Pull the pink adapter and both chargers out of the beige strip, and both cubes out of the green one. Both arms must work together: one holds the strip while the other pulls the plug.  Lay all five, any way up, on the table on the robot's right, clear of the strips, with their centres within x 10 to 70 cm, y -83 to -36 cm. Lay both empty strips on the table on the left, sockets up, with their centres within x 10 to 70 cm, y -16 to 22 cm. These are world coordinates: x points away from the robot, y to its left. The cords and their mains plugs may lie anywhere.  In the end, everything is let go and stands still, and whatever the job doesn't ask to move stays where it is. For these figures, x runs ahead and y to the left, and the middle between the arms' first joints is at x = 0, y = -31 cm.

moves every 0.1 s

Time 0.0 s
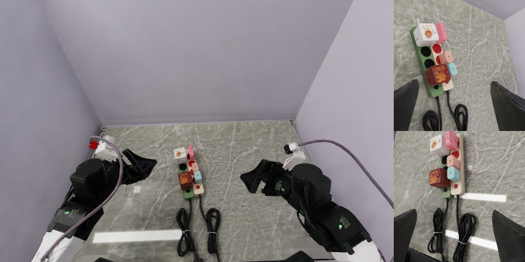C549 R536643324461542582586549516086 L449641336537530588579440488085

R487506503503488494500 L508510503495508493460
R475512505505476488500 L515520506491516485460
R462523510506464481500 L516542514483521479460
R455531514507458477500 L514554520479523475460
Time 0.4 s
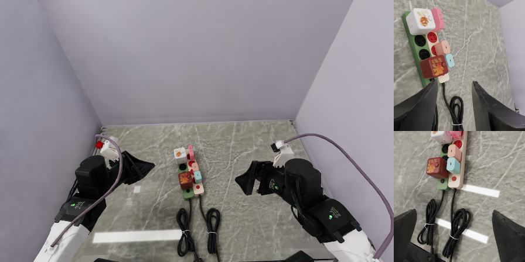C549 R531648326451548573586539532086 L449651339547537580571431490034

R452535515507454476500 L513562523476525472460
R451533514508452476500 L512563524476525471474
R453526514509451478500 L510558525478523470500
R453517515511451480500 L509556527480521471500
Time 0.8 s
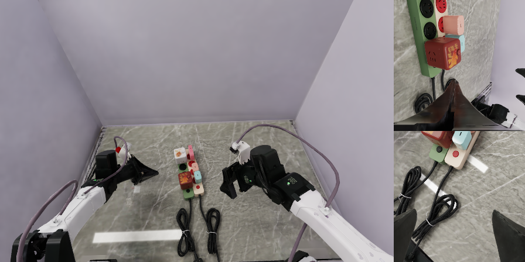C549 R517665330439564546572521567086 L450680348570547555551414509000

R455519514509450479500 L512551528485517475500
R458526510506451478500 L516543532491512480500
R461531508504451476500 L521527524499509487500
R464533505502451476500 L526519515502506492500
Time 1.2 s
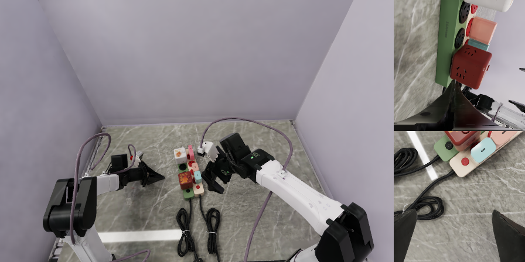C549 R502674337439577519537506593086 L454701354580544540537410524000

R466532503500451476500 L521502508505505495500
R468532502498451476500 L514493507506504496500
R466531506497456478500 L505490506505502496500
R465531509497461479500 L500491506504501497500
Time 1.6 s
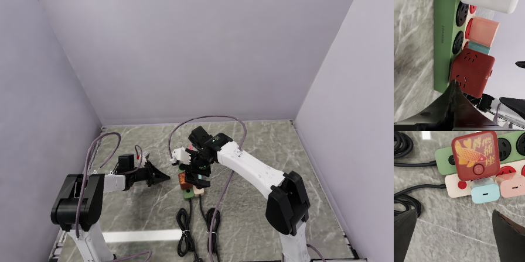C549 R487684343453588496494502600086 L459703355582542538537409520000

R467525516499476487500 L500492504503501497500
R471519520501487493500 L500494503502501497500
R490508510500495496500 L500494502501501497500
R499498503500498498500 L500495502
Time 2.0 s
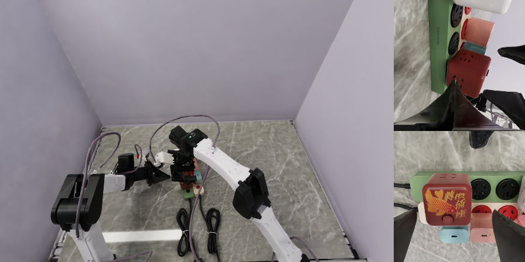C549 R475692350459591491478500598086 L459701355583540538535408518000

R508495495498499497500 L499497501
R508494495 L499498502
R506493496 L499499502
R505494497
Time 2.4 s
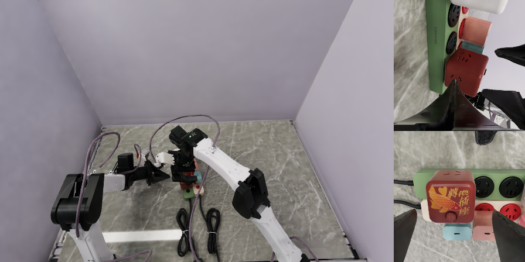C549 R475691349460591489478502597086 L459701355584539538534408518000

R504496498
R504498499
R503499500
hold
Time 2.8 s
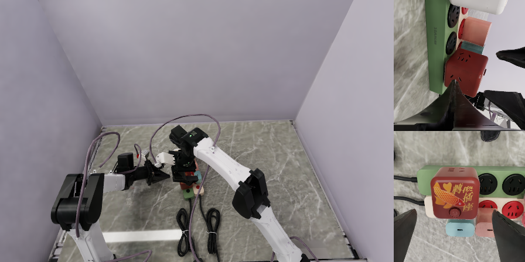C549 R476690348462592488477503597086 L459701355584539538534408518000

hold
hold
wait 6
R492514504503501502500
R485528507505502503500
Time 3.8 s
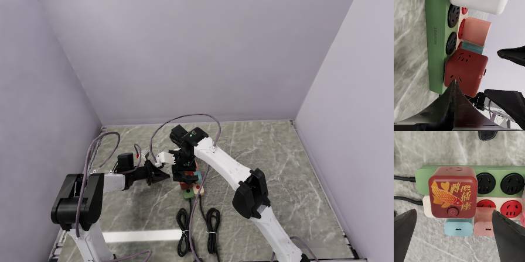C549 R477693349462592488477503597086 L459701355584539538534408518000

R488537502503502501500
R490530497502501501500
R490509498503501503500
R491498498503501503500
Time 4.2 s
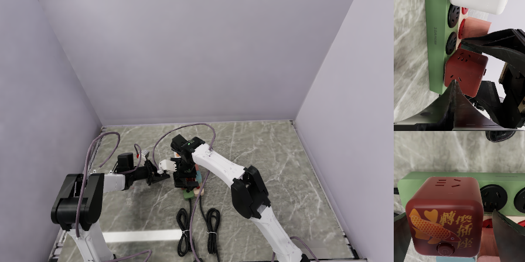C549 R477705349464593488478504597086 L459701355584539538534408518000

R491491498503501503500
R492489497502501503500
R493489496502501502500
R494489495
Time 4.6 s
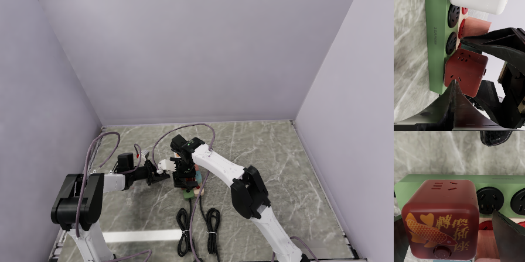C549 R476705349464592489478503598086 L459701355584539538534408518000

R495490496
R497490497
R499490500
R500493502
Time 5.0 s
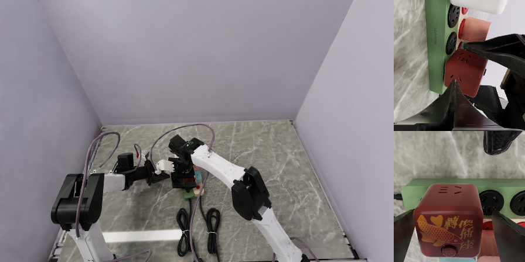C549 R475702348462592490479501598086 L459701355584539538534408518000

R501498501
R502503500
R502504500
R501504500
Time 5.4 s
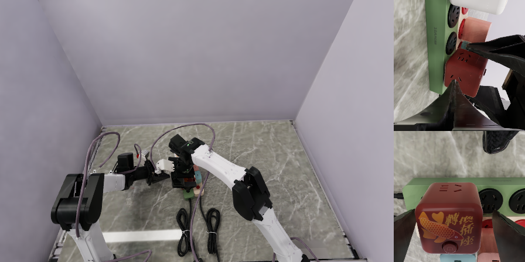C549 R475702348462592491479501598086 L459701355584539538534408518000

hold
hold
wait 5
R500501500500500500460
R500501500500500500460
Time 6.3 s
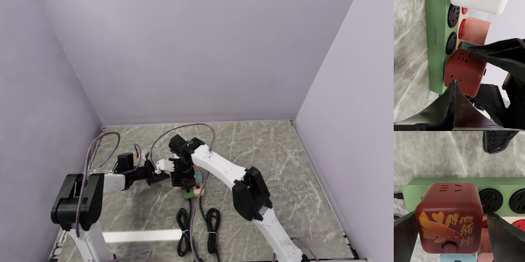C549 R475702348462592490479501598066 L459701355584539538534408518000

R500501500500500500460
R500501501500500500460
R500501501500500500460
R500501501500500500460
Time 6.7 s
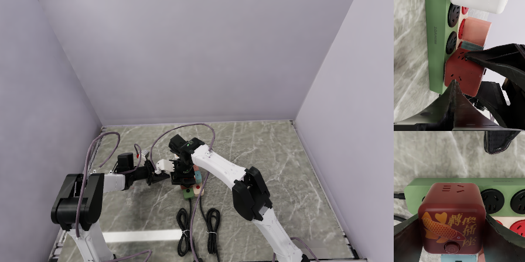C549 R475702348462592490479502598057 L459701355584539538534408518000

R499501501
R498501501
R493501491501498501490
R487500482501496501490
R484500472500494500490
R479500462499492500490
R482500464497493501490
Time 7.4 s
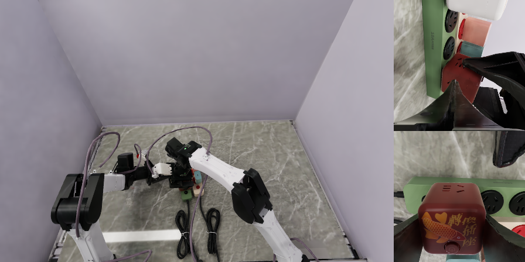C549 R472702345463593493475498597057 L459701355584539538534408518000

R488500470496495501490
R494500480495498501490
R498500486495499501490
R499500487495500501490
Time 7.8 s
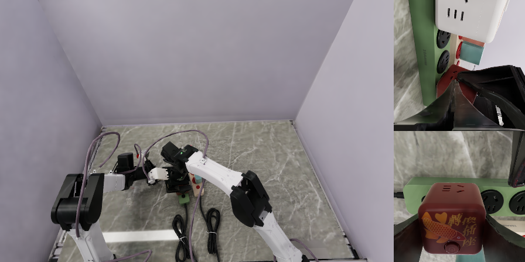C549 R470702341463593492472498596057 L459701355584539538534408518000

R499500487495500501490
R499500488495500501490
R499500488495499500490
R499500489495499500490
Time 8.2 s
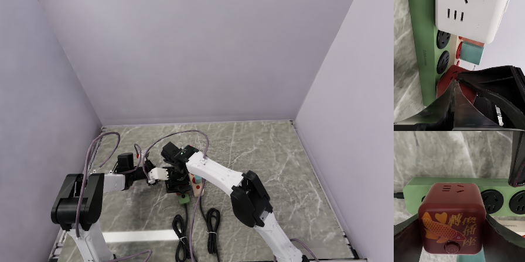C549 R469702341463592492473497596057 L459701355584539538534408518000

R499500489496499500490
R499500490496499501490
R499500492497499500490
R500500493
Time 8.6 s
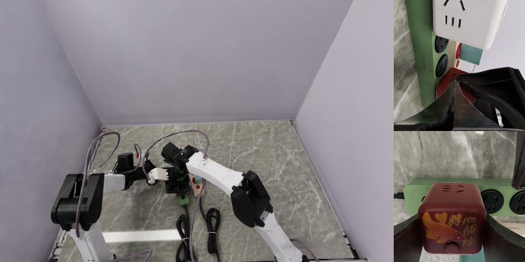C549 R469702340462592490473499596057 L459701355584539538534408518000

R500500495
R500500496
R501500498
hold
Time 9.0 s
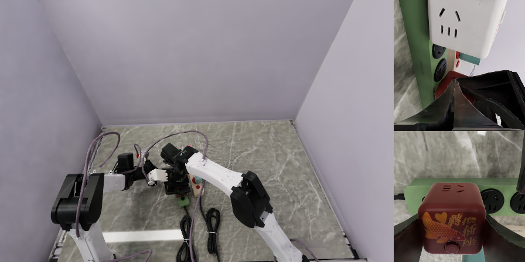C549 R469702339462592489472500596057 L459701355584539538534408518000

hold
hold
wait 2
L509504505500498500500
L517509511500496500500
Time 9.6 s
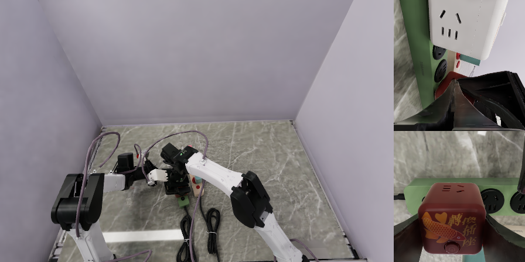C549 R469702339462592489472500596057 L459702356583539539534408519000

L522513513501495500500
L524514514502496500500
L518510511503497500500
L509506509504497500500
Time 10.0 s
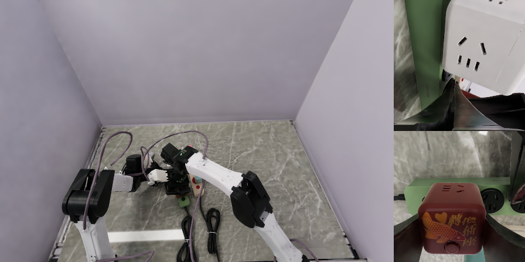C549 R469702338462592488472501596057 L465708358582541540534409523000

L501505506504497500500
L496506502503498501500
R500500502 L493523492495497504500
L490540484488495508500
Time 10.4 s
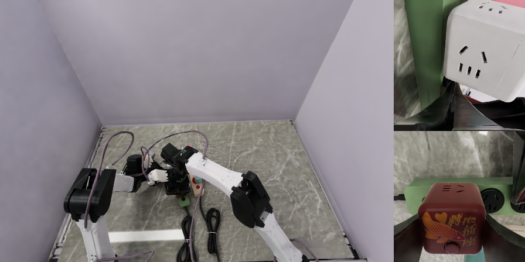C549 R469702338462592488472501596057 L465708359582540541534409522000

L485562471479493513500
L480584458471491518500
L474603440462491524500
L468621424453490530500
L469619425455490530500
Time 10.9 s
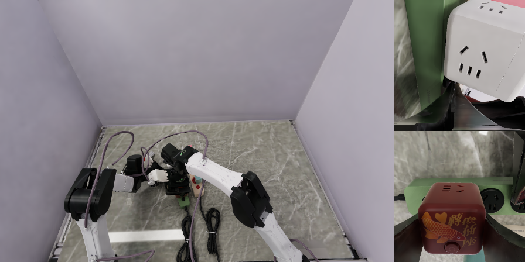C549 R469702338462592488472501596057 L465708359582540541533408522000

L469615426456490530500
L469614427456490530500
L469614427456490530500
L469614427456490530500
L469614427456490530500
L469614427456490530500
L469614427456490530500
R498488502502500503490 L469614427456490530500
R496477502503500505490 L469614427456490530500
R494469502504500507490 L469614427456490530500
R492461502505500509490 L469614427456490530500
R490455503506499510490 L469614427456490530500
R489448503506499512490 L469614427456490530500
R488444503507499513490 L469614427456490530500
R487441503507499514490 L469614427456490530500
R487440503507499514490 L469614427456490530500
R487439503507499515490 L469614427456490530500
R489431504507499515490 L469614427456491530500
R492423504507499514490 L469614427456490530500
R492423504507499514490 L469614427456490530500
R492427504507499514490 L469614427456491530500
R495451504507500511490 L469614427456491530500
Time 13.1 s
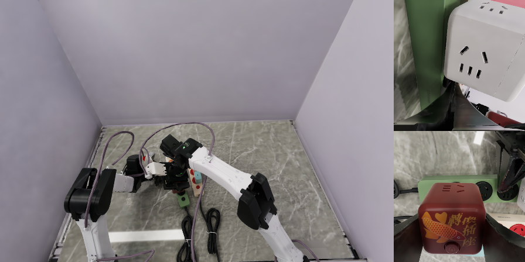C549 R468686337455589489471497596057 L465708359582540541533408522000

R497477506505500506490 L469614427456491530500
R498491509504500504490 L469614427456491530500
R497494510504500503490 L469614427456491530500
R497494510505500503490 L469614427456491530500
R496494509505500503490 L469614427456491530500
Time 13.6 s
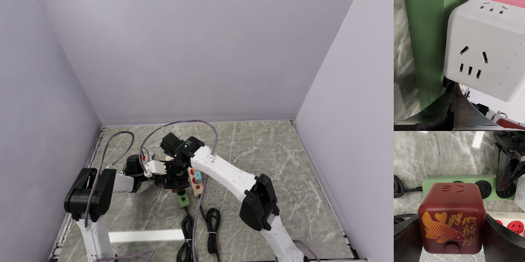C549 R467684336453588489471496596057 L465708359582540541533408522000

R496494508505500503490 L469614427456491530500
R497495508504500503490 L469614427456491530500
R499495505503500502490 L469614427456491530500
R500496503 L469614427456491530500
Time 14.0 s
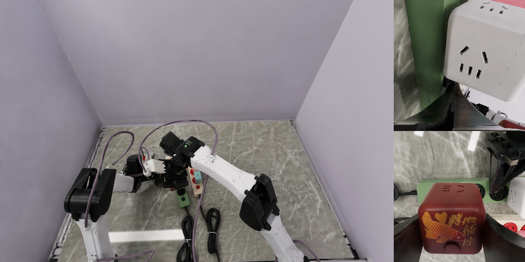C549 R466683338451587491471493596057 L465708359582540541533408522000

R502497501 L469614427456491530500
R502498501 L469614427456491530500
R502499500 L469614427456491530500
R502500501 L469614427456491530500
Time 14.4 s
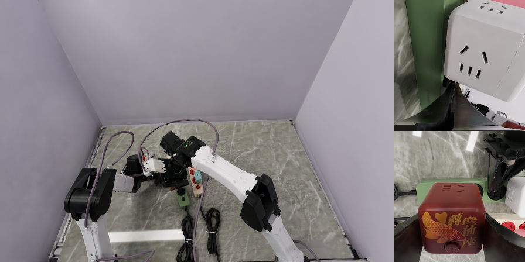C549 R466682338450587492471492595057 L465708359582540541533408522000

R502501501 L469614427456491530500
R501502500 L469614427456491530500
R501502500 L469614427456491530500
L469614427456491530500
L469614427456491530500
L469614427456491530500
R506494514503505506490 L469614427456491530500
R512488528505511512490 L469614427456491530500
R529480544507518518490 L469614427456491530500
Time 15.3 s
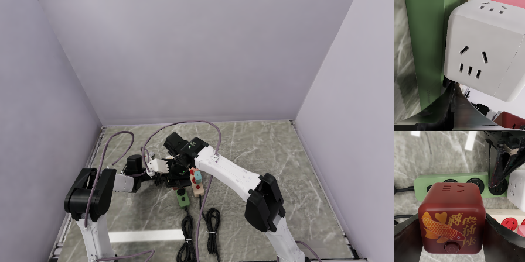C549 R470683340449586495475490596057 L465708359582540541533408522000

R539469557509524523490 L469614427456491530500
R546467563509527527490 L469614427456491530500
R546470564510528528490 L469614427456491530500
R545483562509527528490 L469614427456491530500
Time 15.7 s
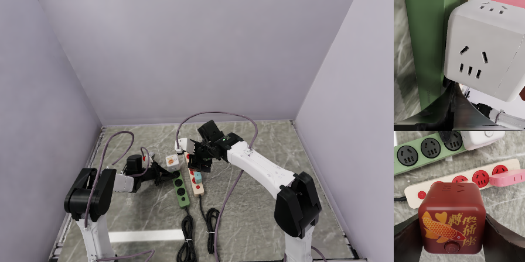C549 R491677358436575520507480598057 L465708359582540541533408523000

R544494561509526527490 L469614427456491530500
R545502561508525527490 L469614427456491530500
R546503561509525527490 L469614427456491530500
R548500562511525527490 L469614427456491530500
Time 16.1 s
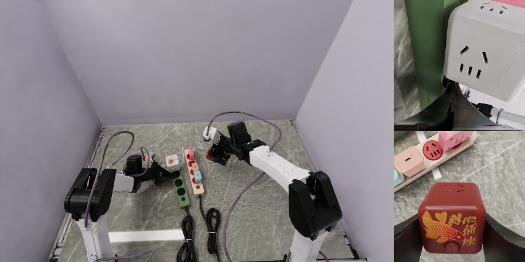C549 R510683373433561543539480590057 L465708359582540541533408523000

R549497561512525527490 L469614427456491530500
R550495562513525527490 L469614427456491530500
R551500562512525526490 L469614427456491530500
R553511561510525525490 L469614427456491530500
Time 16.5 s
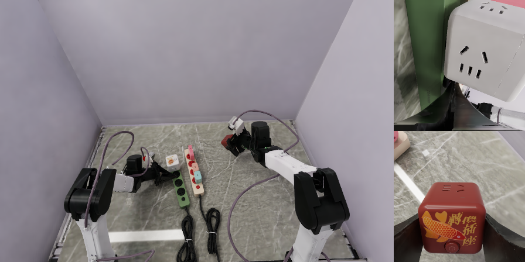C549 R530683390439541567567482572057 L465708359582540541533408523000

R555522558507525525490 L469614427456491530500
R554528554506524523490 L469614427456491530500
R555527553507524522490 L469614427456491530500
R543531543507519517490 L469614427456491530500
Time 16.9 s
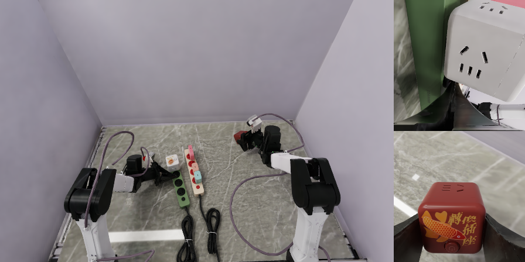C549 R548694403450530581584495553057 L465708359582540541533408523000

R531533536507514513490 L469614427456491530500
R515531525506508508490 L469614427456491530500
R505528518504504505490 L469614427456491530500
R501515514504502503490 L469614427456491530500
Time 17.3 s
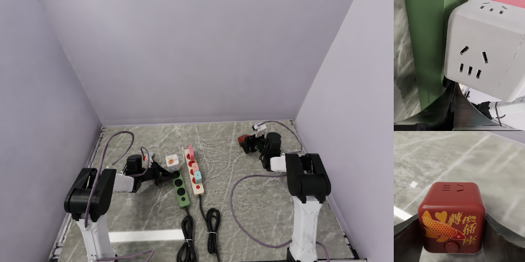C549 R553705407455528585589501546057 L465708359582540541533408523000

R500505513505502502490 L469614427456491530500
R501504511504502502490 L469614427456491530500
R501504511504502502490 L469614427456491530500
R500505510503502502490 L469614427456491530500
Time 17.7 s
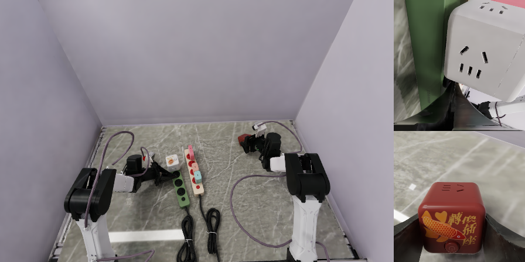C549 R553705408456526586589500546057 L465708359582540541533408523000

R500506510502502502490 L469614427456491530500
R500506508 L469614427456491530500
R500503505 L469614427456491530500
R499503501 L469614427456491530500
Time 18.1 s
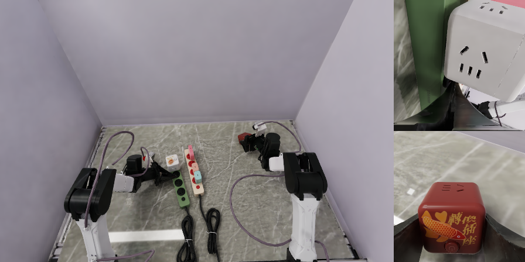C549 R554706411457523587590500545057 L465708359582540541533408523000

R499503499 L469614427456491530500
R499503499 L469614427456491530500
R500503499 L469614427456491530500
R500503499 L469614427456491530500
R500503499 L469614427456491530500
R500503499 L469614427456491530500
R500503499 L469614427456491530500
R500503499 L469614427456491530500
R500503499 L469614427456491530500
R500503499 L469614427456491530500
R500503499 L469614427456491530500
R500503499 L469614427456491530500
R500503499 L469614427456491530500
R500503499 L469614427456491530500
R500502499 L469614427456491530500
R500502499 L469614427456491530500
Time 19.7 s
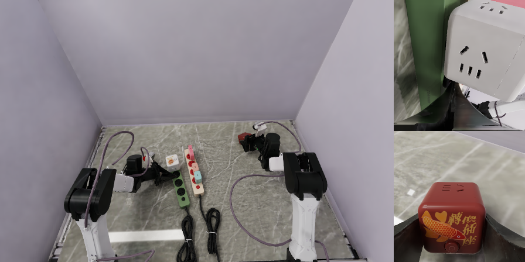C549 R554706411457523587590501544057 L465708359582540541533408523000

R500502499499500500517 L474598440463490526500
R500502499500499500517 L479583454470490521500
R500508497497499500516 L481575459473487519500
R500511495495499499500 L483569463476483516500
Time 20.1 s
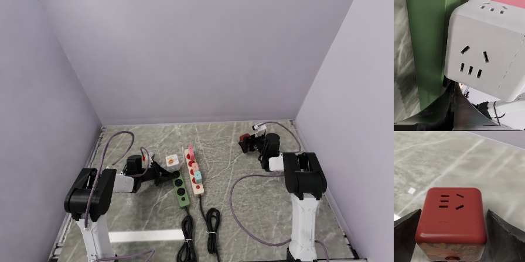C549 R554707410457525587590502544073 L465708359582539542532408523000

R502500487488499497500 L483570461475478517500
R504487481482499495500 L483571460474474518500
R505456477480502492500 L482570460474472519500
R505419478482504490500 L481570461474470518500
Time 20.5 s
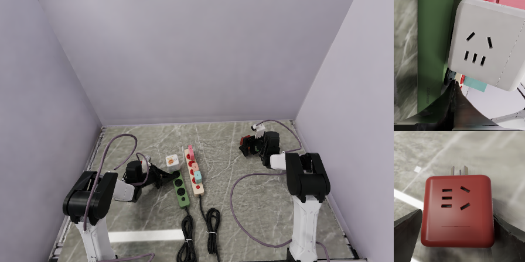C549 R555709405459544580590508542073 L464708359573539557528408527000

R482413478488507490500 L481574459472472519500
R459423476493510491500 L480577456470473519500
R433458466491509493500 L477587448465478521500
R422487459487510495500 L474597439461482523500
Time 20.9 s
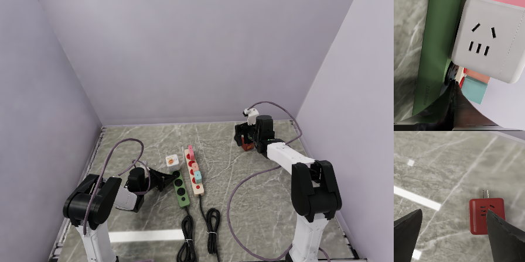C549 R540687400467552579592501538073 L464708359560539570523408532000

R427496459486512495500 L468614420451487526500
R435489461488515495500 L462631400442491530500
R437479465491516496500 L462630400442493530500
R437477466492516496500 L462628401443495529500
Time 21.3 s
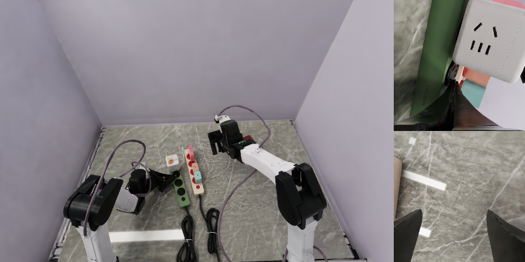C549 R513686387475564573594500533073 L464708359557540572521408534000

R436483465491516495500 L463625401444495529500
R437495463488516494500 L463625401444495529500
R437506465487515494500 L463625401444495529500
R439509466488513494500 L462625401444495529500
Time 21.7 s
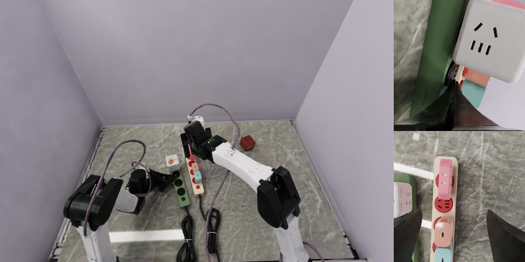C549 R486681378481569570596500526073 L464708359557540572520408535000

R445515475493511496500 L462625401444496529500
R451520482497508498500 L463624401444496529500
R464526488498506498500 L463625401444496529500
R471528492499504498500 L463625401444496529500
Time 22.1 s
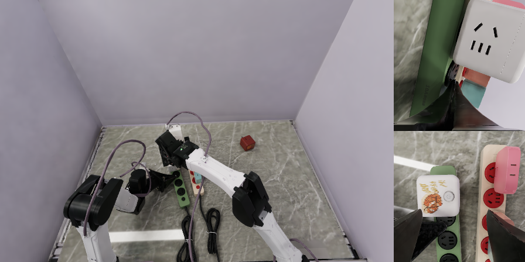C549 R466687371483573567597499525073 L464708359557540572520408535000

R487517498500504499500 L463624401444496529500
R498505501501504499500 L463625401444496529500
R504495502502504500500 L463624401444496529500
R504490504503504501500 L463624401444496529500
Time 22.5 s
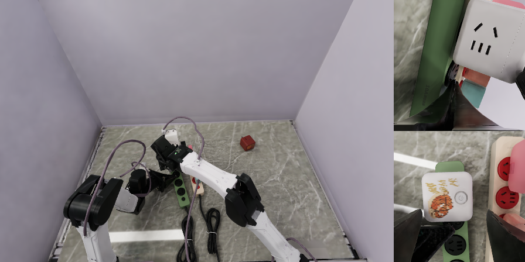C549 R463692370485574565597498524073 L464708359557540572520408535000

R503491504503503501500 L463625401444496529500
R503491503503503501500 L463624401444496529500
R502491503503502501500 L463625401444496529500
R502492502 L463624401444496529500
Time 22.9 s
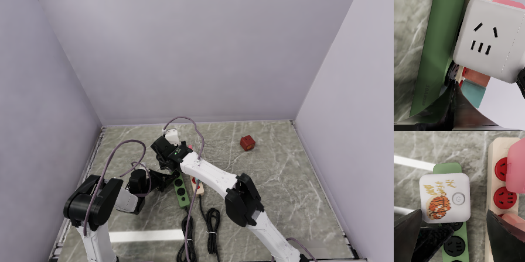C549 R464692370487574566597498522073 L464708359557540572520408535000

R501493502 L463624401444496529500
R501493501 L463625401444496529500
R501493501 L463625401444496529500
R501493500 L463625401444496529500
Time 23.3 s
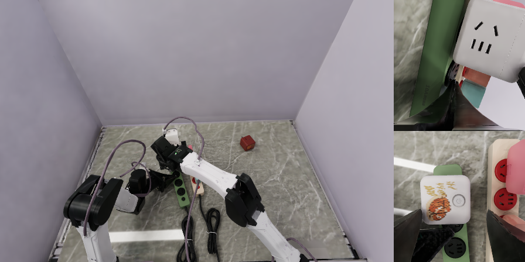C549 R464692370486573567598498522073 L464708359557540572520408535000

R501493500 L463624401444496529500
R501494500 L463624401444496529500
R501495500 L463624401444496529500
R500496499 L463625401444496529500
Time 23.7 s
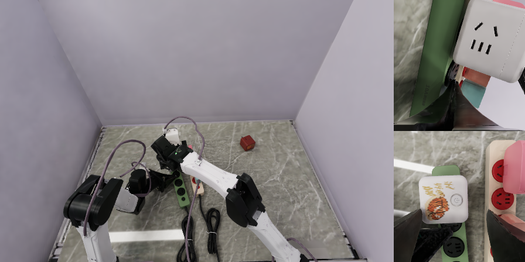C549 R464691370487572568598498521073 L464708359557540572520408535000

R499498500 L463624401444496529500
L463624401444496529500
R498501500 L463624401444496529500
R498501500 L463625401444496529500
R498501500 L463625401444496529500
R498501500 L463625401444496529500
L463624401444496529500
L463624401444496529500
L463624401444496529500
R490506504499497501500 L463625401444496529500
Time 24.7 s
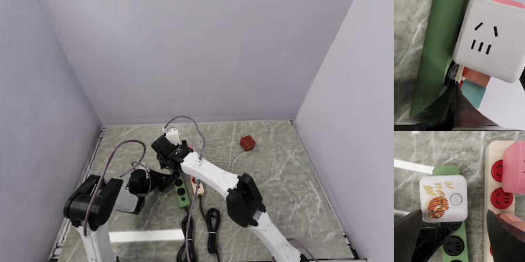C549 R464690371487572568598498521073 L464708359557540572520408535000

R481511509500494502500 L463624401444496529500
R481523513500495501500 L463624401444496529500
R488546512498496498500 L463624401444496529500
R496560508495498494500 L463625401444496529500
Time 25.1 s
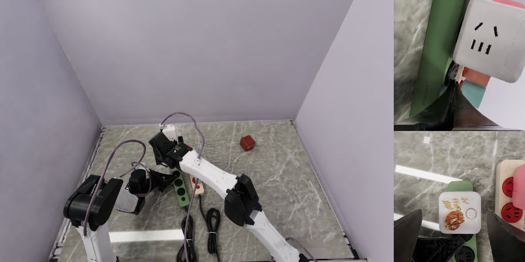C549 R459688374480568571597503524073 L464708359557540572520408535000

R500560507494499494500 L463624401444496529500
R503547505495499495500 L463624401444496529500
R502533505497499497500 L463625401444496529500
R501522504 L463625401444496529500
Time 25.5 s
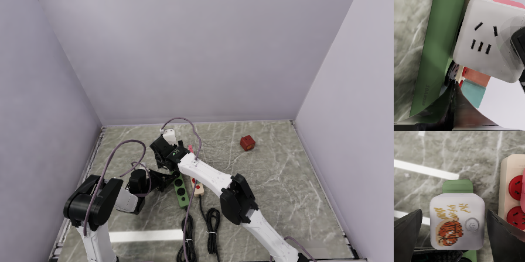C549 R459696375482570569597501524073 L464708359557540572520408535000

R501520503 L463625401444496529500
R502522501497499497500 L463624401444496529500
R503523500497499497500 L463624401444496529500
R503522500497500497500 L463624401444496529500
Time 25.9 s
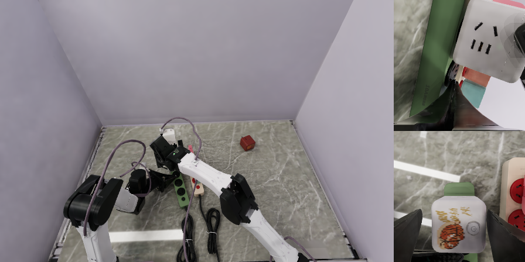C549 R458697376481570569597501525073 L464708359557540572520408535000

R503520499497500497500 L463624401444496529500
R503516499498500497500 L463625401444496529500
R502509499 L463625401444496529500
L463625401444496529500
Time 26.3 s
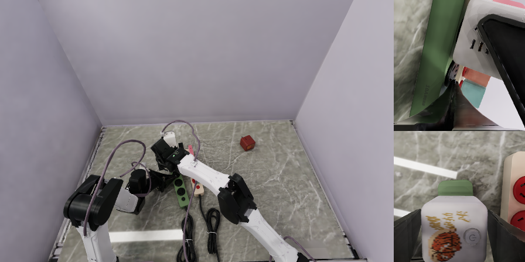C549 R459702376483572567597499525073 L464708359557540572520408535000

R500497500 L463624401444496529500
R500497500 L463625401444496529500
R500497500 L463624401444496529500
R500497500 L463625401444496529500
R500497500 L463625401444496529500
R500497500 L463624401444496529500
R500497500 L463624401444496529500
R500497500 L463624401444496529500
R500497500 L463625401444496529500
R500497500 L463624401444496529500
R500497500 L463624401444496529500
R500497500 L463625401444496529500
R500497500 L463625401444496529500
R500497500 L463624401444496529500
R500498500500500500460 L463625401444496529500
R500498500500500500460 L463625401444496529500
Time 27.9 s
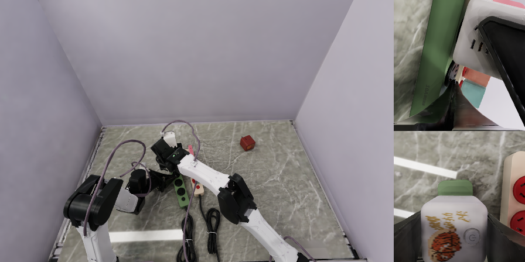C549 R460702376484572567597498525060 L464708359557540572520408535000

R500498500500500500460 L463624401444496529500
R499498499500500501460 L463624401444496529500
R499498499500500501460 L463624401444496529500
R499498499500500501460 L463625401444496529500
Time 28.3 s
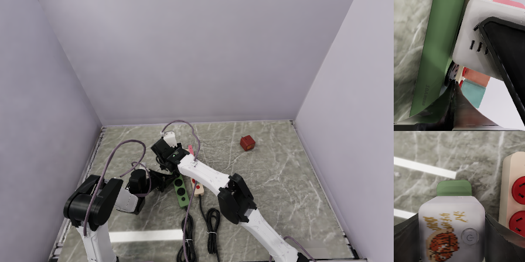C549 R460702376484572567597498525057 L464708359557540572520408535000

R499498499 L463625401444496529500
R499498499 L463624401444496529500
R496480503503500504490 L463624401444496529500
R494463507507501507490 L463624401444496529500
R491446511511502511490 L463625401444496529500
R488430516515502514490 L463624401444496529500
R487415519518503517490 L463624401444496529500
R485400522521504520490 L463625401444496529500
R485392523523504522490 L463625401444496529500
R484384525525504523490 L463625401444496529500
R484382525525505524490 L463624401444496529500
R484380525526505524490 L463624401444496529500
R484380525526505524490 L463625401444496529500
R484380525526505524490 L463625401444496529500
R484380525526505524490 L463625401444496529500
R484380525526505524490 L463624401444496529500
R484381525525505524490 L463625401444496529500
R484383525525505524490 L463624401444496529500
R485387524524504523490 L463625401444496529500
R491433514515502516490 L464625400444497529500
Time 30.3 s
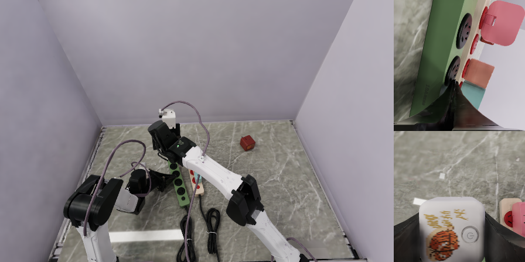C549 R456657383472541587596518522057 L464708359556540573520408535000

R497519501 L464625400444497529500
R492596500484496485490 L464625400444497529500
R489632501478495478490 L464624400444497529500
R490623499478495479490 L464624400444497529500
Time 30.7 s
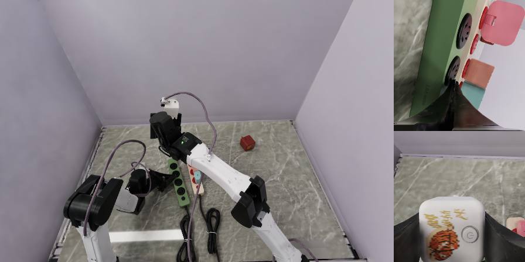C549 R455653384471537589595522522057 L464708359556540573520408535000

R495592496483496484490 L464625400444497529500
R498550497490497492490 L464625400444497529500
R499516499496499497490 L464625400444497529500
R500498501 L464624400444497529500
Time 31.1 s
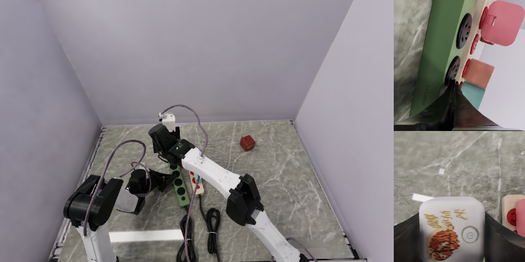C549 R455672382474551582596513523057 L464708359556540573520408535000

R500494502 L464625400444497529500
R499495502 L463624400444497529500
R499496502 L464625400444497529500
R499496502 L464624400444497529500
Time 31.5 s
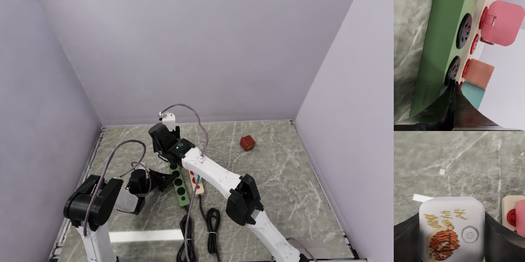C549 R455671382473550582596514523057 L464708359556540573520408535000

R499498502 L464625400444497529500
R500502501 L464625400444497529500
R501504500 L464624400444497529500
R501504500 L464624400444497529500
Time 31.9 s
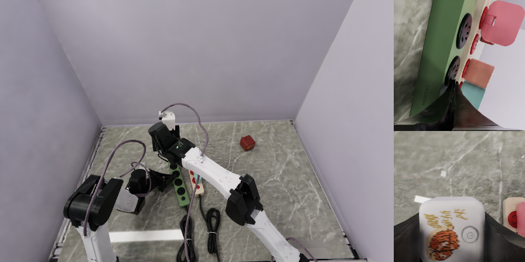C549 R454670383473550582596514523057 L464708359556540573520408535000

R501502500 L464624400444497529500
R501502500 L464625400444497529500
L464624400444497529500
L464624400444497529500
L464625400444497529500
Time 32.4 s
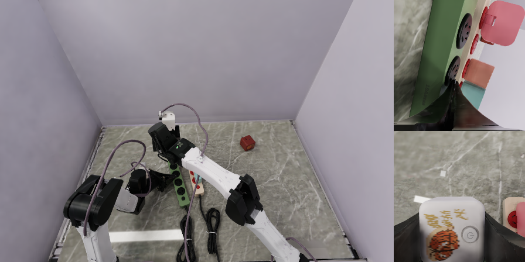C549 R455671383473550583596514523057 L464708359556540573520408535000

R510494508506498502490 L470605422455497524500
R519487516511496504490 L477585443466496519500
R542487523514494503490 L483562460476496515500
R556463530520493506490 L489544476485496510500
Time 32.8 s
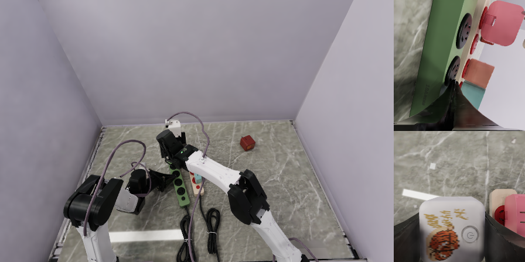C549 R464686385477554581597507523057 L464708359555540573520408535000

R564445534525492509490 L492526486492496507500
R563438535528491510490 L495508495499497504500
R558449532528489508490 L498495494498500508500
R557469528526489505490 L500479495498502511500
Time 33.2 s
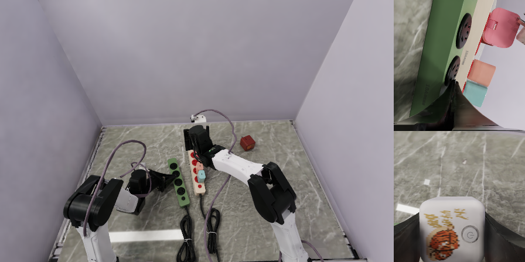C549 R489683395474541587597507525057 L464708359554542573521409536000

R556487525523489502490 L503479492493507524500
R559497524521489500490 L505480491490513534500
R557505521519490499490 L507490488485518542500
R554506520518490499490 L504507478479520548500
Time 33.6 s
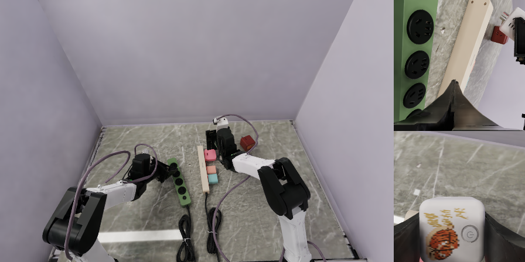C549 R513691402474532591596504527057 L467696362548557566547419536000

R537511516517491500490 L498522467473519552500
R522523511513492499490 L493527461471519555500
R505533502507492499490 L489529461471519555500
R495534496503493498490 L485528461471519555500
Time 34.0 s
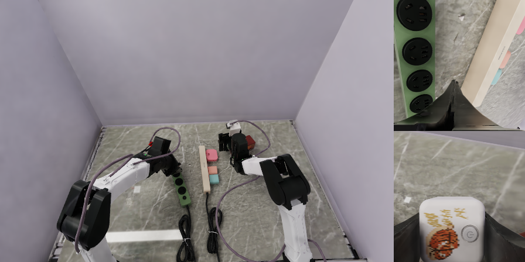C549 R525702407475527593597501526057 L472697360526585545581455537000

R490516495504493499490 L480523463475517549500
R489501496505493500490 L478516466478514543500
R490501494503493499490 L477510471485510530500
R490501494502493499490 L479506477490506520500
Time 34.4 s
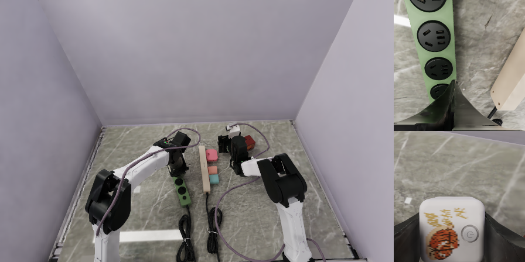C549 R525703407474526593596501527057 L472701353501596527595491530000

R490501494502494499490 L480503483494504513500
R491501494502494499490 L486501490497503509500
R492501495502495499490 L490500494499502507500
R494501496501496499490 L493500496499502505500
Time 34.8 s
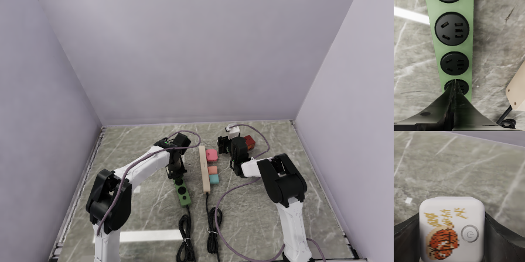C549 R524703406471524593595500530057 L468702351495597523596498529000

R495501497 L495500497500502504500
R497501498 L497499498
R498501499 L499499499
L500500499
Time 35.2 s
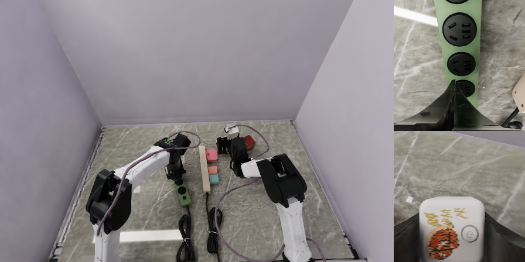C549 R523703406469524592595500532057 L467702351492597523596501528000

hold
hold
hold
hold
R501501500500501500526 L502499501501499499540
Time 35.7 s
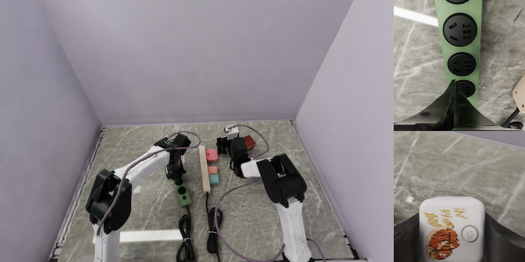C549 R522703406469524592595500532057 L467702351492597523596501528003

R501501500500500500526 L502499503502498498540
R501505498497500499525 L506513505502494498540
R501510497495500499500 L510526507503490498526
R504503490489500497500 L509535504501491499522
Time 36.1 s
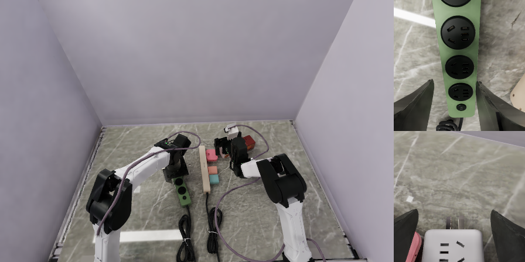C549 R522704406469525592595500532082 L467704351492597524595500531057

R506496483482500494500 L506541499498493500512
R507473479479500493500 L503532498498495500500
R507441480481500494500 L502520500500496500500
R503417491491500497500 L503509503501497499500
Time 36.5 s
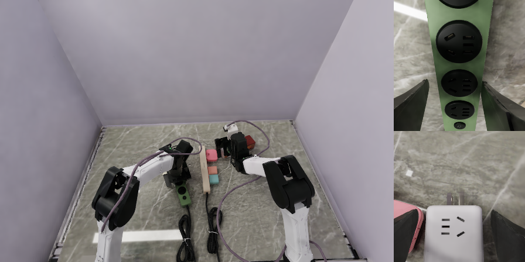C549 R524701400471544585595500532082 L468711350490597522594503533063

R500409500499500500500 L503506504502497499500
R501440499 L503506503501497499500
R502472495 L502506502501497499500
R502492493496500499500 L502506501
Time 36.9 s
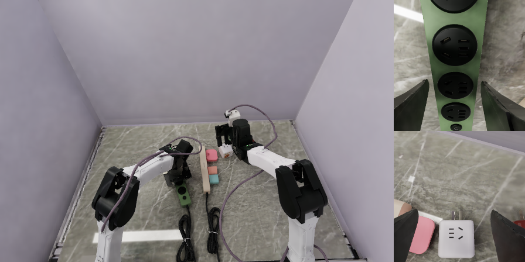C549 R524684402471542586595500532082 L468712351491597523594501534063

R502493495497500499500 L501506500
R501488497 L500505499
R501487498 L500503499
R500485500
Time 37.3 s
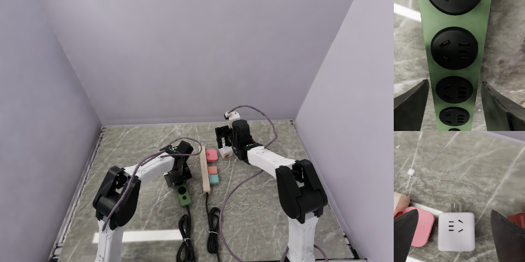C549 R524687400472546584595500532082 L469713351490597523593501536063

R500483501
R500481502503500501500
R500484502503500501500
R500490502
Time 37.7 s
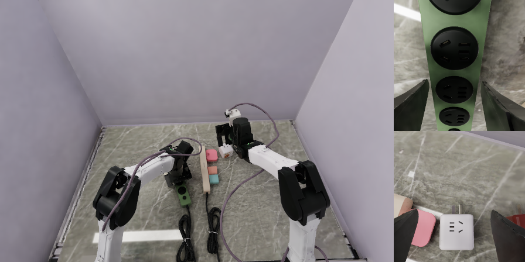C549 R524682400471544585595500532082 L469713351490597523593501536063

hold
R500505500
R501506500
R500506500
R500506500
R500506500
R500506500
R500506500
R500505500
R500505500
R500505500
R500505500
R500505500
R500505500
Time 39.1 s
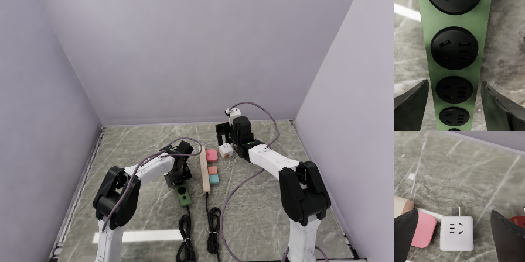C549 R524681401471543585595500532082 L469713351490597523593501536063

R502509498497501500465 L500499500500500500460
R504514495495502499465 L500499500500500500460
R500521477484504496475 L499499499499500501460
R494528459474506493500 L498500497498501501460
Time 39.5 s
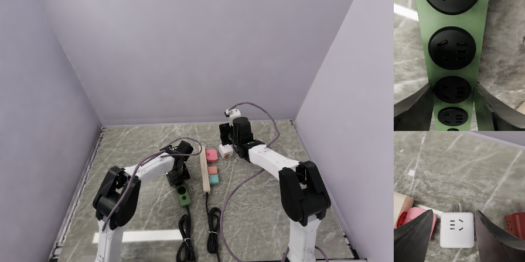C549 R524684398472549583595500532048 L469713351490597523593501536046

R485527437464508490500 L492489499498501501460
R478516423460509488500 L486478500498502501460
R475506415458511487500 L466476505499502500490
R478503411456512486500 L447474511501501499490
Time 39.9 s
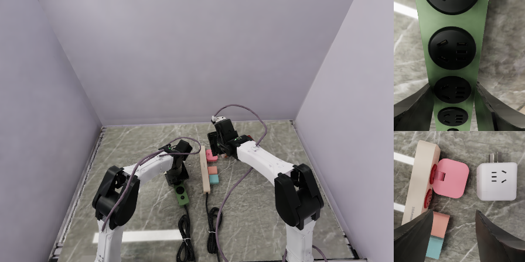C549 R512686380479575562595502530048 L465713351489597521594503535046

R480506412455513485500 L428476514502499498490
R482515413454513484500 L419477515503498498490
R480523423460511484500 L421478517504498497490
R476522433467510486500 L425481518505499496490
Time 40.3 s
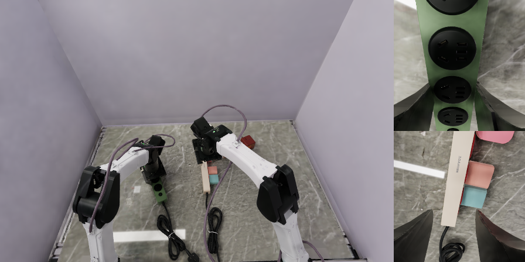C549 R498686361488593534597503524048 L438711354485598516590507543046

R475517452479506490500 L430483519507499496490
R474512469489504494500 L432484519507499496490
R488507480494503496500 L447489519509500496490
R499503488496503497500 L462494519509501496490
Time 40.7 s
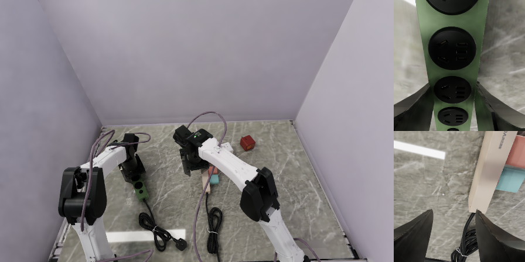C549 R488690352492597525597502524048 L416711356484598515587506549046

R506501493497504497500 L480501515508502497490
R509501496498504497500 L491507509506503497490
R509500497498504497500 L497506506504503497490
R509501497498503497500 L499503506504502497490
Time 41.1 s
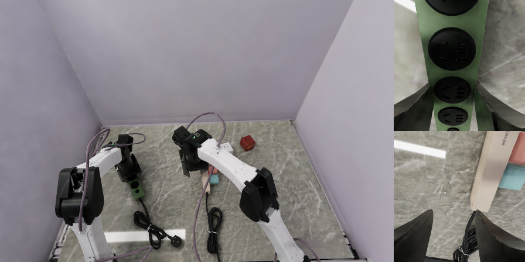C549 R487690352493597524597502523048 L413713358485597518587505549046

R509500497498503497500 L499501506503502497490
R507500499499502497500 L499501506503502497490
R506500500 L499500506503502497490
R504499502 L499500506503502497490
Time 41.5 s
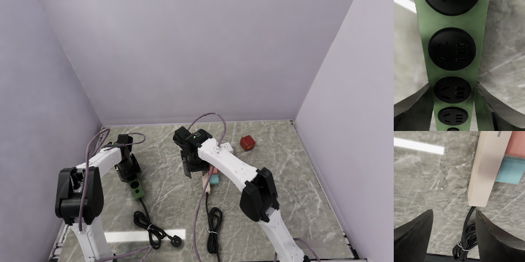C549 R489690350495597522598500521048 L413713358486597518587504549046

R502500502 L499500505503502497490
R500500502 L500500504503501498490
L500500503
L500500502
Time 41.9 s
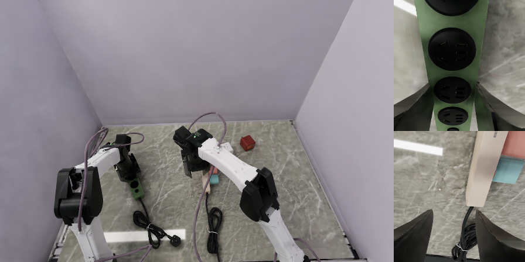C549 R490690351496597523598499521048 L412713359488597520588501548046

L500500502
L500500502
L500500502
R512500503501500501500 L500500502501500501516
R524498506502500502500 L500500502501500501516
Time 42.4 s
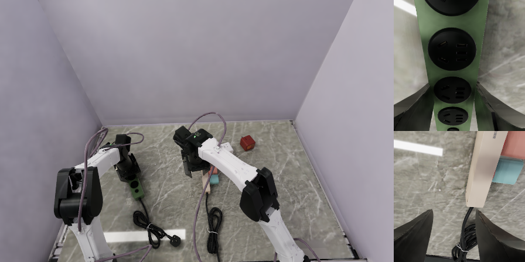C549 R491691351497598522598498520048 L412713359488597520588501547053

R544496506502501502500 L500500499500500501516
R556482507503501503500 L500500494498499500500
R558469508506501506500 L501485489495499500500
R556466507507500507500 L501469486494499500500
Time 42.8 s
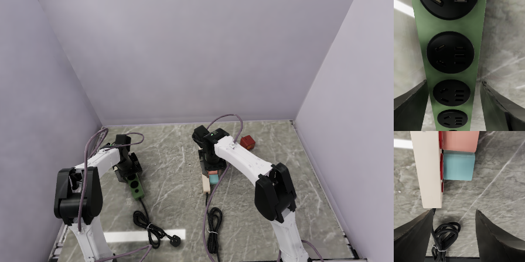C549 R510692353502598520599495513048 L412713359488597520588501547061

R554473503506499506500 L512451487495500500500
R554481501503498505500 L522435493499501500500
R554486500502498504500 L548441491502505500500
R555487500502498504500 L571454487502508500500
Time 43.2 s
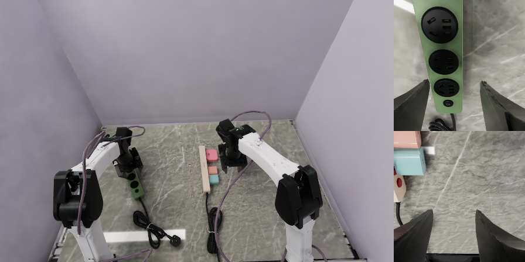C549 R530688354502598520600496507048 L419702359490597520590501543061

R548486499503499504500 L586471478499510500500
R540485499504500504500 L587482474497509501500
R521486498504498504500 L580484474497507501500
R506489497503496504500 L577483476497506502500
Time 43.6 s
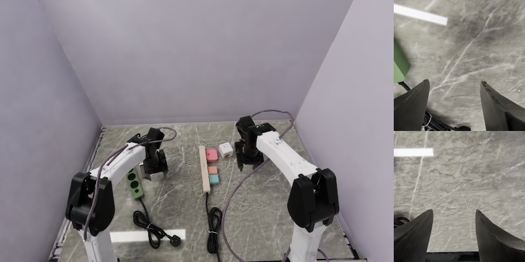C549 R544686355503598521600496502048 L449697352495598521597499524061

R496492496503495504500 L575485478497506502500
R494493496502495504500 L575490477496507503500
R494493496503495504500 L574496474494507504500
R494493496503495504500 L573497473494507505500
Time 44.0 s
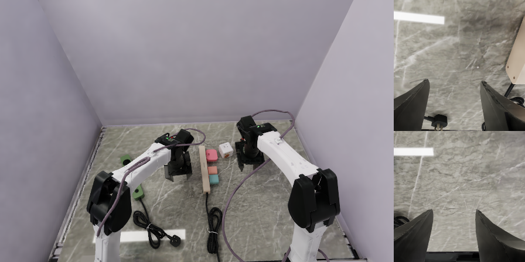C549 R544686354502598521600497504048 L475695348499598521599498510061

R495493497503496504500 L567499479495504505500
R495493499502497503500 L560501483497502505500
R497496501 L548504489498499504500
R498501500 L539507494499498504500
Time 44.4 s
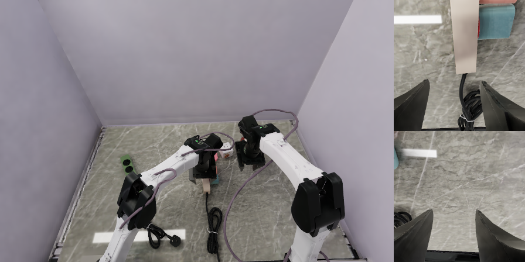C549 R543684354498597523600501507048 L498696345502598520600497501061

R499502501 L519504496499496504500
R500502501 L505501496499495504500
L494497493498495505500
L493495494499495505500
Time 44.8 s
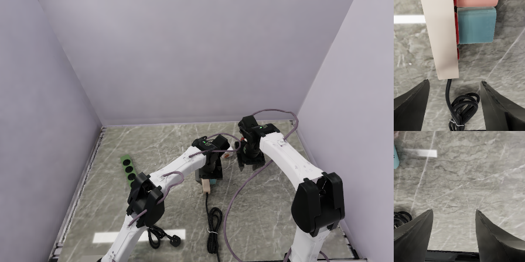C549 R542684354498597523600501507048 L502698345502598519600498501061

L494495495499495504500
L495495496500496504500
L496497496500497503500
L497499496500498503500
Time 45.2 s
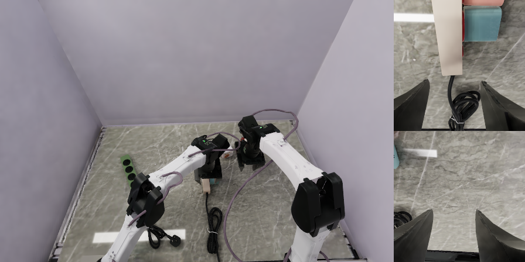C549 R542684354498597523600501507048 L501697345499598520600500504061

L498501497
L499501498
hold
hold
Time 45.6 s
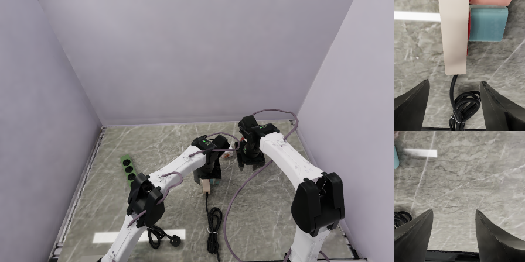C549 R542684354498597523600501507048 L500697345497598519600502506061

hold
hold
hold
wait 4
L503514504501499498494
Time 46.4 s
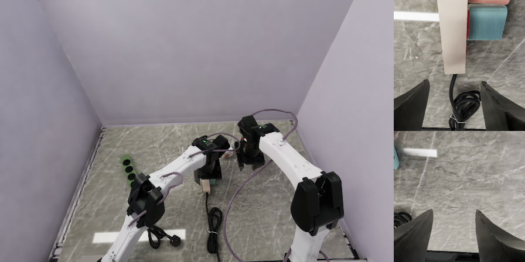C549 R542684354498597523600501507048 L500697344497598520600502505061

L506528506503497496494
L502536502501497498495
L499532498500498499500
L503511503502498497500
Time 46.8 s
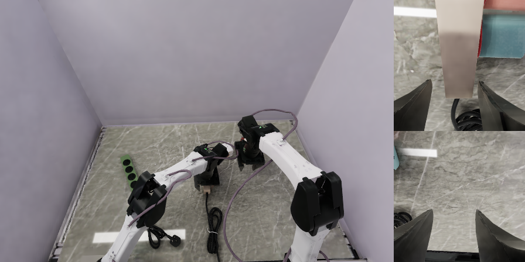C549 R542684354498597523600501507048 L499709343494598517600505506056

L505501505503498496500
L505495505503498496500
L504494503502499497500
L502494501
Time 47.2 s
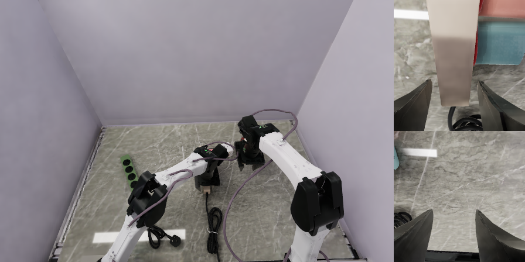C549 R542684354498597523600501507048 L500710344496598518600503507056

L501493501
L501493501
L501493500
L501493500
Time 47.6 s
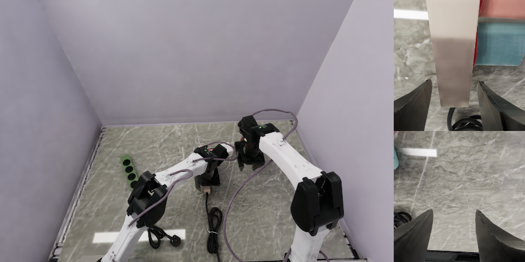C549 R542685354498597523600500507048 L500711344496598518600503507056

L502493500
L501493500
L502493501
L501495500
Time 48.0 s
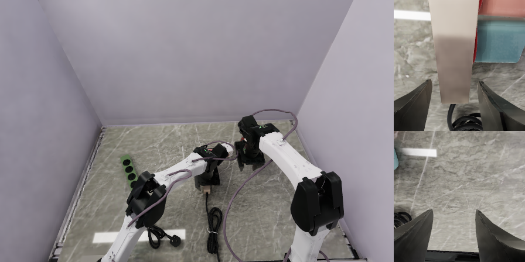C549 R542685354498597523600500507048 L500709344497598519600502507056

L501498500
hold
hold
hold
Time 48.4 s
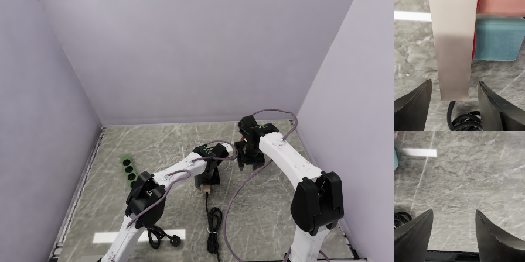C549 R542685354498597523600500507048 L500709344497598519600501507056

L501501499500500500460
L500501500500500500460
L500501500500500500460
L499501500500500500472
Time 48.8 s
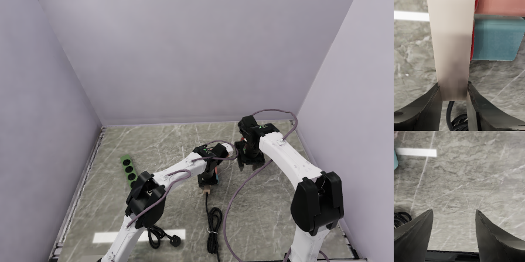C549 R542685354498597523600500507048 L500709344497598519600501507028

L500501500500500500472
L500501500500500500472
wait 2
L503501501
L505501503501500498490
L509499505502501491490
L511497508503501485490
L513495508504502476490
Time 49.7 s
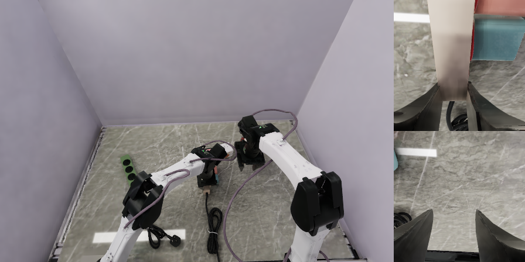C549 R542685354498597523600500507048 L500709343502598521600496508028

L514492510504503470490
L513489510505504463490
L513486511506505460490
L510484511507506456490
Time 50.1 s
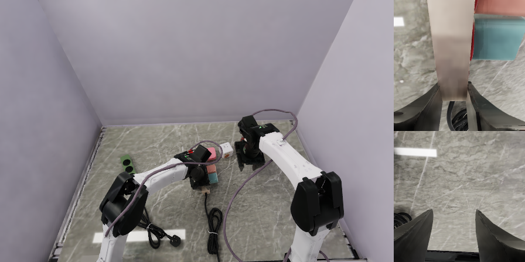C549 R542685354498597523600500507048 L498708343530593523594468509028

L509481511507506454490
L507480510508506453490
L505479510508506452490
L503480509508506454490
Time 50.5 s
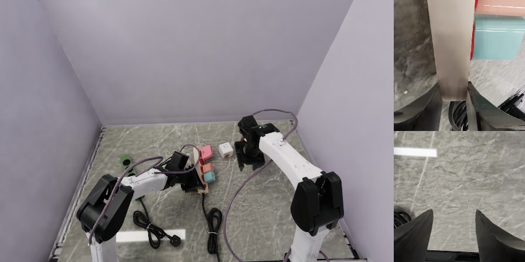C549 R542685354498597523600500507048 L495708343562574526575434507028

L502480508508505456490
L501482507507504461490
L501485506506503465490
L502494506504503473490
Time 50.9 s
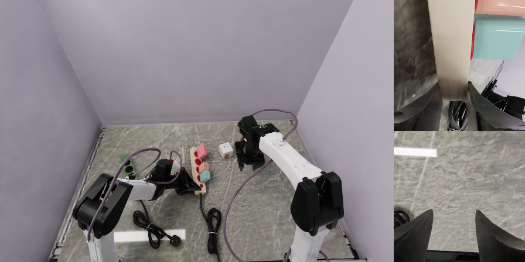C549 R542685354498597523600500507048 L492709342581551528552415507028

L500503504502503480490
L501501503501503486490
L501500502501503490490
L502498501500502493490
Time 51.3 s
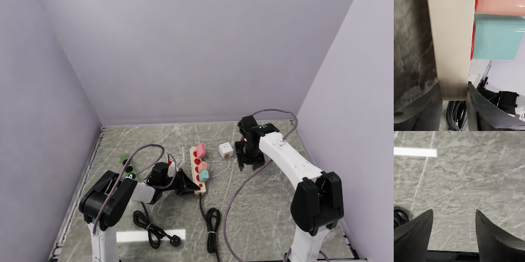C549 R542685354498597523600500507048 L491709343586542529542410506028

L502499501500503495490
L502499501500503495490
L502500501501503496490
L502500501501503496490
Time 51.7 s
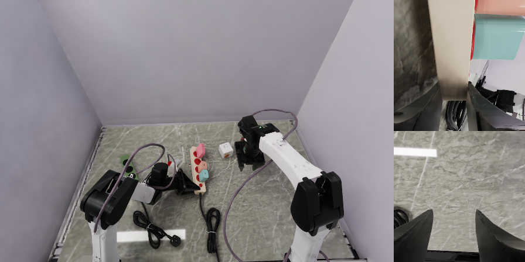C549 R542685354498597523600500507048 L491709343587540528540408505028

L502499501500502498490
L502499501
L501498501
L502499501
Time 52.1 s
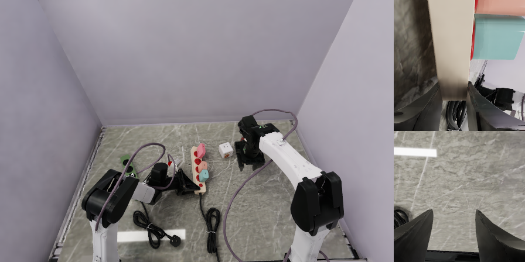C549 R542685354498597523600500507048 L492709343588538527538408505028

hold
hold
hold
hold
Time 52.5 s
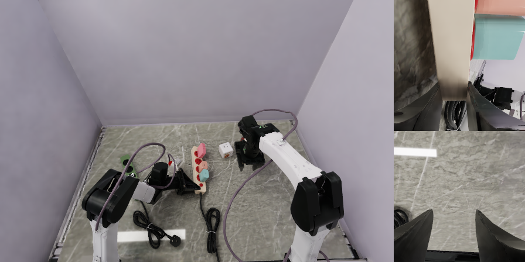C549 R542685354498597523600500507048 L492709343589538526538408505028

hold
hold
L500501500501500500514
L500501499501500500509
L495502499501500500508
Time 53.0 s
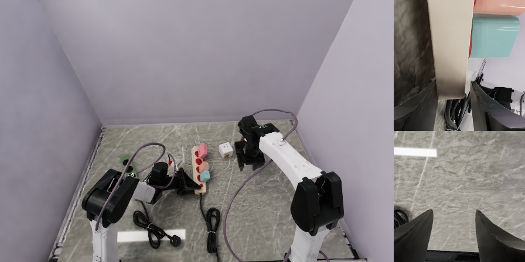C549 R542685354498597523600500507048 L492709343589538526538408505038

L491502498
L487503498
L484503498
R500500500500501500500 L481504497501500501500
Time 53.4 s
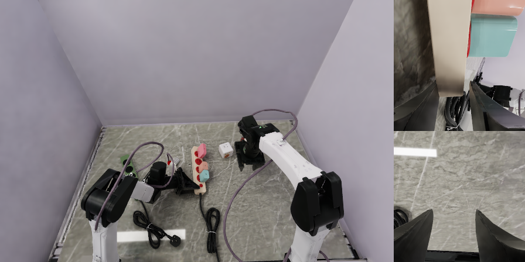C549 R542685354498597523600500507048 L490709343589537526537407505037

R500500499500502500500 L480505494
R485501498500503500500 L474505492499501502500
R469502497500505499500 L468505490496502503500
R447503497499504499500 L471499506494502502500
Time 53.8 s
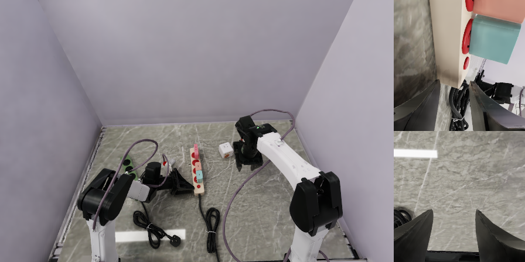C549 R538684354499597523600500506048 L484710343589538525538408507037

R429505496498504499500 L478492522493502502500
R422508495497503499500 L488484539494503501500
R423509494497504498500 L494483548494503501500
R429510494498504498500 L494493546491503502500
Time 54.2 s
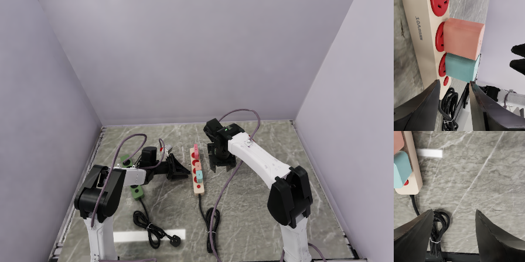C549 R512685353498597523600500509048 L481701360590536524536407504037

R434510496498504498500 L492503542487502503500
R447513497499503498500 L492506537489501502500
R457515499499502499500 L493502536493501502500
R478513497499503498500 L494505519495501501500
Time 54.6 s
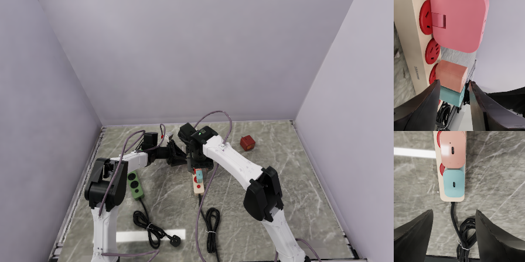C549 R492688353496597524599501511048 L481698376590537523536407507037

R493508498499503498500 L494508506495501502500
R502503499499503498500 L494512494494501502500
R504501501500503498500 L494513492494500502500
R504501502 L495511495496500501500
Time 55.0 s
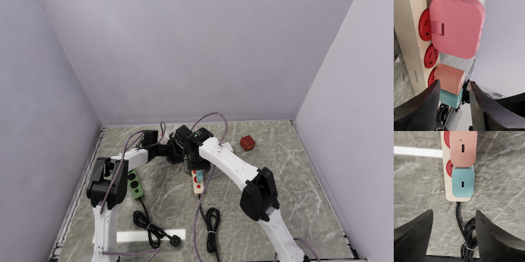C549 R490689352497597523600500510048 L481697377590537521536407509037

R503502502 L495511496497500501500
R503503502 L495510496
R502503501 L496509497
R501503501 L498507497
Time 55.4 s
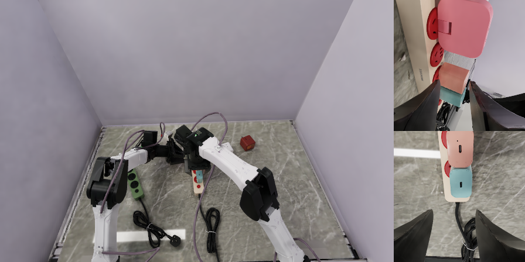C549 R491689352499597524600499508048 L479699377590538521537408510037

R501502501 L499504497
L500503497
L500502498
hold
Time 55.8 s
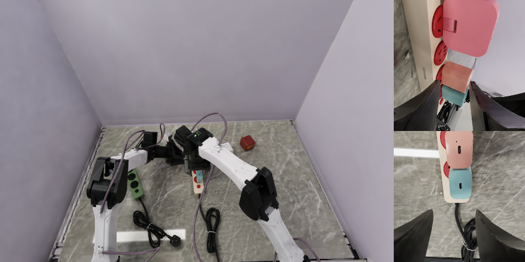C549 R491690352499597523600499508048 L479700376590539520537408511037

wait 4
R498512507502499502500
R495524513504498504500
R498536513504498503500
R500538511503498502500
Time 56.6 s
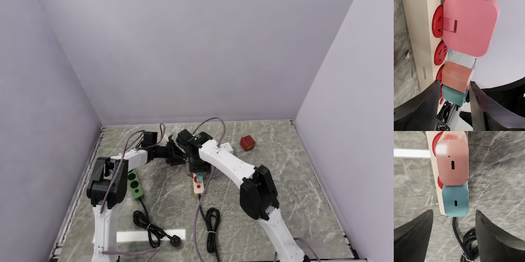C549 R492699353501598522600498507048 L479700376590539520537408511037

R499529508503497502500
R499522505502497502500
R498514503502497502500
R499509501501497501500
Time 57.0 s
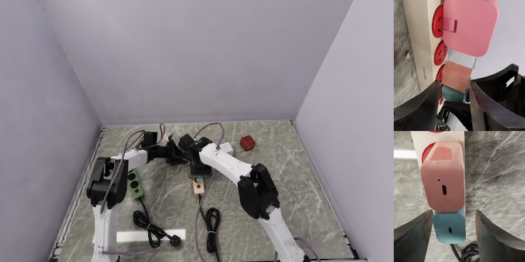C549 R493705354500597523600498507048 L479700376590539520537408511037

R498504501501497501500
R498502501501497501500
R499502500501497501500
R499502500
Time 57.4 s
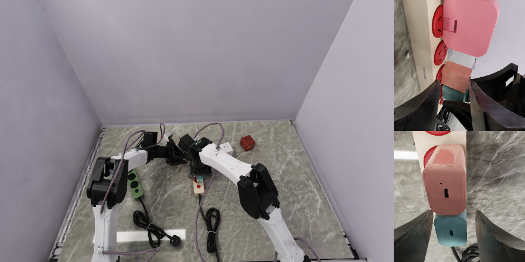C549 R492706355500597523600498507048 L479700376590539520537408511037

R499502499
hold
R498497500
R498495500
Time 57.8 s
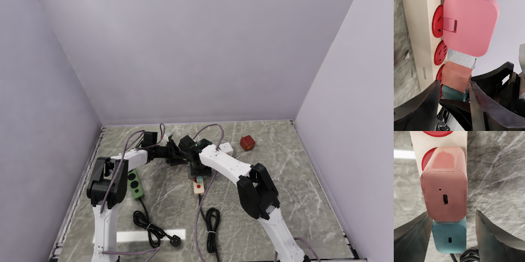C549 R493707355500597524600498509048 L479700376590539520537408511037

R499495499
R499495499
R499496499
R499495499
R499495499
R499495499
R499495499
R500496500
R500498500
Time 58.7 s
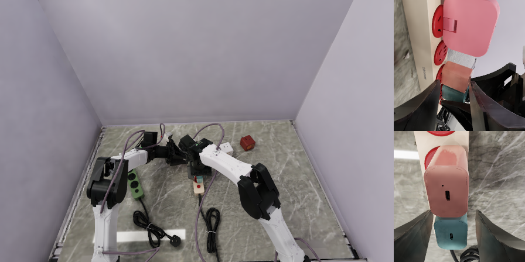C549 R492706355498597524600499509048 L479700376590539520537408511037

hold
hold
hold
R501501499499500500460 L509503501500499500463
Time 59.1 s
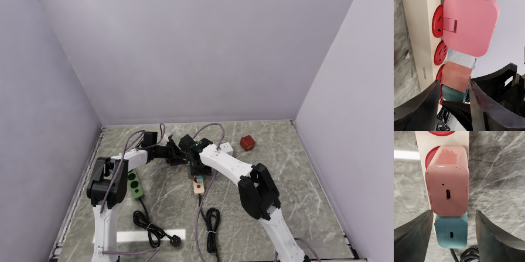C549 R492706355498597524600499510042 L479700376590539520537408511030

R500501499499500500460 L518507503500499500463
R501501499500500500465 L527511504500499500477
R501501499500501500473 L531516505
R501501500500500500473 L528518506499497502500
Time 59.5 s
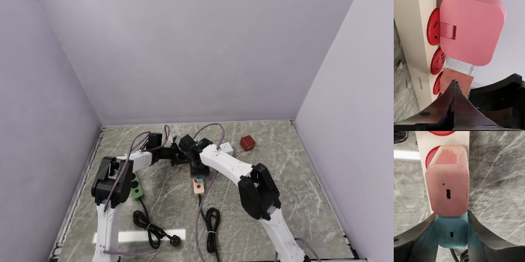C549 R492706355498597524600500510027 L486703375591537518536407511000

R500501500499500499473 L521515510500496502500
L511510514502495502500
L504507515503495502500
L497509514502495503500
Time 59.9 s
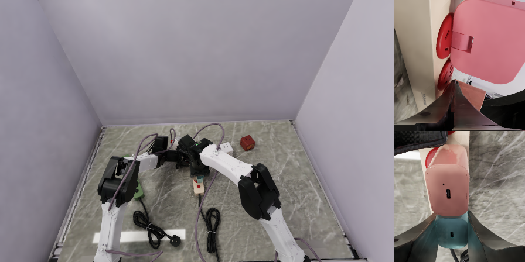C549 R492706355498597524600500510027 L490707374591538517536408512000

L493511511501495504500
L489531504495493508500
L485553498489491514500
R499502501 L478583485481489521500
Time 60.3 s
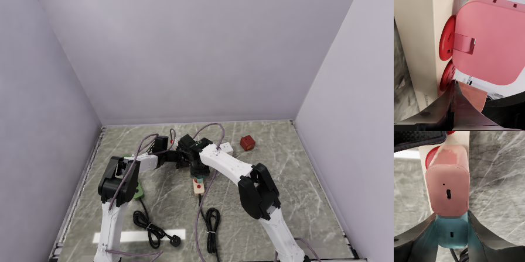C549 R492706355499597523600499510027 L490708374591538517536408512000

L470610472474488528500
L460636454466487536500
L451660437459487544500
L451658438460487544500
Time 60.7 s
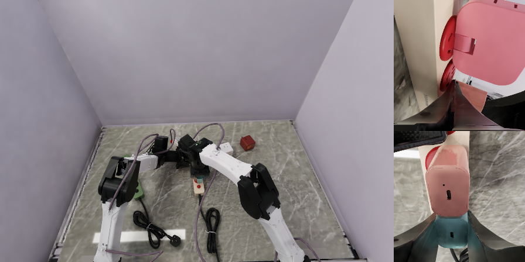C549 R492706354499597523600499510027 L490708374591537517536407512000

L452653439461487544500
L452651440462487543500
L452651440462487543500
L452651440462487543500
L452651440462487543500
L452651440462487544500
L452651440462487543500
R498489501502500502490 L452651440462487543500
R496477502504500504490 L452651440462487543500
R494470503505499505490 L452651440462487543500
R492463503506499507490 L452651440462487543500
R491457503507499508490 L452651440462487543500
R489451503508499509490 L452651440462487543500
R489448503509499510490 L452651440462487543500
R488444503509499510490 L452651440462487543500
R489444504509499511490 L452651440462487543500
R489443504509499511490 L452651440462487543500
R489439503510499511490 L452651440462487544500
R488435501509499511490 L452651440462487544500
R488435502509499511490 L452651440462487543500
R489435503510499511490 L452651440462487543500
R489439503510499511490 L452651440462487543500
R493459501508499508490 L452651440462487543500
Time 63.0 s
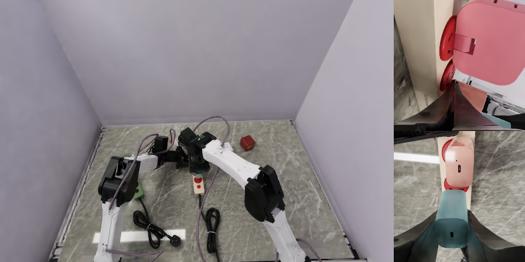C549 R491693355492596528599505510027 L490708374591537517536407512000

R494478502505500505490 L452651440462487543500
R496490501503500503490 L452651440461487544500
R496492501502500503490 L452651440461487544500
R497492501502500503490 L452651440462487543500
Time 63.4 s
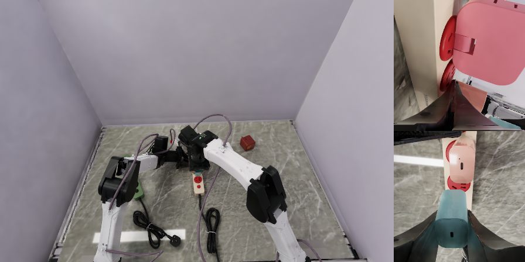C549 R490691355491595530599506510027 L490708374591537517536407512000

R497492501502500502490 L451651440462487544500
R498493500 L452651440462487543500
R498496500 L452651440462487543500
L452651440462487544500
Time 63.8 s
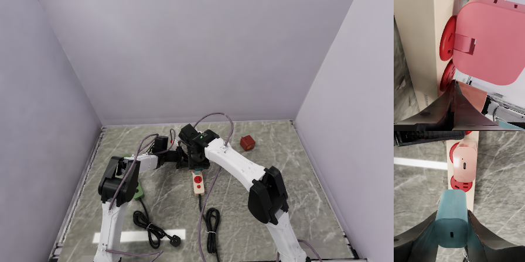C549 R490689356489594532599508511027 L490708374591537517536407512000

R499502499 L452651440461487544500
R499503499 L452651440462487543500
R500503499 L452651440462487543500
R500503499 L452651440462487544500
R501503500 L452651440462487544500
R501503500 L452651440462487543500
R501503500 L452651440462487543500
R501503500 L452651440462487544500
R501503500 L452651440462487543500
R501502500 L452651440461487544500
R501502500 L452651440461487544500
R501502500 L452651440462487543500
R501502500 L452651440462487543500
R512498512511500502490 L452651440462487544500
R523493525522500504490 L452651440462487544500
R548489531532501503490 L452651440462487543500
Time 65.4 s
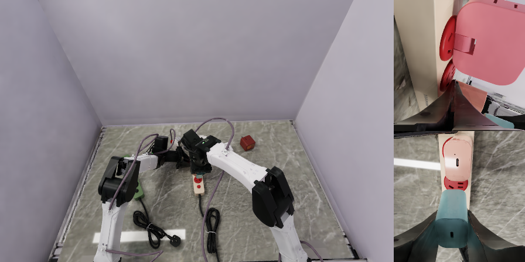C549 R494694354489593534599507512027 L490708374591537517536407512000

R565474543541502504490 L451651440462487543500
R576469554547503504490 L452651440462487543500
R580471559549503503490 L452651440462487544500
R577477559549502501490 L452651440461487544500
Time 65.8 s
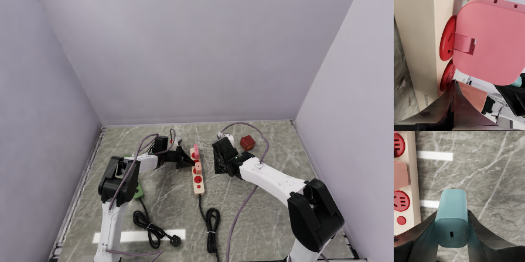C549 R519692361489577563599507509027 L490708374591537517536407512000

R577482556548501500490 L452651440461487543500
R577480553548501499490 L452651440462487543500
R577474551549500499490 L452651440462487544500
R576471547549500498490 L452651440462487544500
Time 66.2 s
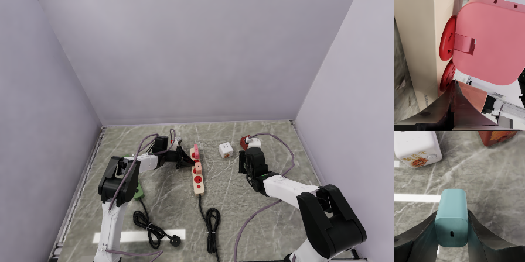C549 R547697371494552585600504504027 L490708374591537517536407512000

R575473543548500497490 L452651440462487543500
R563496535538500496490 L452651440462487543500
R552520524527500496490 L452651440462487544500
R529532512515499496490 L452651440461487544500
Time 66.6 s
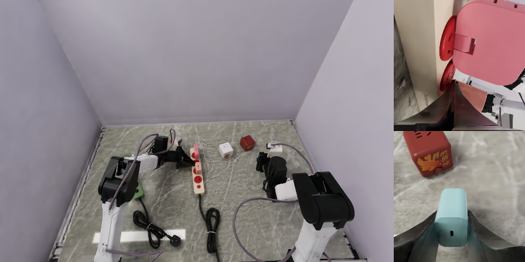C549 R569705379501530595600502498027 L490708374591537517536407512000

R510532505507498497490 L452651440461487544500
R500511505507497497490 L452651440462487544500
R499502504506498497490 L452651440462487543500
R499502502503498497490 L452651440462487543500
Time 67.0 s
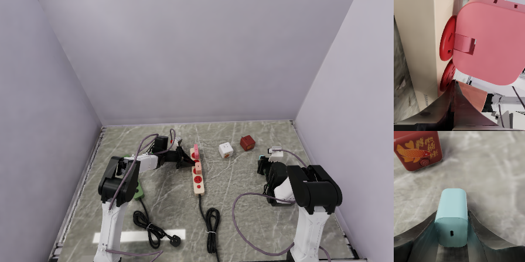C549 R570710380501525597600502498027 L490708374591537517536407512000

R499502501502498498490 L452651440462487544500
R499503501502498498490 L452651440462487544500
R499502501502498498490 L451651440462487544500
R499502501501498498490 L452651440462487543500
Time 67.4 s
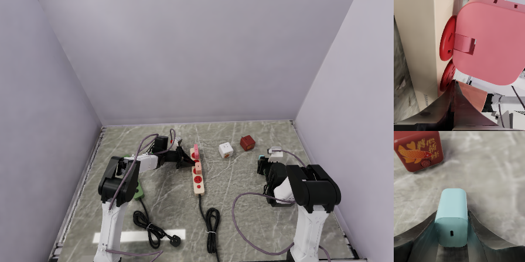C549 R570710380500524597600501500027 L490708374591537517536407512000

R500502500 L452651440462487543500
R500502499 L452651440461487544500
R500502499 L452651440462487544500
R499502500 L452651440462487543500
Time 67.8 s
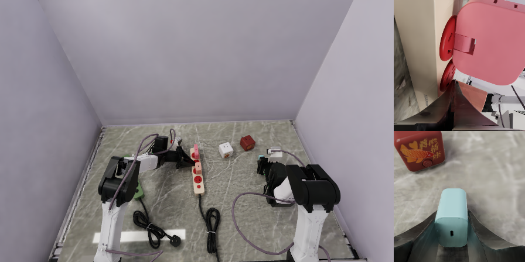C549 R570710380499523597600500501027 L490708374591537517536407512000

R500502499 L452651440462487543500
R500502499 L452651440462487544500
R501502499 L452651440462487544500
R500502499 L452651440462487544500
R500502499 L451651440462487543500
R500502499 L452651440461487543500
R500502499 L452651440462487544500
R500502499 L452651440462487544500
R500502499 L452651440462487543500
L452651440462487544500
R500502499 L452651440462487544500
R500502499 L452651440462487544500
R500502499 L452651440462487544500
L452651440462487543500
R500502500500500500521 L452651440461487544500
R500502500500500500521 L452651440462487544500
R500502500500500500520 L452651440462487544500
L452651440462487543500
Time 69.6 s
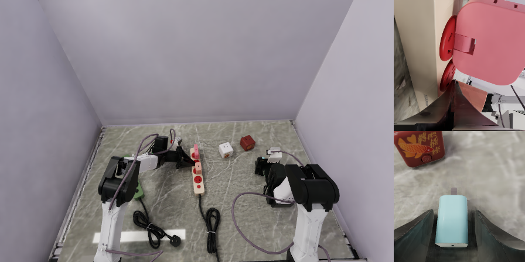C549 R570712380499525597600500501047 L490708374591537517536407512000

R500496501 L452651440462487543500
R500495501 L452651440462487544500
R500495501 L452651440462487544500
R500502499498500500500 L452651440462487544500
R500508496495500500500 L452651440462487543500
R500504487486500500500 L452651440462487544500
R500499478478501500500 L452651440462487544500
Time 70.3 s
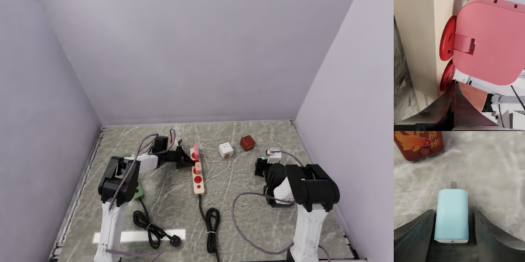C549 R570713378499530595600500501047 L490708374591537517536407512000

R500475470472502500500 L452651440462487544500
R500457465470503500500 L451651440462487544500
R482454468469504499500 L452651440462487544500
R464461473467505498500 L452651440462487544500
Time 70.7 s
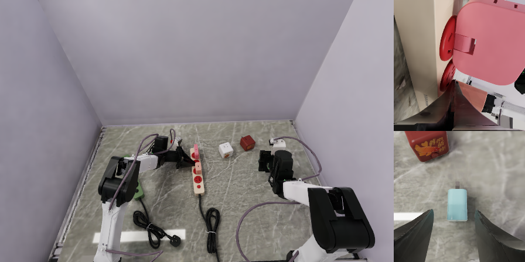C549 R567695373499546589600499501047 L490708374591537517536407512000

R442485473464503498500 L452651440462487543500
R434504469461503497500 L452651440462487543500
R437511465460505496500 L452651440461487544500
R439512467461506495500 L452651440462487544500
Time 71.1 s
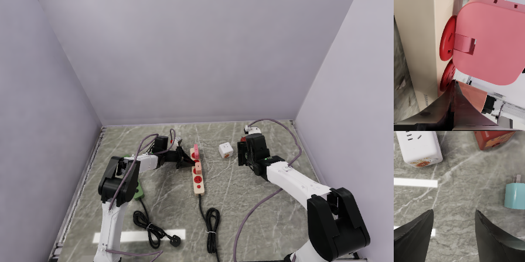C549 R541688370494569572600500508047 L490708374591537517536407512000

R440511467461506494500 L452651440462487544500
R442507466462505493500 L452651440462487544500
R442502468464505492500 L451651440462487544500
R442499470465504492500 L452651440462487543500
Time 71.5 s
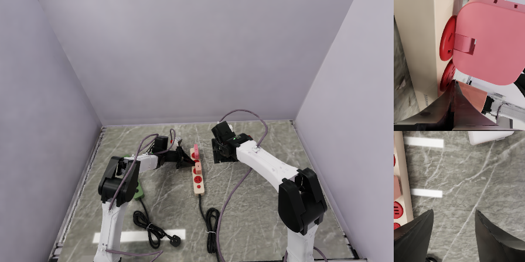C549 R516688368494587548599501510047 L490708374591537517536407512000

R445501476472504493500 L452651440462487544500
R448505480478504494500 L451651440462487544500
R459510482486503495500 L451651440462487544500
R466510487493502497500 L452651440462487543500
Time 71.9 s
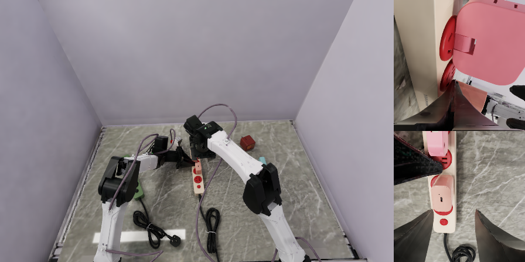C549 R494689368495593535599501512047 L490708374591537517536407512000

R485507487495502497500 L452651440462487544500
R498501491497503497500 L452651440462487544500
R505496494498504498500 L452651440462487544500
R507496496498504498500 L451651440462487544500
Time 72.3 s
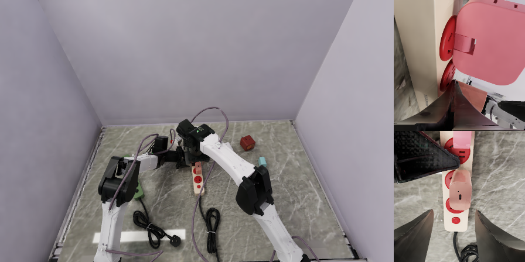C549 R489691365495594533599501512047 L490708374591537517536407512000

R507496497498503498500 L452651440462487543500
R507496497498503497500 L452651440462487544500
R507498498499502498500 L452651440462487544500
R507502498499502497500 L452651440462487544500
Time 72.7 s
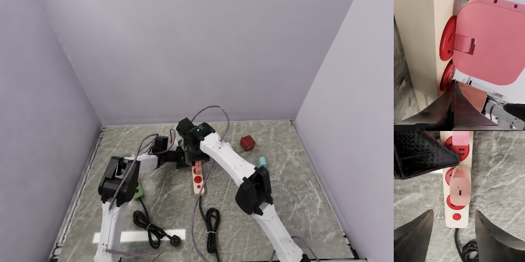C549 R490689365495594533599501511047 L490708374591537517536407512000

R506504498499501497500 L452651440462487543500
R505502500 L452651440462487544500
R504501501 L452651440462487544500
R503501501 L452651440462487544500
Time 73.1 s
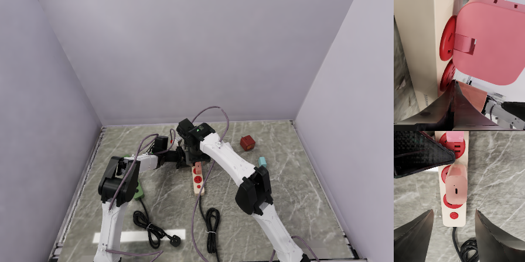C549 R491690364497595532599499510047 L490708374591537517536407512000

R502501501 L452651440462487544500
L452651440462487544500
R499497503 L452651440462487544500
R498496503 L452651440462487544500
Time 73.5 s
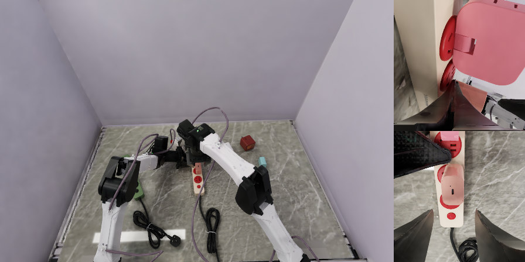C549 R492691364499595531599498510047 L490708374591537517536407512000

R498496502 L451651440462487544500
R498496502 L452651440462487544500
R498496502 L452651440462487543500
R498496502 L452651440462487544500
R498497501 L452651440462487544500
R499497501 L452651440462487544500
R499497501 L452651440462487544500
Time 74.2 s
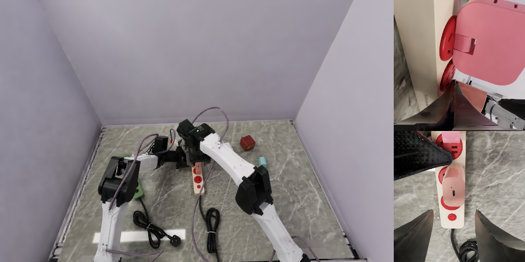C549 R491691364498595532600498510047 L490708374591537517536407512000

R499497500 L452651440462487544500
R500497500 L452651440462487544500
R500497500 L451651440462487544500
R495509505502501502500 L452651440462487543500
R492521511504501504500 L452651440462487544500
R493532510503501503500 L452651440462487544500
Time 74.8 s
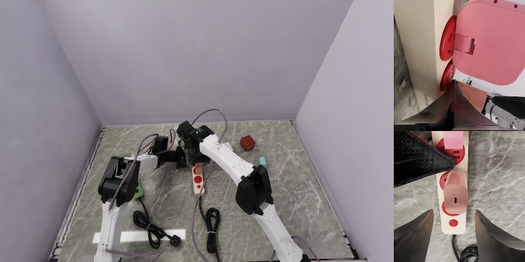C549 R491696365498595532600498510047 L490708374591537517536407512000

R496535508502502503500 L452651440462487544500
R498526507502501502500 L452651440462487544500
R500521504501501502500 L452651440462487544500
R499510503 L451651440462487544500
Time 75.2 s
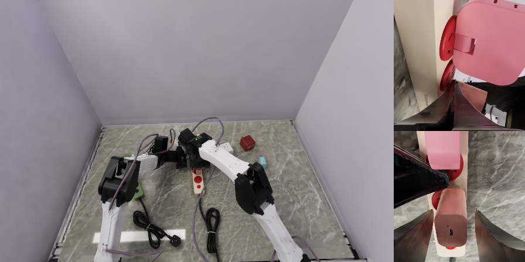C549 R491706366499595531600498509047 L490708374591537517536407512000

R498504502 L452651440462487543500
R498498501 L452651440462487544500
R498497500 L452651440462487544500
R499497499 L452651440462487544500
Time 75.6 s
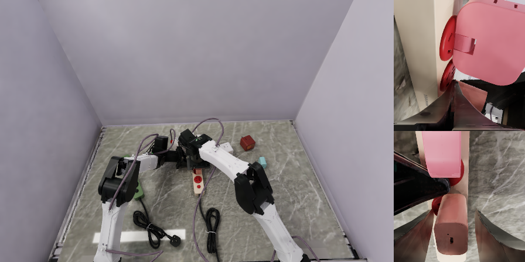C549 R491707366498595532600499509047 L490708374591537517536407512000

R500497498 L452651440462487543500
R500498498 L452651440462487544500
R500497498 L452651440462487544500
R500497499 L452651440462487544500
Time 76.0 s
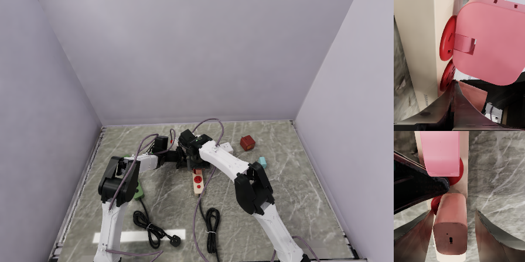C549 R491707366498595532600499509047 L490708374591537517536407512000

R499497499 L452651440462487543500
R499498499 L451651440462487543500
R499498499 L452651440462487544500
L452651440462487544500
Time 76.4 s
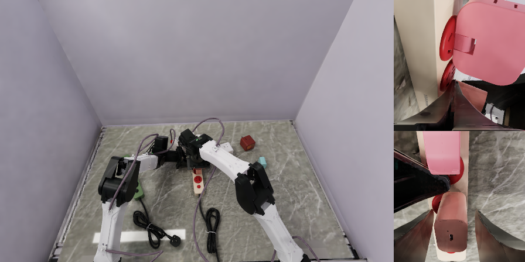C549 R491707366498595532600499509047 L490708374591537517536407512000

L452651440462487544500
L452651440462487543500
L452651440462487544500
R500500499500500499460 L452651440462487544500
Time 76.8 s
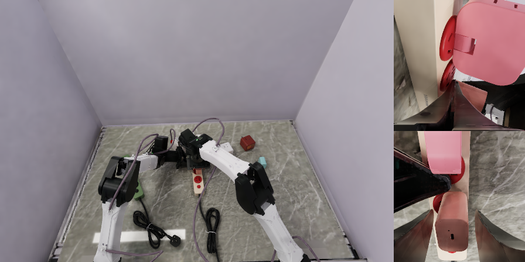C549 R491707366498595532600500509041 L490708374591537517536407512000

R500500500500500499460 L452651440462487544500
R501500500500500499465 L452651440462487544500
R500500500500500500474 L452651440462487544500
R500501500500500500474 L452651440462487544500
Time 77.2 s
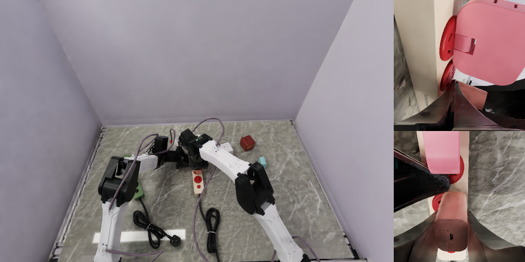C549 R491706366498595532600499509027 L490708374591537517536407512000

R500500500500500500474 L452651440462487544500
L452651440462487544500
L452651440462487544500
R498487503503500502490 L452651440462487544500
R496474506506500504490 L452651440462487544500
R494464510509500506490 L452651440462487544500
R492455513511500507490 L452651440462487544500
R491446515514500508490 L452651440462487544500
R490438518516501510490 L452651440462487544500
R489433519517501511490 L452651440462487544500
R489429521518501511490 L452651440462487544500
R488428521518501512490 L452651440462487544500
R488427521519501512490 L452651440462487544500
R488427521519501512490 L452651440462487544500
R488427521519501512490 L452651440462487544500
R488427521519501512490 L452651440462487544500
R488427521519501512490 L452651440462487544500
R489428521518501512490 L452651440462487544500
R489435520517501511490 L452651440462487544500
R495476512508501504490 L452651440462487544500
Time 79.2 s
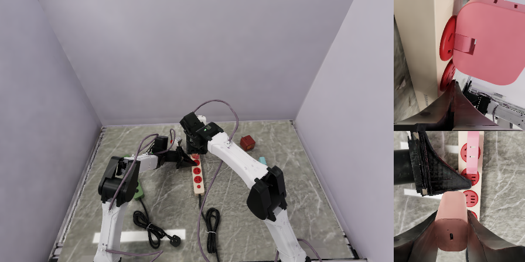C549 R486673373481580556598516510027 L490708374591537517536407512000

R503537498493500494490 L452651440462487544500
R506578491483499487490 L452651440462487544500
R507580489482499487490 L452651440462487544500
R506563489485499489490 L452651440462487544500
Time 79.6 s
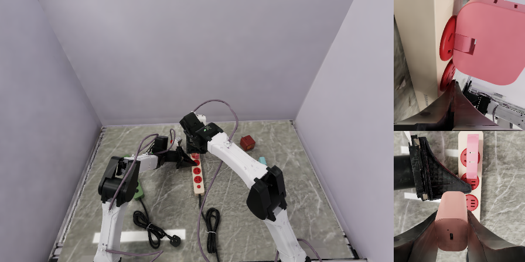C549 R487681373485584553599512509027 L490708374591537517536407512000

R504537492491499494490 L452651440462487544500
R500514497496499498490 L452651440462487544500
L452651440462487544500
R497497501 L452651440462487544500
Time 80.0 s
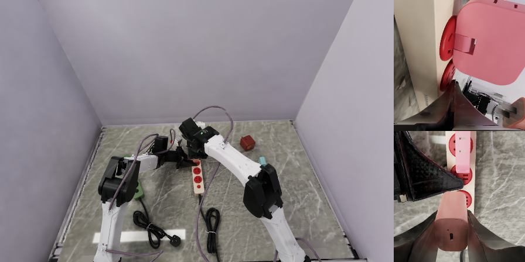C549 R488688371489587547599508508027 L490708374591537517536407512000

R497497501 L452651440462487544500
R497496501 L452651440462487544500
R498496502 L452651440462487544500
R498496502 L452651440462487544500
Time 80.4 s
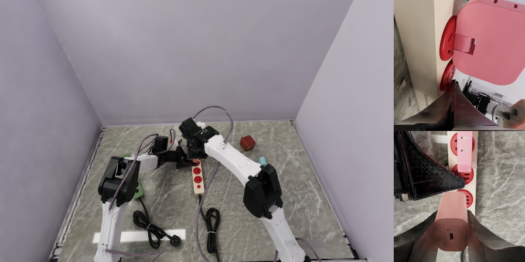C549 R488688371488587547599509508027 L490708374591537517536407512000

R499498502 L452651440462487544500
L452651440462487544500
L452651440462487544500
L452651440462487544500
R509495512510498502490 L452651440462487544500
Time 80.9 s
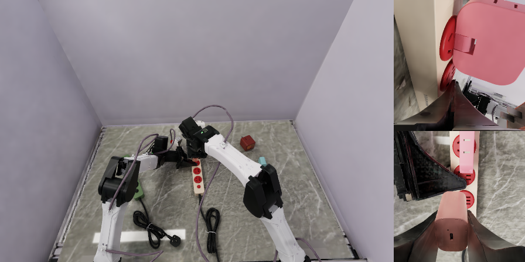C549 R488687372488587548599509509027 L490708374591537517536407512000

R517489523519497504490 L452651440462487544500
R540484527529496505490 L452651440462487544500
R554462533539496508490 L452651440462487544500
R562447536550495510490 L452651440462487544500
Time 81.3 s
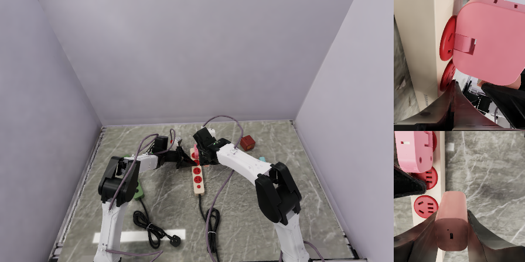C549 R503697372488582555599506513027 L490708374591537517536407512000

R562440539558494511490 L452651440462487544500
R562450534561493509490 L452651440462487544500
R564462526560493507490 L452651440462487544500
R570478517557493504490 L452651440462487544500
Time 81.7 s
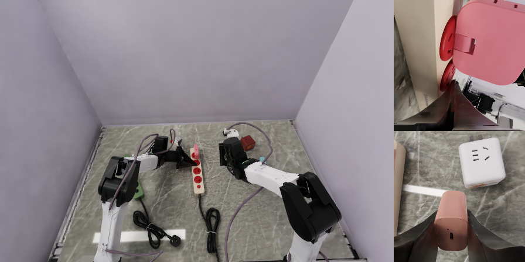C549 R524696377482556581598505518027 L490708374591537517536407512000

R576484511555494503490 L452651440462487544500
R566494507547496503490 L452651440462487544500
R555508504538497502490 L452651440462487544500
R537526499525497500490 L452651440462487544500
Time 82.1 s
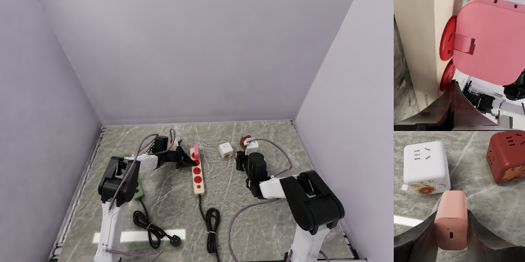C549 R543704379482534592598502518027 L490708374591537517536407512000

R521537493513497499490 L452651440462487544500
R503511497511496500490 L452651440462487544500
R496499496507497500490 L452651440462487544500
R497500493503498499490 L452651440462487544500
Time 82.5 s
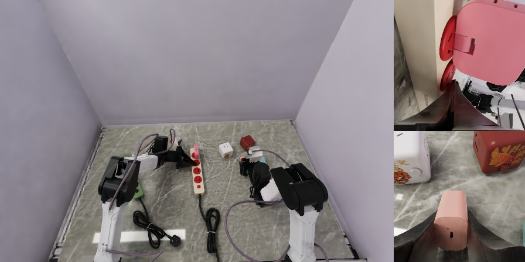C549 R547710379481525595598501519027 L490708374591537517536407512000

R498500493 L452651440462487544500
R498500493 L452651440462487544500
R498500493 L452651440462487544500
R497500495 L452651440462487544500
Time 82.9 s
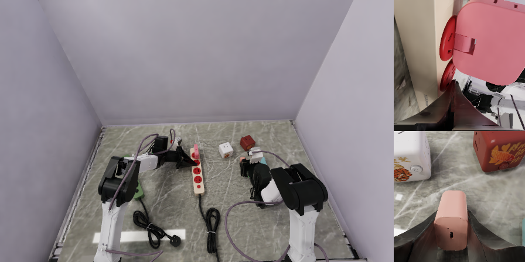C549 R547710378481524595598500519027 L490708374591537517536407512000

R497500497 L452651440462487544500
R498500499 L452651440462487544500
L452651440462487544500
L452651440462487544500
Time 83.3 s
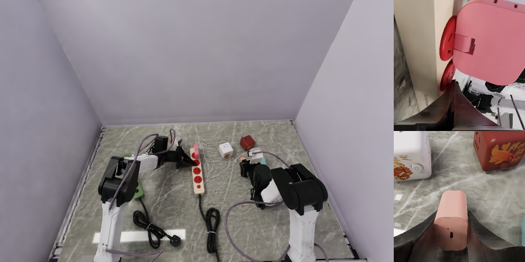C549 R547710378481523595598499520027 L490708374591537517536407512000

L452651440462487544500
R500500500499500500518 L452651440462487544500
R500500500499500500518 L452651440462487544500
R500500500500500500517 L452651440462487544500
L452651440462487544500
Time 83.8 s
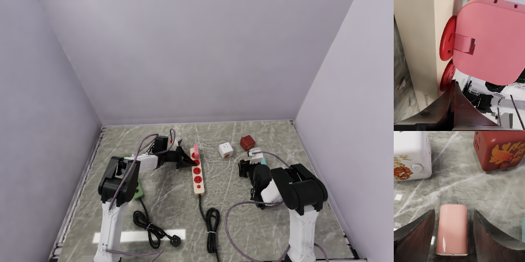C549 R547710378481523595598499520043 L490708374591537517536407512000

L452651440462487544500
L452651440462487544500
L452651440462487544500
R501506497497500500500 L452651440462487544500
R501513495494500499500 L452651440462487544500
R503509486485500497500 L452651440462487544500
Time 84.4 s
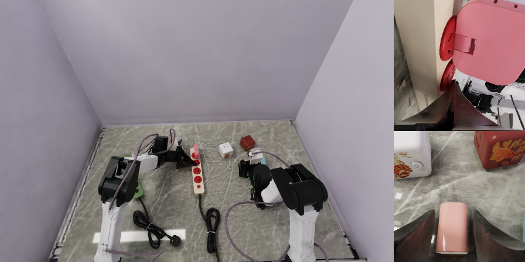C549 R547712377481526595598499520043 L490708374591537517536407512000

R504502478477500496500 L452651440462487544500
R506477473473502496500 L452651440462487544500
R507456469472503496500 L452651440462487544500
R488450482472506497500 L452651440462487544500
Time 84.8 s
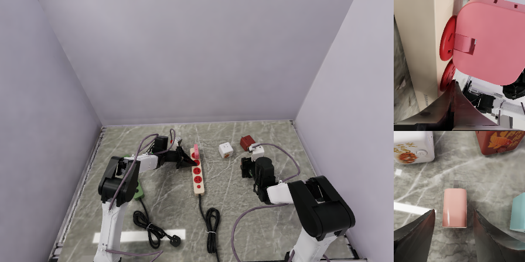C549 R548702372482544588598499520043 L490708374591537517536407512000

R470454495471508498500 L452651440462487544500
R448476504469509499500 L452651440462487544500
R442496503466510499500 L452651440462487544500
R444512501464512497500 L452651440462487544500
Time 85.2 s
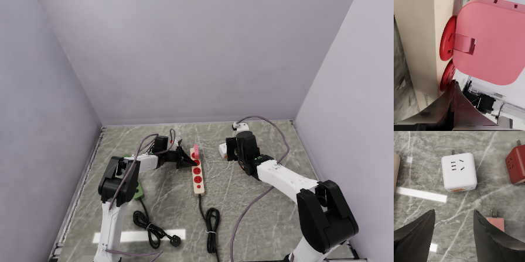C549 R527685379481559579598505520043 L490708374591537517536407512000

R447517501463513496500 L452651440462487544500
R447509504468513496500 L452651440462487544500
R446499509473513497500 L452651440462487544500
R450502508482511498500 L452651440462487544500
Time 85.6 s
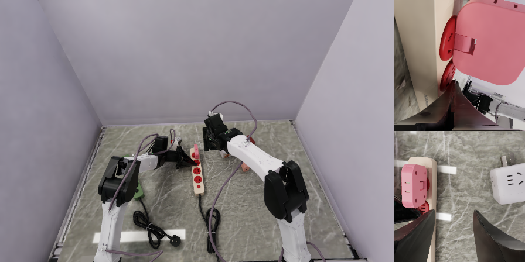C549 R504685387484576563599509514043 L490708374591537517536407512000

R454509506489509499500 L452651440462487544500
R467520495493507497500 L452651440462487544500
R473521494496505497500 L452651440462487544500
R487512496498505498500 L452651440462487544500
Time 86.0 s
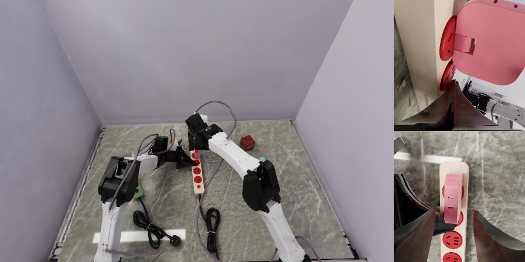C549 R489692387485581557599509512043 L490708374591537517536407512000

R497501500500505499500 L452651440462487544500
R504493503502506499500 L452651440462487544500
R506490504502506499500 L452651440462487544500
R506490505502506499500 L452651440462487544500
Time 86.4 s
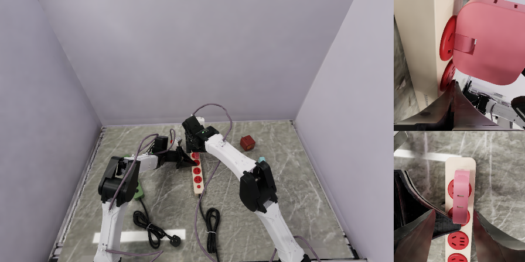C549 R488693386486581557599509512043 L490708374591537517536407512000

R505490504502505499500 L452651440462487544500
R505494503502504499500 L452651440462487544500
R505501501500503499500 L452651440462487544500
R504503499 L452651440462487544500
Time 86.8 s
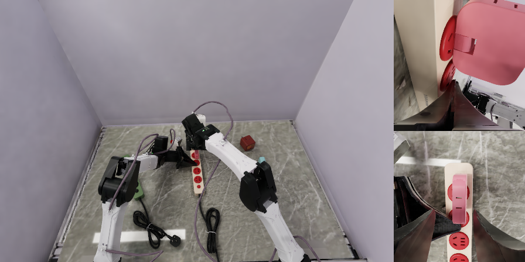C549 R488690387488580559599509508043 L490708374591537517536407512000

R502503498 L452651440462487544500
R502503499 L452651440462487544500
R501502499 L452651440462487544500
R501502499 L452651440462487544500
R501502499 L452651440462487544500
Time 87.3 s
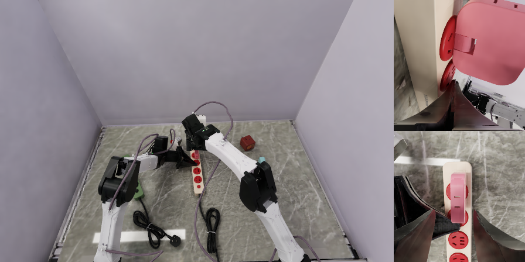C549 R489691387489580559599508508043 L490708374591537517536407512000

L452651440462487544500
L452651440462487544500
R499498501 L452651440462487544500
R499497502 L452651440462487544500
R499497501 L452651440462487544500
R499497501 L452651440462487544500
R499497502 L452651440462487544500
R499497501 L452651440462487544500
R499497501 L452651440462487544500
R499498501 L452651440462487544500
R499497501 L452651440462487544500
R497506506 L452651440462487544500
R495515511502499502500 L452651440462487544500
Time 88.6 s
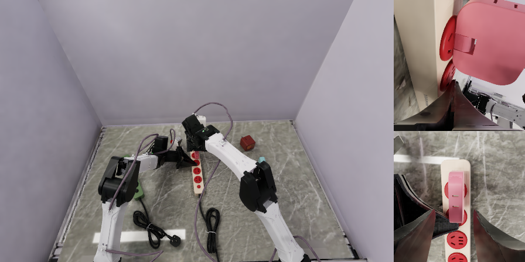C549 R489692386489581558599508507043 L490708374591537517536407512000

R494523514 L452651440462487544500
R494532515 L452651440462487544500
R496539510498499499500 L452651440462487544500
R498541505496499498500 L452651440462487544500
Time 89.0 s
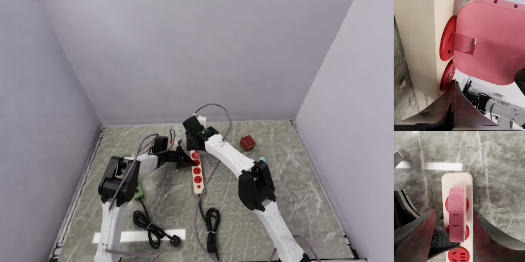C549 R488697391488579560599510507043 L490708374591537517536407512000

R498532502496499498500 L452651440462487544500
R498518501 L452651440462487544500
R497507502 L452651440462487544500
R497503502 L452651440462487544500
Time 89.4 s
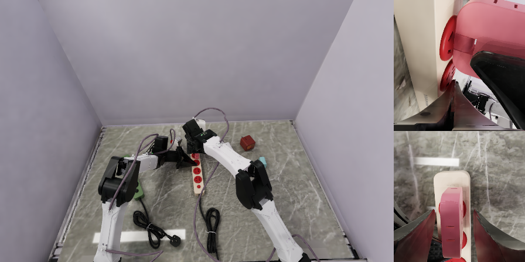C549 R488702390490581558599508506043 L490708374591537517536407512000

R497503502 L452651440462487544500
R497503502 L452651440462487544500
R497503502 L452651440462487544500
R498503502 L452651440462487544500
R498503501 L452651440462487544500
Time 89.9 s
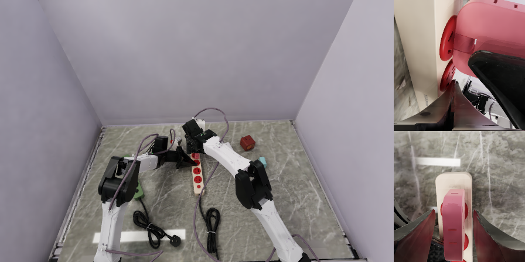C549 R488703391489581558599509507043 L490708374591537517536407512000

L452651440462487544500
L452651440462487544500
L452651440462487544500
L452651440462487544500
L452651440462487544500
L452651440462487544500
L452651440462487544500
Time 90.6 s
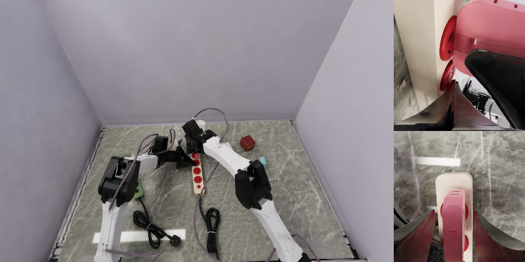C549 R488703391489581558599509507043 L490708374591537517536407512000

R500500500500500500460 L452651440462487544500
R500500500500500500460 L452651440462487544500
R500500500500500500470 L452651440462487544500
R497499499500500502484 L452651439462487544500
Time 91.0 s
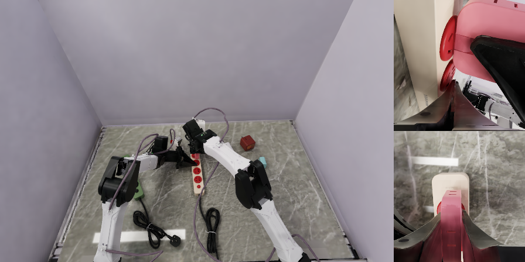C549 R489703391490581558599507507016 L490708374591537517536407512000

R497499499500500502484 L452651440462487544500
R497499499500500501484 L452651440462487544500
R497499499 L452651439462487544500
R497499500 L452651439462487544500
R495481504504500504490 L452651439462487544500
R493463509508501507490 L452651439462487544500
R491446514513501509490 L452651439462487544500
R488430520518502512490 L452651440462487544500
R486415524522502514490 L452651439462487544500
R484399528526503517490 L452651440462487544500
R483391529528503518490 L452651439462487544500
R483383531530503520490 L452651439462487544500
R483380532531503520490 L452651440462487544500
R483378532531503520490 L452651439462487544500
R482378532531503520490 L452651439462487544500
R482378532531503520490 L452651439462487544500
R483378532531503520490 L452651439462487544500
R483378532531503520490 L452651440462487544500
R482378532531503520490 L452651440462487544500
R482378532531503520490 L452651439462487544500
R483380531531503520490 L452651439462487544500
R483381531531503520490 L452651440462487544500
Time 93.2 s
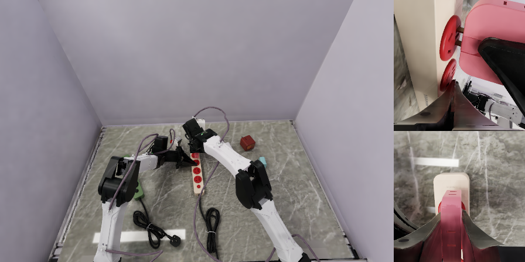C549 R487696393486577563599511508016 L490708375591537517535407512000

R484386531530503520490 L452651439462487543500
R494430516518503511490 L451666436458486547500
R505504499 L451662436458486546500
R506562494487501489490 L452657437459487545500
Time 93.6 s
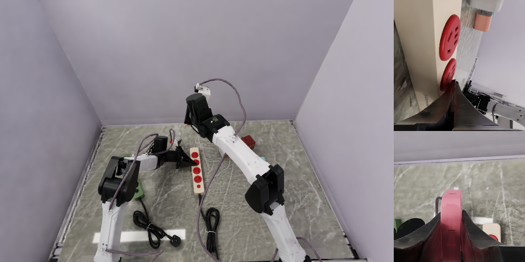C549 R482653402473544586594533513016 L489708375592536517535407511000

R505580493482500487490 L453651438461487545500
R505571493484499488490 L453651438461487545500
R505547492488499491490 L453651439461487545500
R504517493494499496490 L453651438461487545500
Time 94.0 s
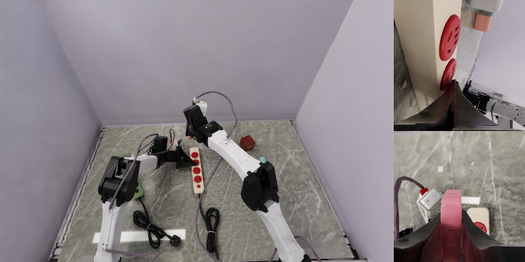C549 R484675400480560578597523508016 L489708375592536517535407512000

R502492496 L453651438461487545500
R499483500503499502490 L453651438461487545500
R499483500503499502490 L453651438461487545500
R499483500503499502490 L453651438461487545500
R499483500503499502490 L453651438461487545500
R499484500503499502490 L453651438461487545500
R499484500503499502490 L453651438461487545500
R499485500503499502490 L453651438461487545500
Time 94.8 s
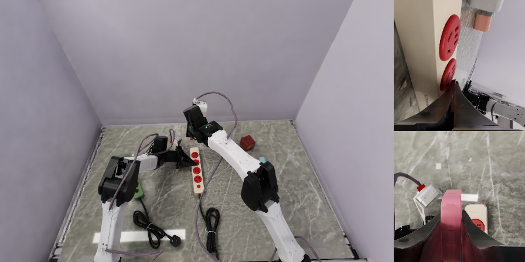C549 R484674400480560577597523508016 L489708375592536517535407512000

R499489500 L453651438461487545500
R498495500 L453651438461487545500
R498502501 L453651439461487545500
R499508501 L453651438461487545500
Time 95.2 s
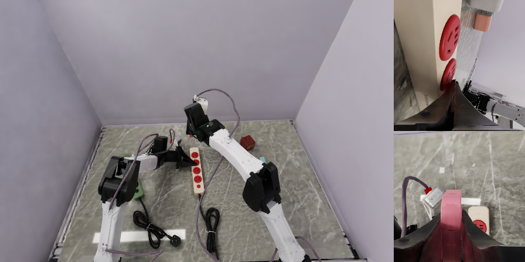C549 R484670400478558579597524509016 L489708375592536517535407512000

R500509501 L453651438461487545500
R506501500510496500490 L462625456468488537500
R512490499522493502490 L472599473476488529500
R531496484529489500490 L479572485483490522500
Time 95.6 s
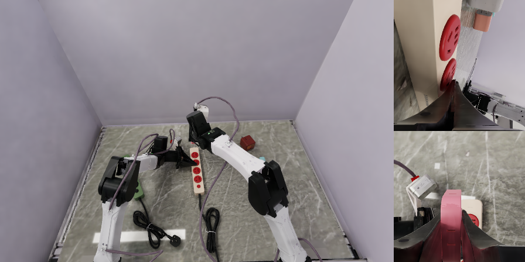C549 R487679395477558578597519514016 L489708375592536517535407512000

R542484481536488502490 L487551497489491515500
R552483477539487502490 L491531502494493510500
R555486476539487501490 L495511508500495506500
R554497474537487499490 L496495507501495509500
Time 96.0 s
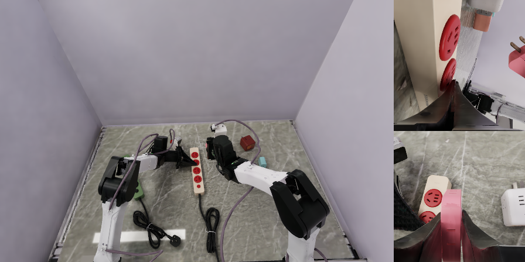C549 R506686381468538587595511530016 L489708375592536517535407512000

R553508470534487497490 L497479506503496512500
R542519477526490497490 L498478501503496526500
R532526483519493498490 L498479496505496538500
R515528495511496500490 L498480492507497548500
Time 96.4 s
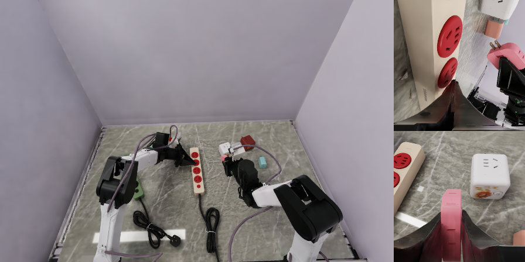C549 R522696371463524590592501538016 L489706375582554520552416514000

R506543498502498499490 L499483485507499553500
R502538500 L494490481505499556500
R502525501 L485497480503498559500
R502511502 L477500479502496559500
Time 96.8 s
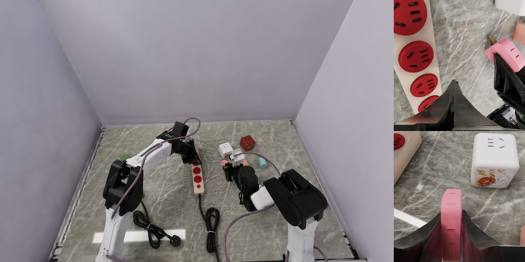C549 R523704370461524589592500540016 L495700371552582523584445507000

R502508502 L473504480501496559500
R502511501 L470514480499495554500
R502513501 L467520479497495549500
R503513501 L464517481496496537500
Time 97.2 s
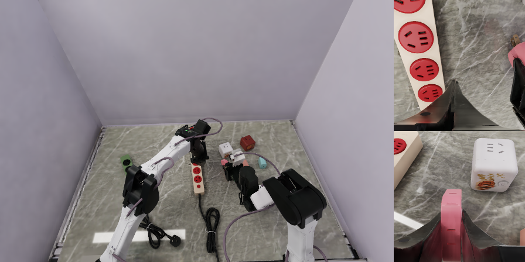C549 R523704371461523589592500540016 L497701367516595525598482505000

R503511500 L466508487497496526500
R501505501 L469500495499496517500
L476495500501496512500
L482495503502496510500
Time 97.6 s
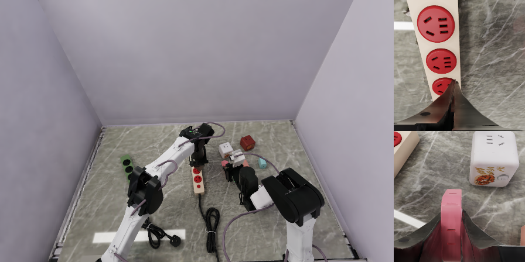C549 R523706371461524589592500540016 L493702364504597522600494506000

L484497504502497509500
L486498503502497507500
L489501501501497505500
L491502500500498504500
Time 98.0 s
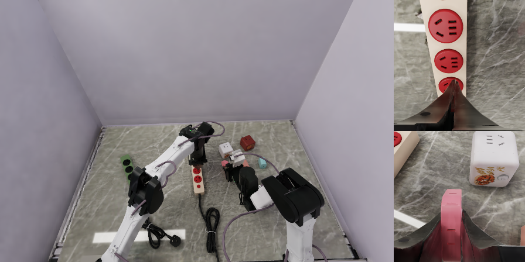C549 R523706371461524589592500540016 L491701365500597524600498507000

L492502500500498504500
L493502500500498503500
L495502500
L498502500
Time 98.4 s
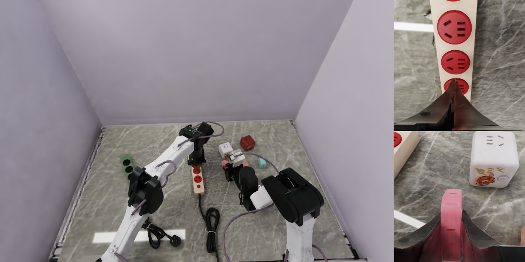C549 R523706371461524589592500540016 L489702365497597524600501508000

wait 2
L502498501
L502498501
L501498501
L501498501
L501498501
L502499500
L501498501
L501498501
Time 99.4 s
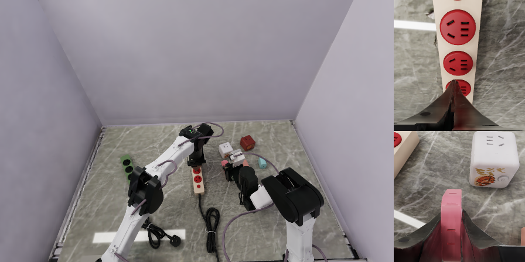C549 R523706371461524589592500540016 L489702364496597523600502509000

L502497501
L502497501
L501497501
L501497500
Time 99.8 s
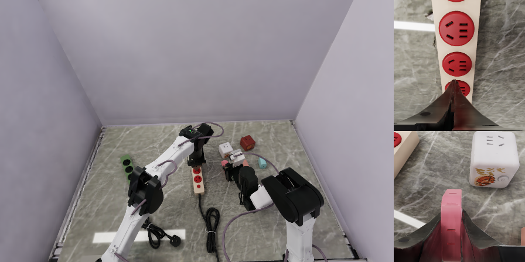C549 R523706371461524589592500540016 L489702365496597524600501509000

L501497500
L501497500
R501501499500500500526 L502497502501500499540
R501501499500500500526 L504497504502500498540
R502508497497500499524 L505510507503498498540
R502514495494500498500 L507523509503497498526
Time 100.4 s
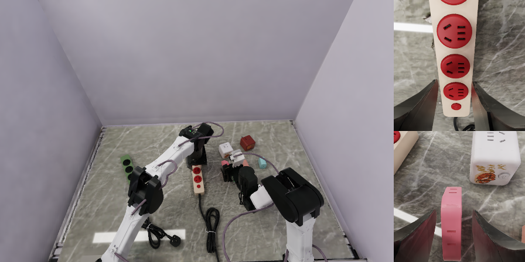C549 R523707370461526589592500540041 L489704365497597525600501509046

R506506486486499494500 L503532503501497499522
R509496478480499491500 L500531499499498501512
R511462475480498492500 L500521500
R510428478484498494500 L502506503
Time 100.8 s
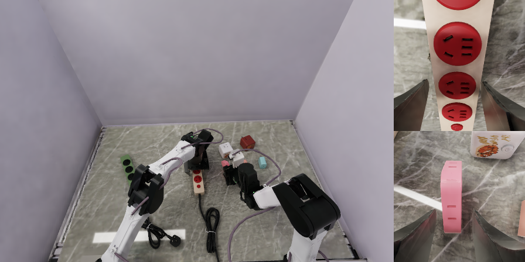C549 R526705365464544582592500540041 L489712364496597523599502510063

R518420482492497498500 L503502504
R529433481495497499500 L502502502
R541464479496499499500 L501503501
R543481481498500499500 L500503501
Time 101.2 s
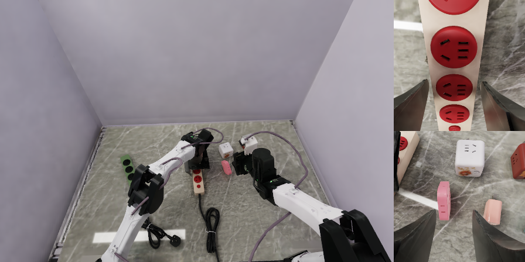C549 R535681363466544583592500538041 L489712365496597524599501511063

R526489487 L500503501
R511494490501497500500 L500503500
R499500492500496500500 L500503500
R497502494500496500500 L500503500
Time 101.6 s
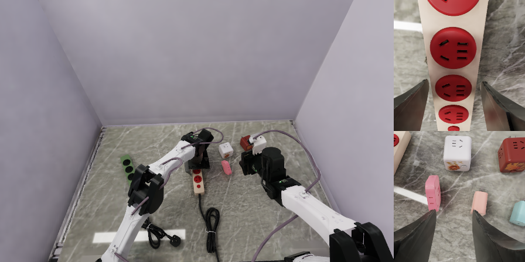C549 R540679361466544583593500537041 L489712365496597524599501511063

R498500495501497500500 L500503500
R498499496501497500500 L500503500
R499498497 L500502499
R499496498 L500502499
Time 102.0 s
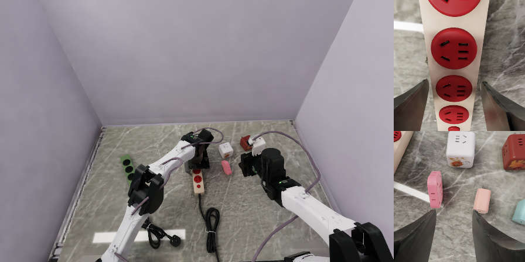C549 R539680360465545582592500540041 L489712365496597524599501511063

R500495499 L500502499
R500496500 L500502499
R501497501 L500502499
R501499502 L500502499
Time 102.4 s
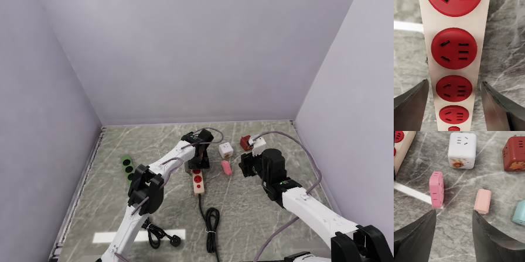C549 R539679359464544582592500540041 L489712365496597524599501511063

R501499502 L500502499
R501499502 L500502499
L500502499
R500499502
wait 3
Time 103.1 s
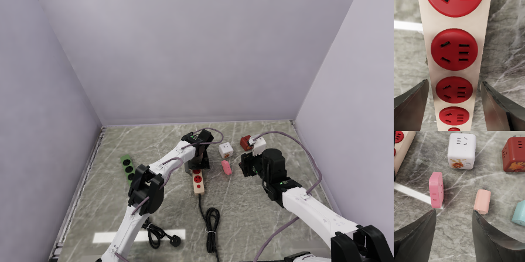C549 R539679360464544582592500540041 L489713365496597524599501511063

hold
hold
hold
hold
L500500500500500500460
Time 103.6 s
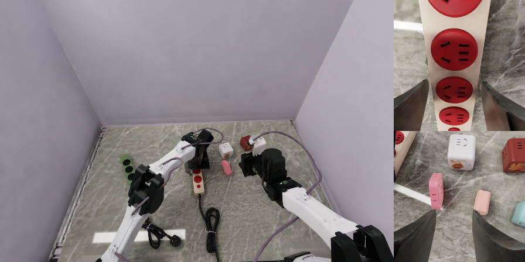C549 R539679360464544582592500540041 L489713365496597524599501511057

L500500500500500500460
L500500500500500500460
L500500500500500500460
L500500500500500500460
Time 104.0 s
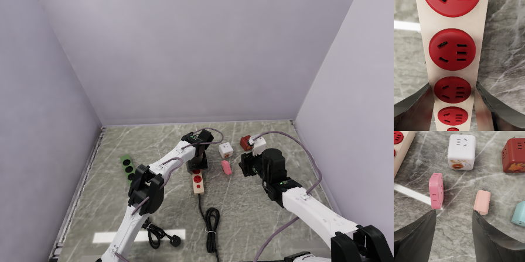C549 R539679360464544582592500540041 L489713365496597524599501511046

L500500500500500500460
L499500499
L499500498
L493489500
L487478502501499499490
L464476506502493499490
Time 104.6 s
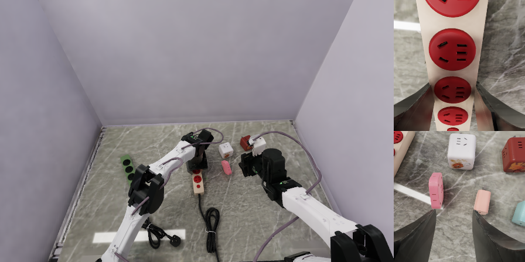C549 R539679360464544582592500540041 L489713365496597524599501512046

L442474510503486498490
L417475511503480498490
L407475516504477498490
L411475518506477497490
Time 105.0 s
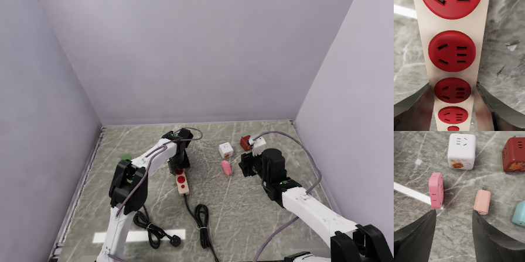C549 R539679360464544582592500540041 L464712365489598518595505530046

L419476517507479497490
L440482515509485497490
L456488513509489497490
L474495510508494498490
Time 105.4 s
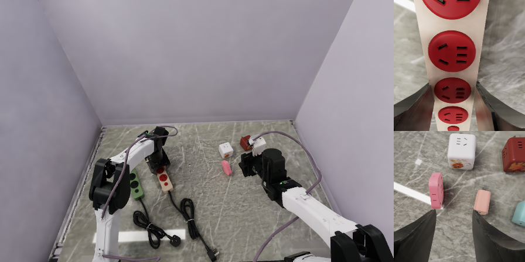C549 R539679360464544582592500540041 L444713367487598517589504546046

L485501506506498499490
L491500505504499499490
L492500505503499500490
L492500505
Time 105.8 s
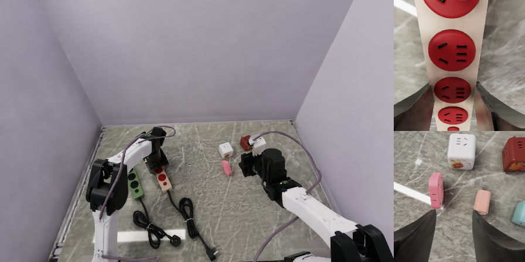C549 R539679360464544582592500540041 L443713367488598519588502547046

L492500505
L492500505
L492500505
L492500504
L493500504
L494500503
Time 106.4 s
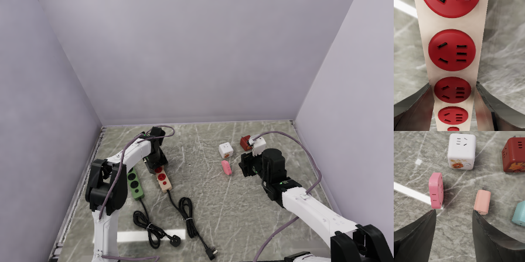C549 R539679360464544582592500540041 L443713368488597519588501548046

L494500502
L495500502
L495500501502500501524
L496500501501501501524
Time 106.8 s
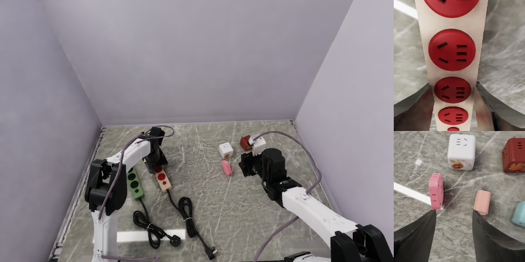C549 R539679360464544582592500540041 L442713368488597520588501548056

L496500501501501501523
L500495501
L505494501
L507494499
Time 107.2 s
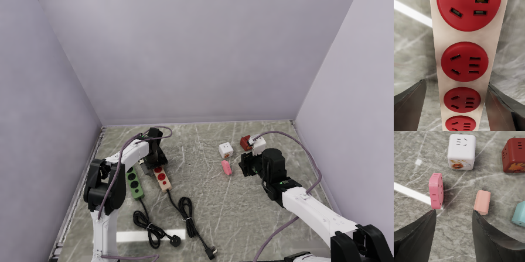C549 R539679360464544582592500540041 L440714368486597520587502549069

L507494499
L506494497499501499500
L503495494498500499500
L502479491496500500500
L501464488495500500500
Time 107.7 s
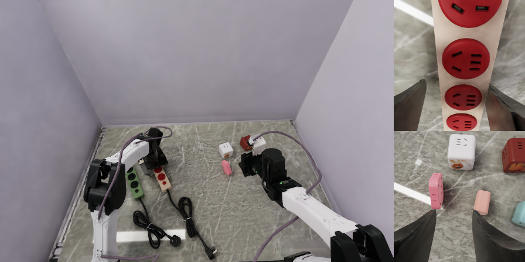C549 R539679360464544582592500540041 L440713367486597519588503548069

L504444487497500500500
L507432484
L511434482501499499500
L514442482503499498500
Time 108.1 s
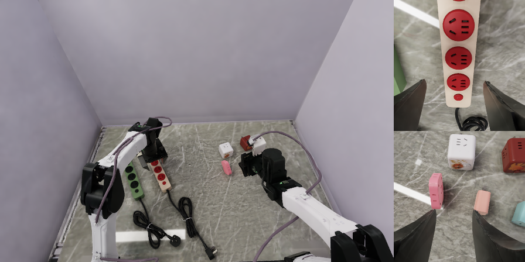C549 R539679360464544582592500540041 L442696367487597521589502546069

L509464484
L504482487
L501494492498497500500
L500497495498497500500
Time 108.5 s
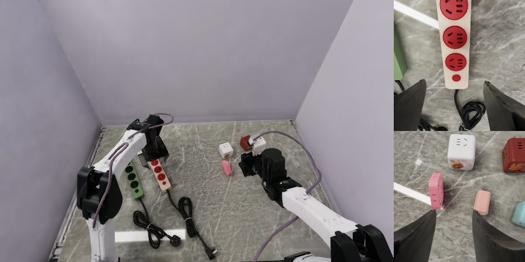C549 R539679360464544582592500540041 L444690364488597522589501545069

L500497496499497500500
L500497497499497499500
L500497498
L501498499
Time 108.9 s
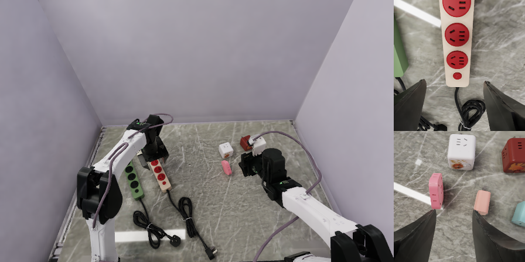C549 R539679360464544582592500540041 L444689363487597521588502547069

L501498500
hold
hold
hold
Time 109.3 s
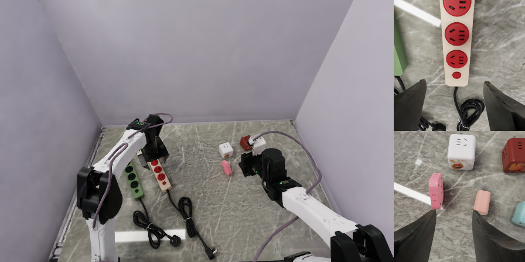C549 R539679360464544582592500540041 L444689363487597521588502548069

hold
hold
hold
hold
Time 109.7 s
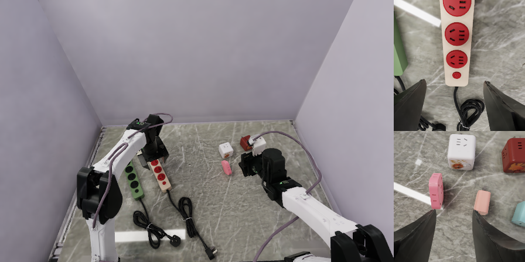C549 R539679360464544582592500540041 L444689363487597521588502548069

hold
hold
hold
hold
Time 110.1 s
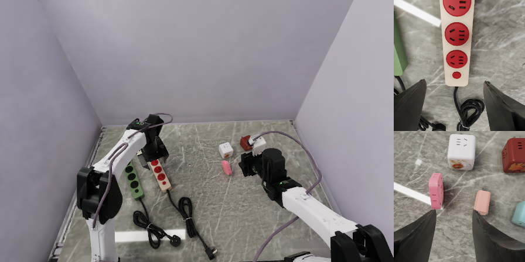C549 R539679360464544582592500540041 L444689363487597521588501548069

hold
hold
hold
hold
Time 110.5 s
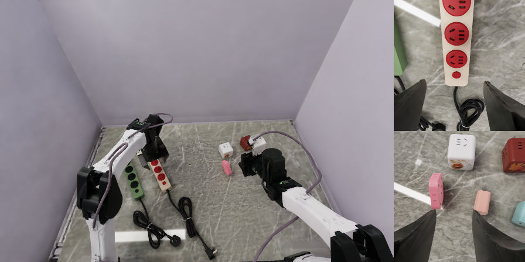C549 R539679360464544582592500540041 L444689363487597521588501547069

done
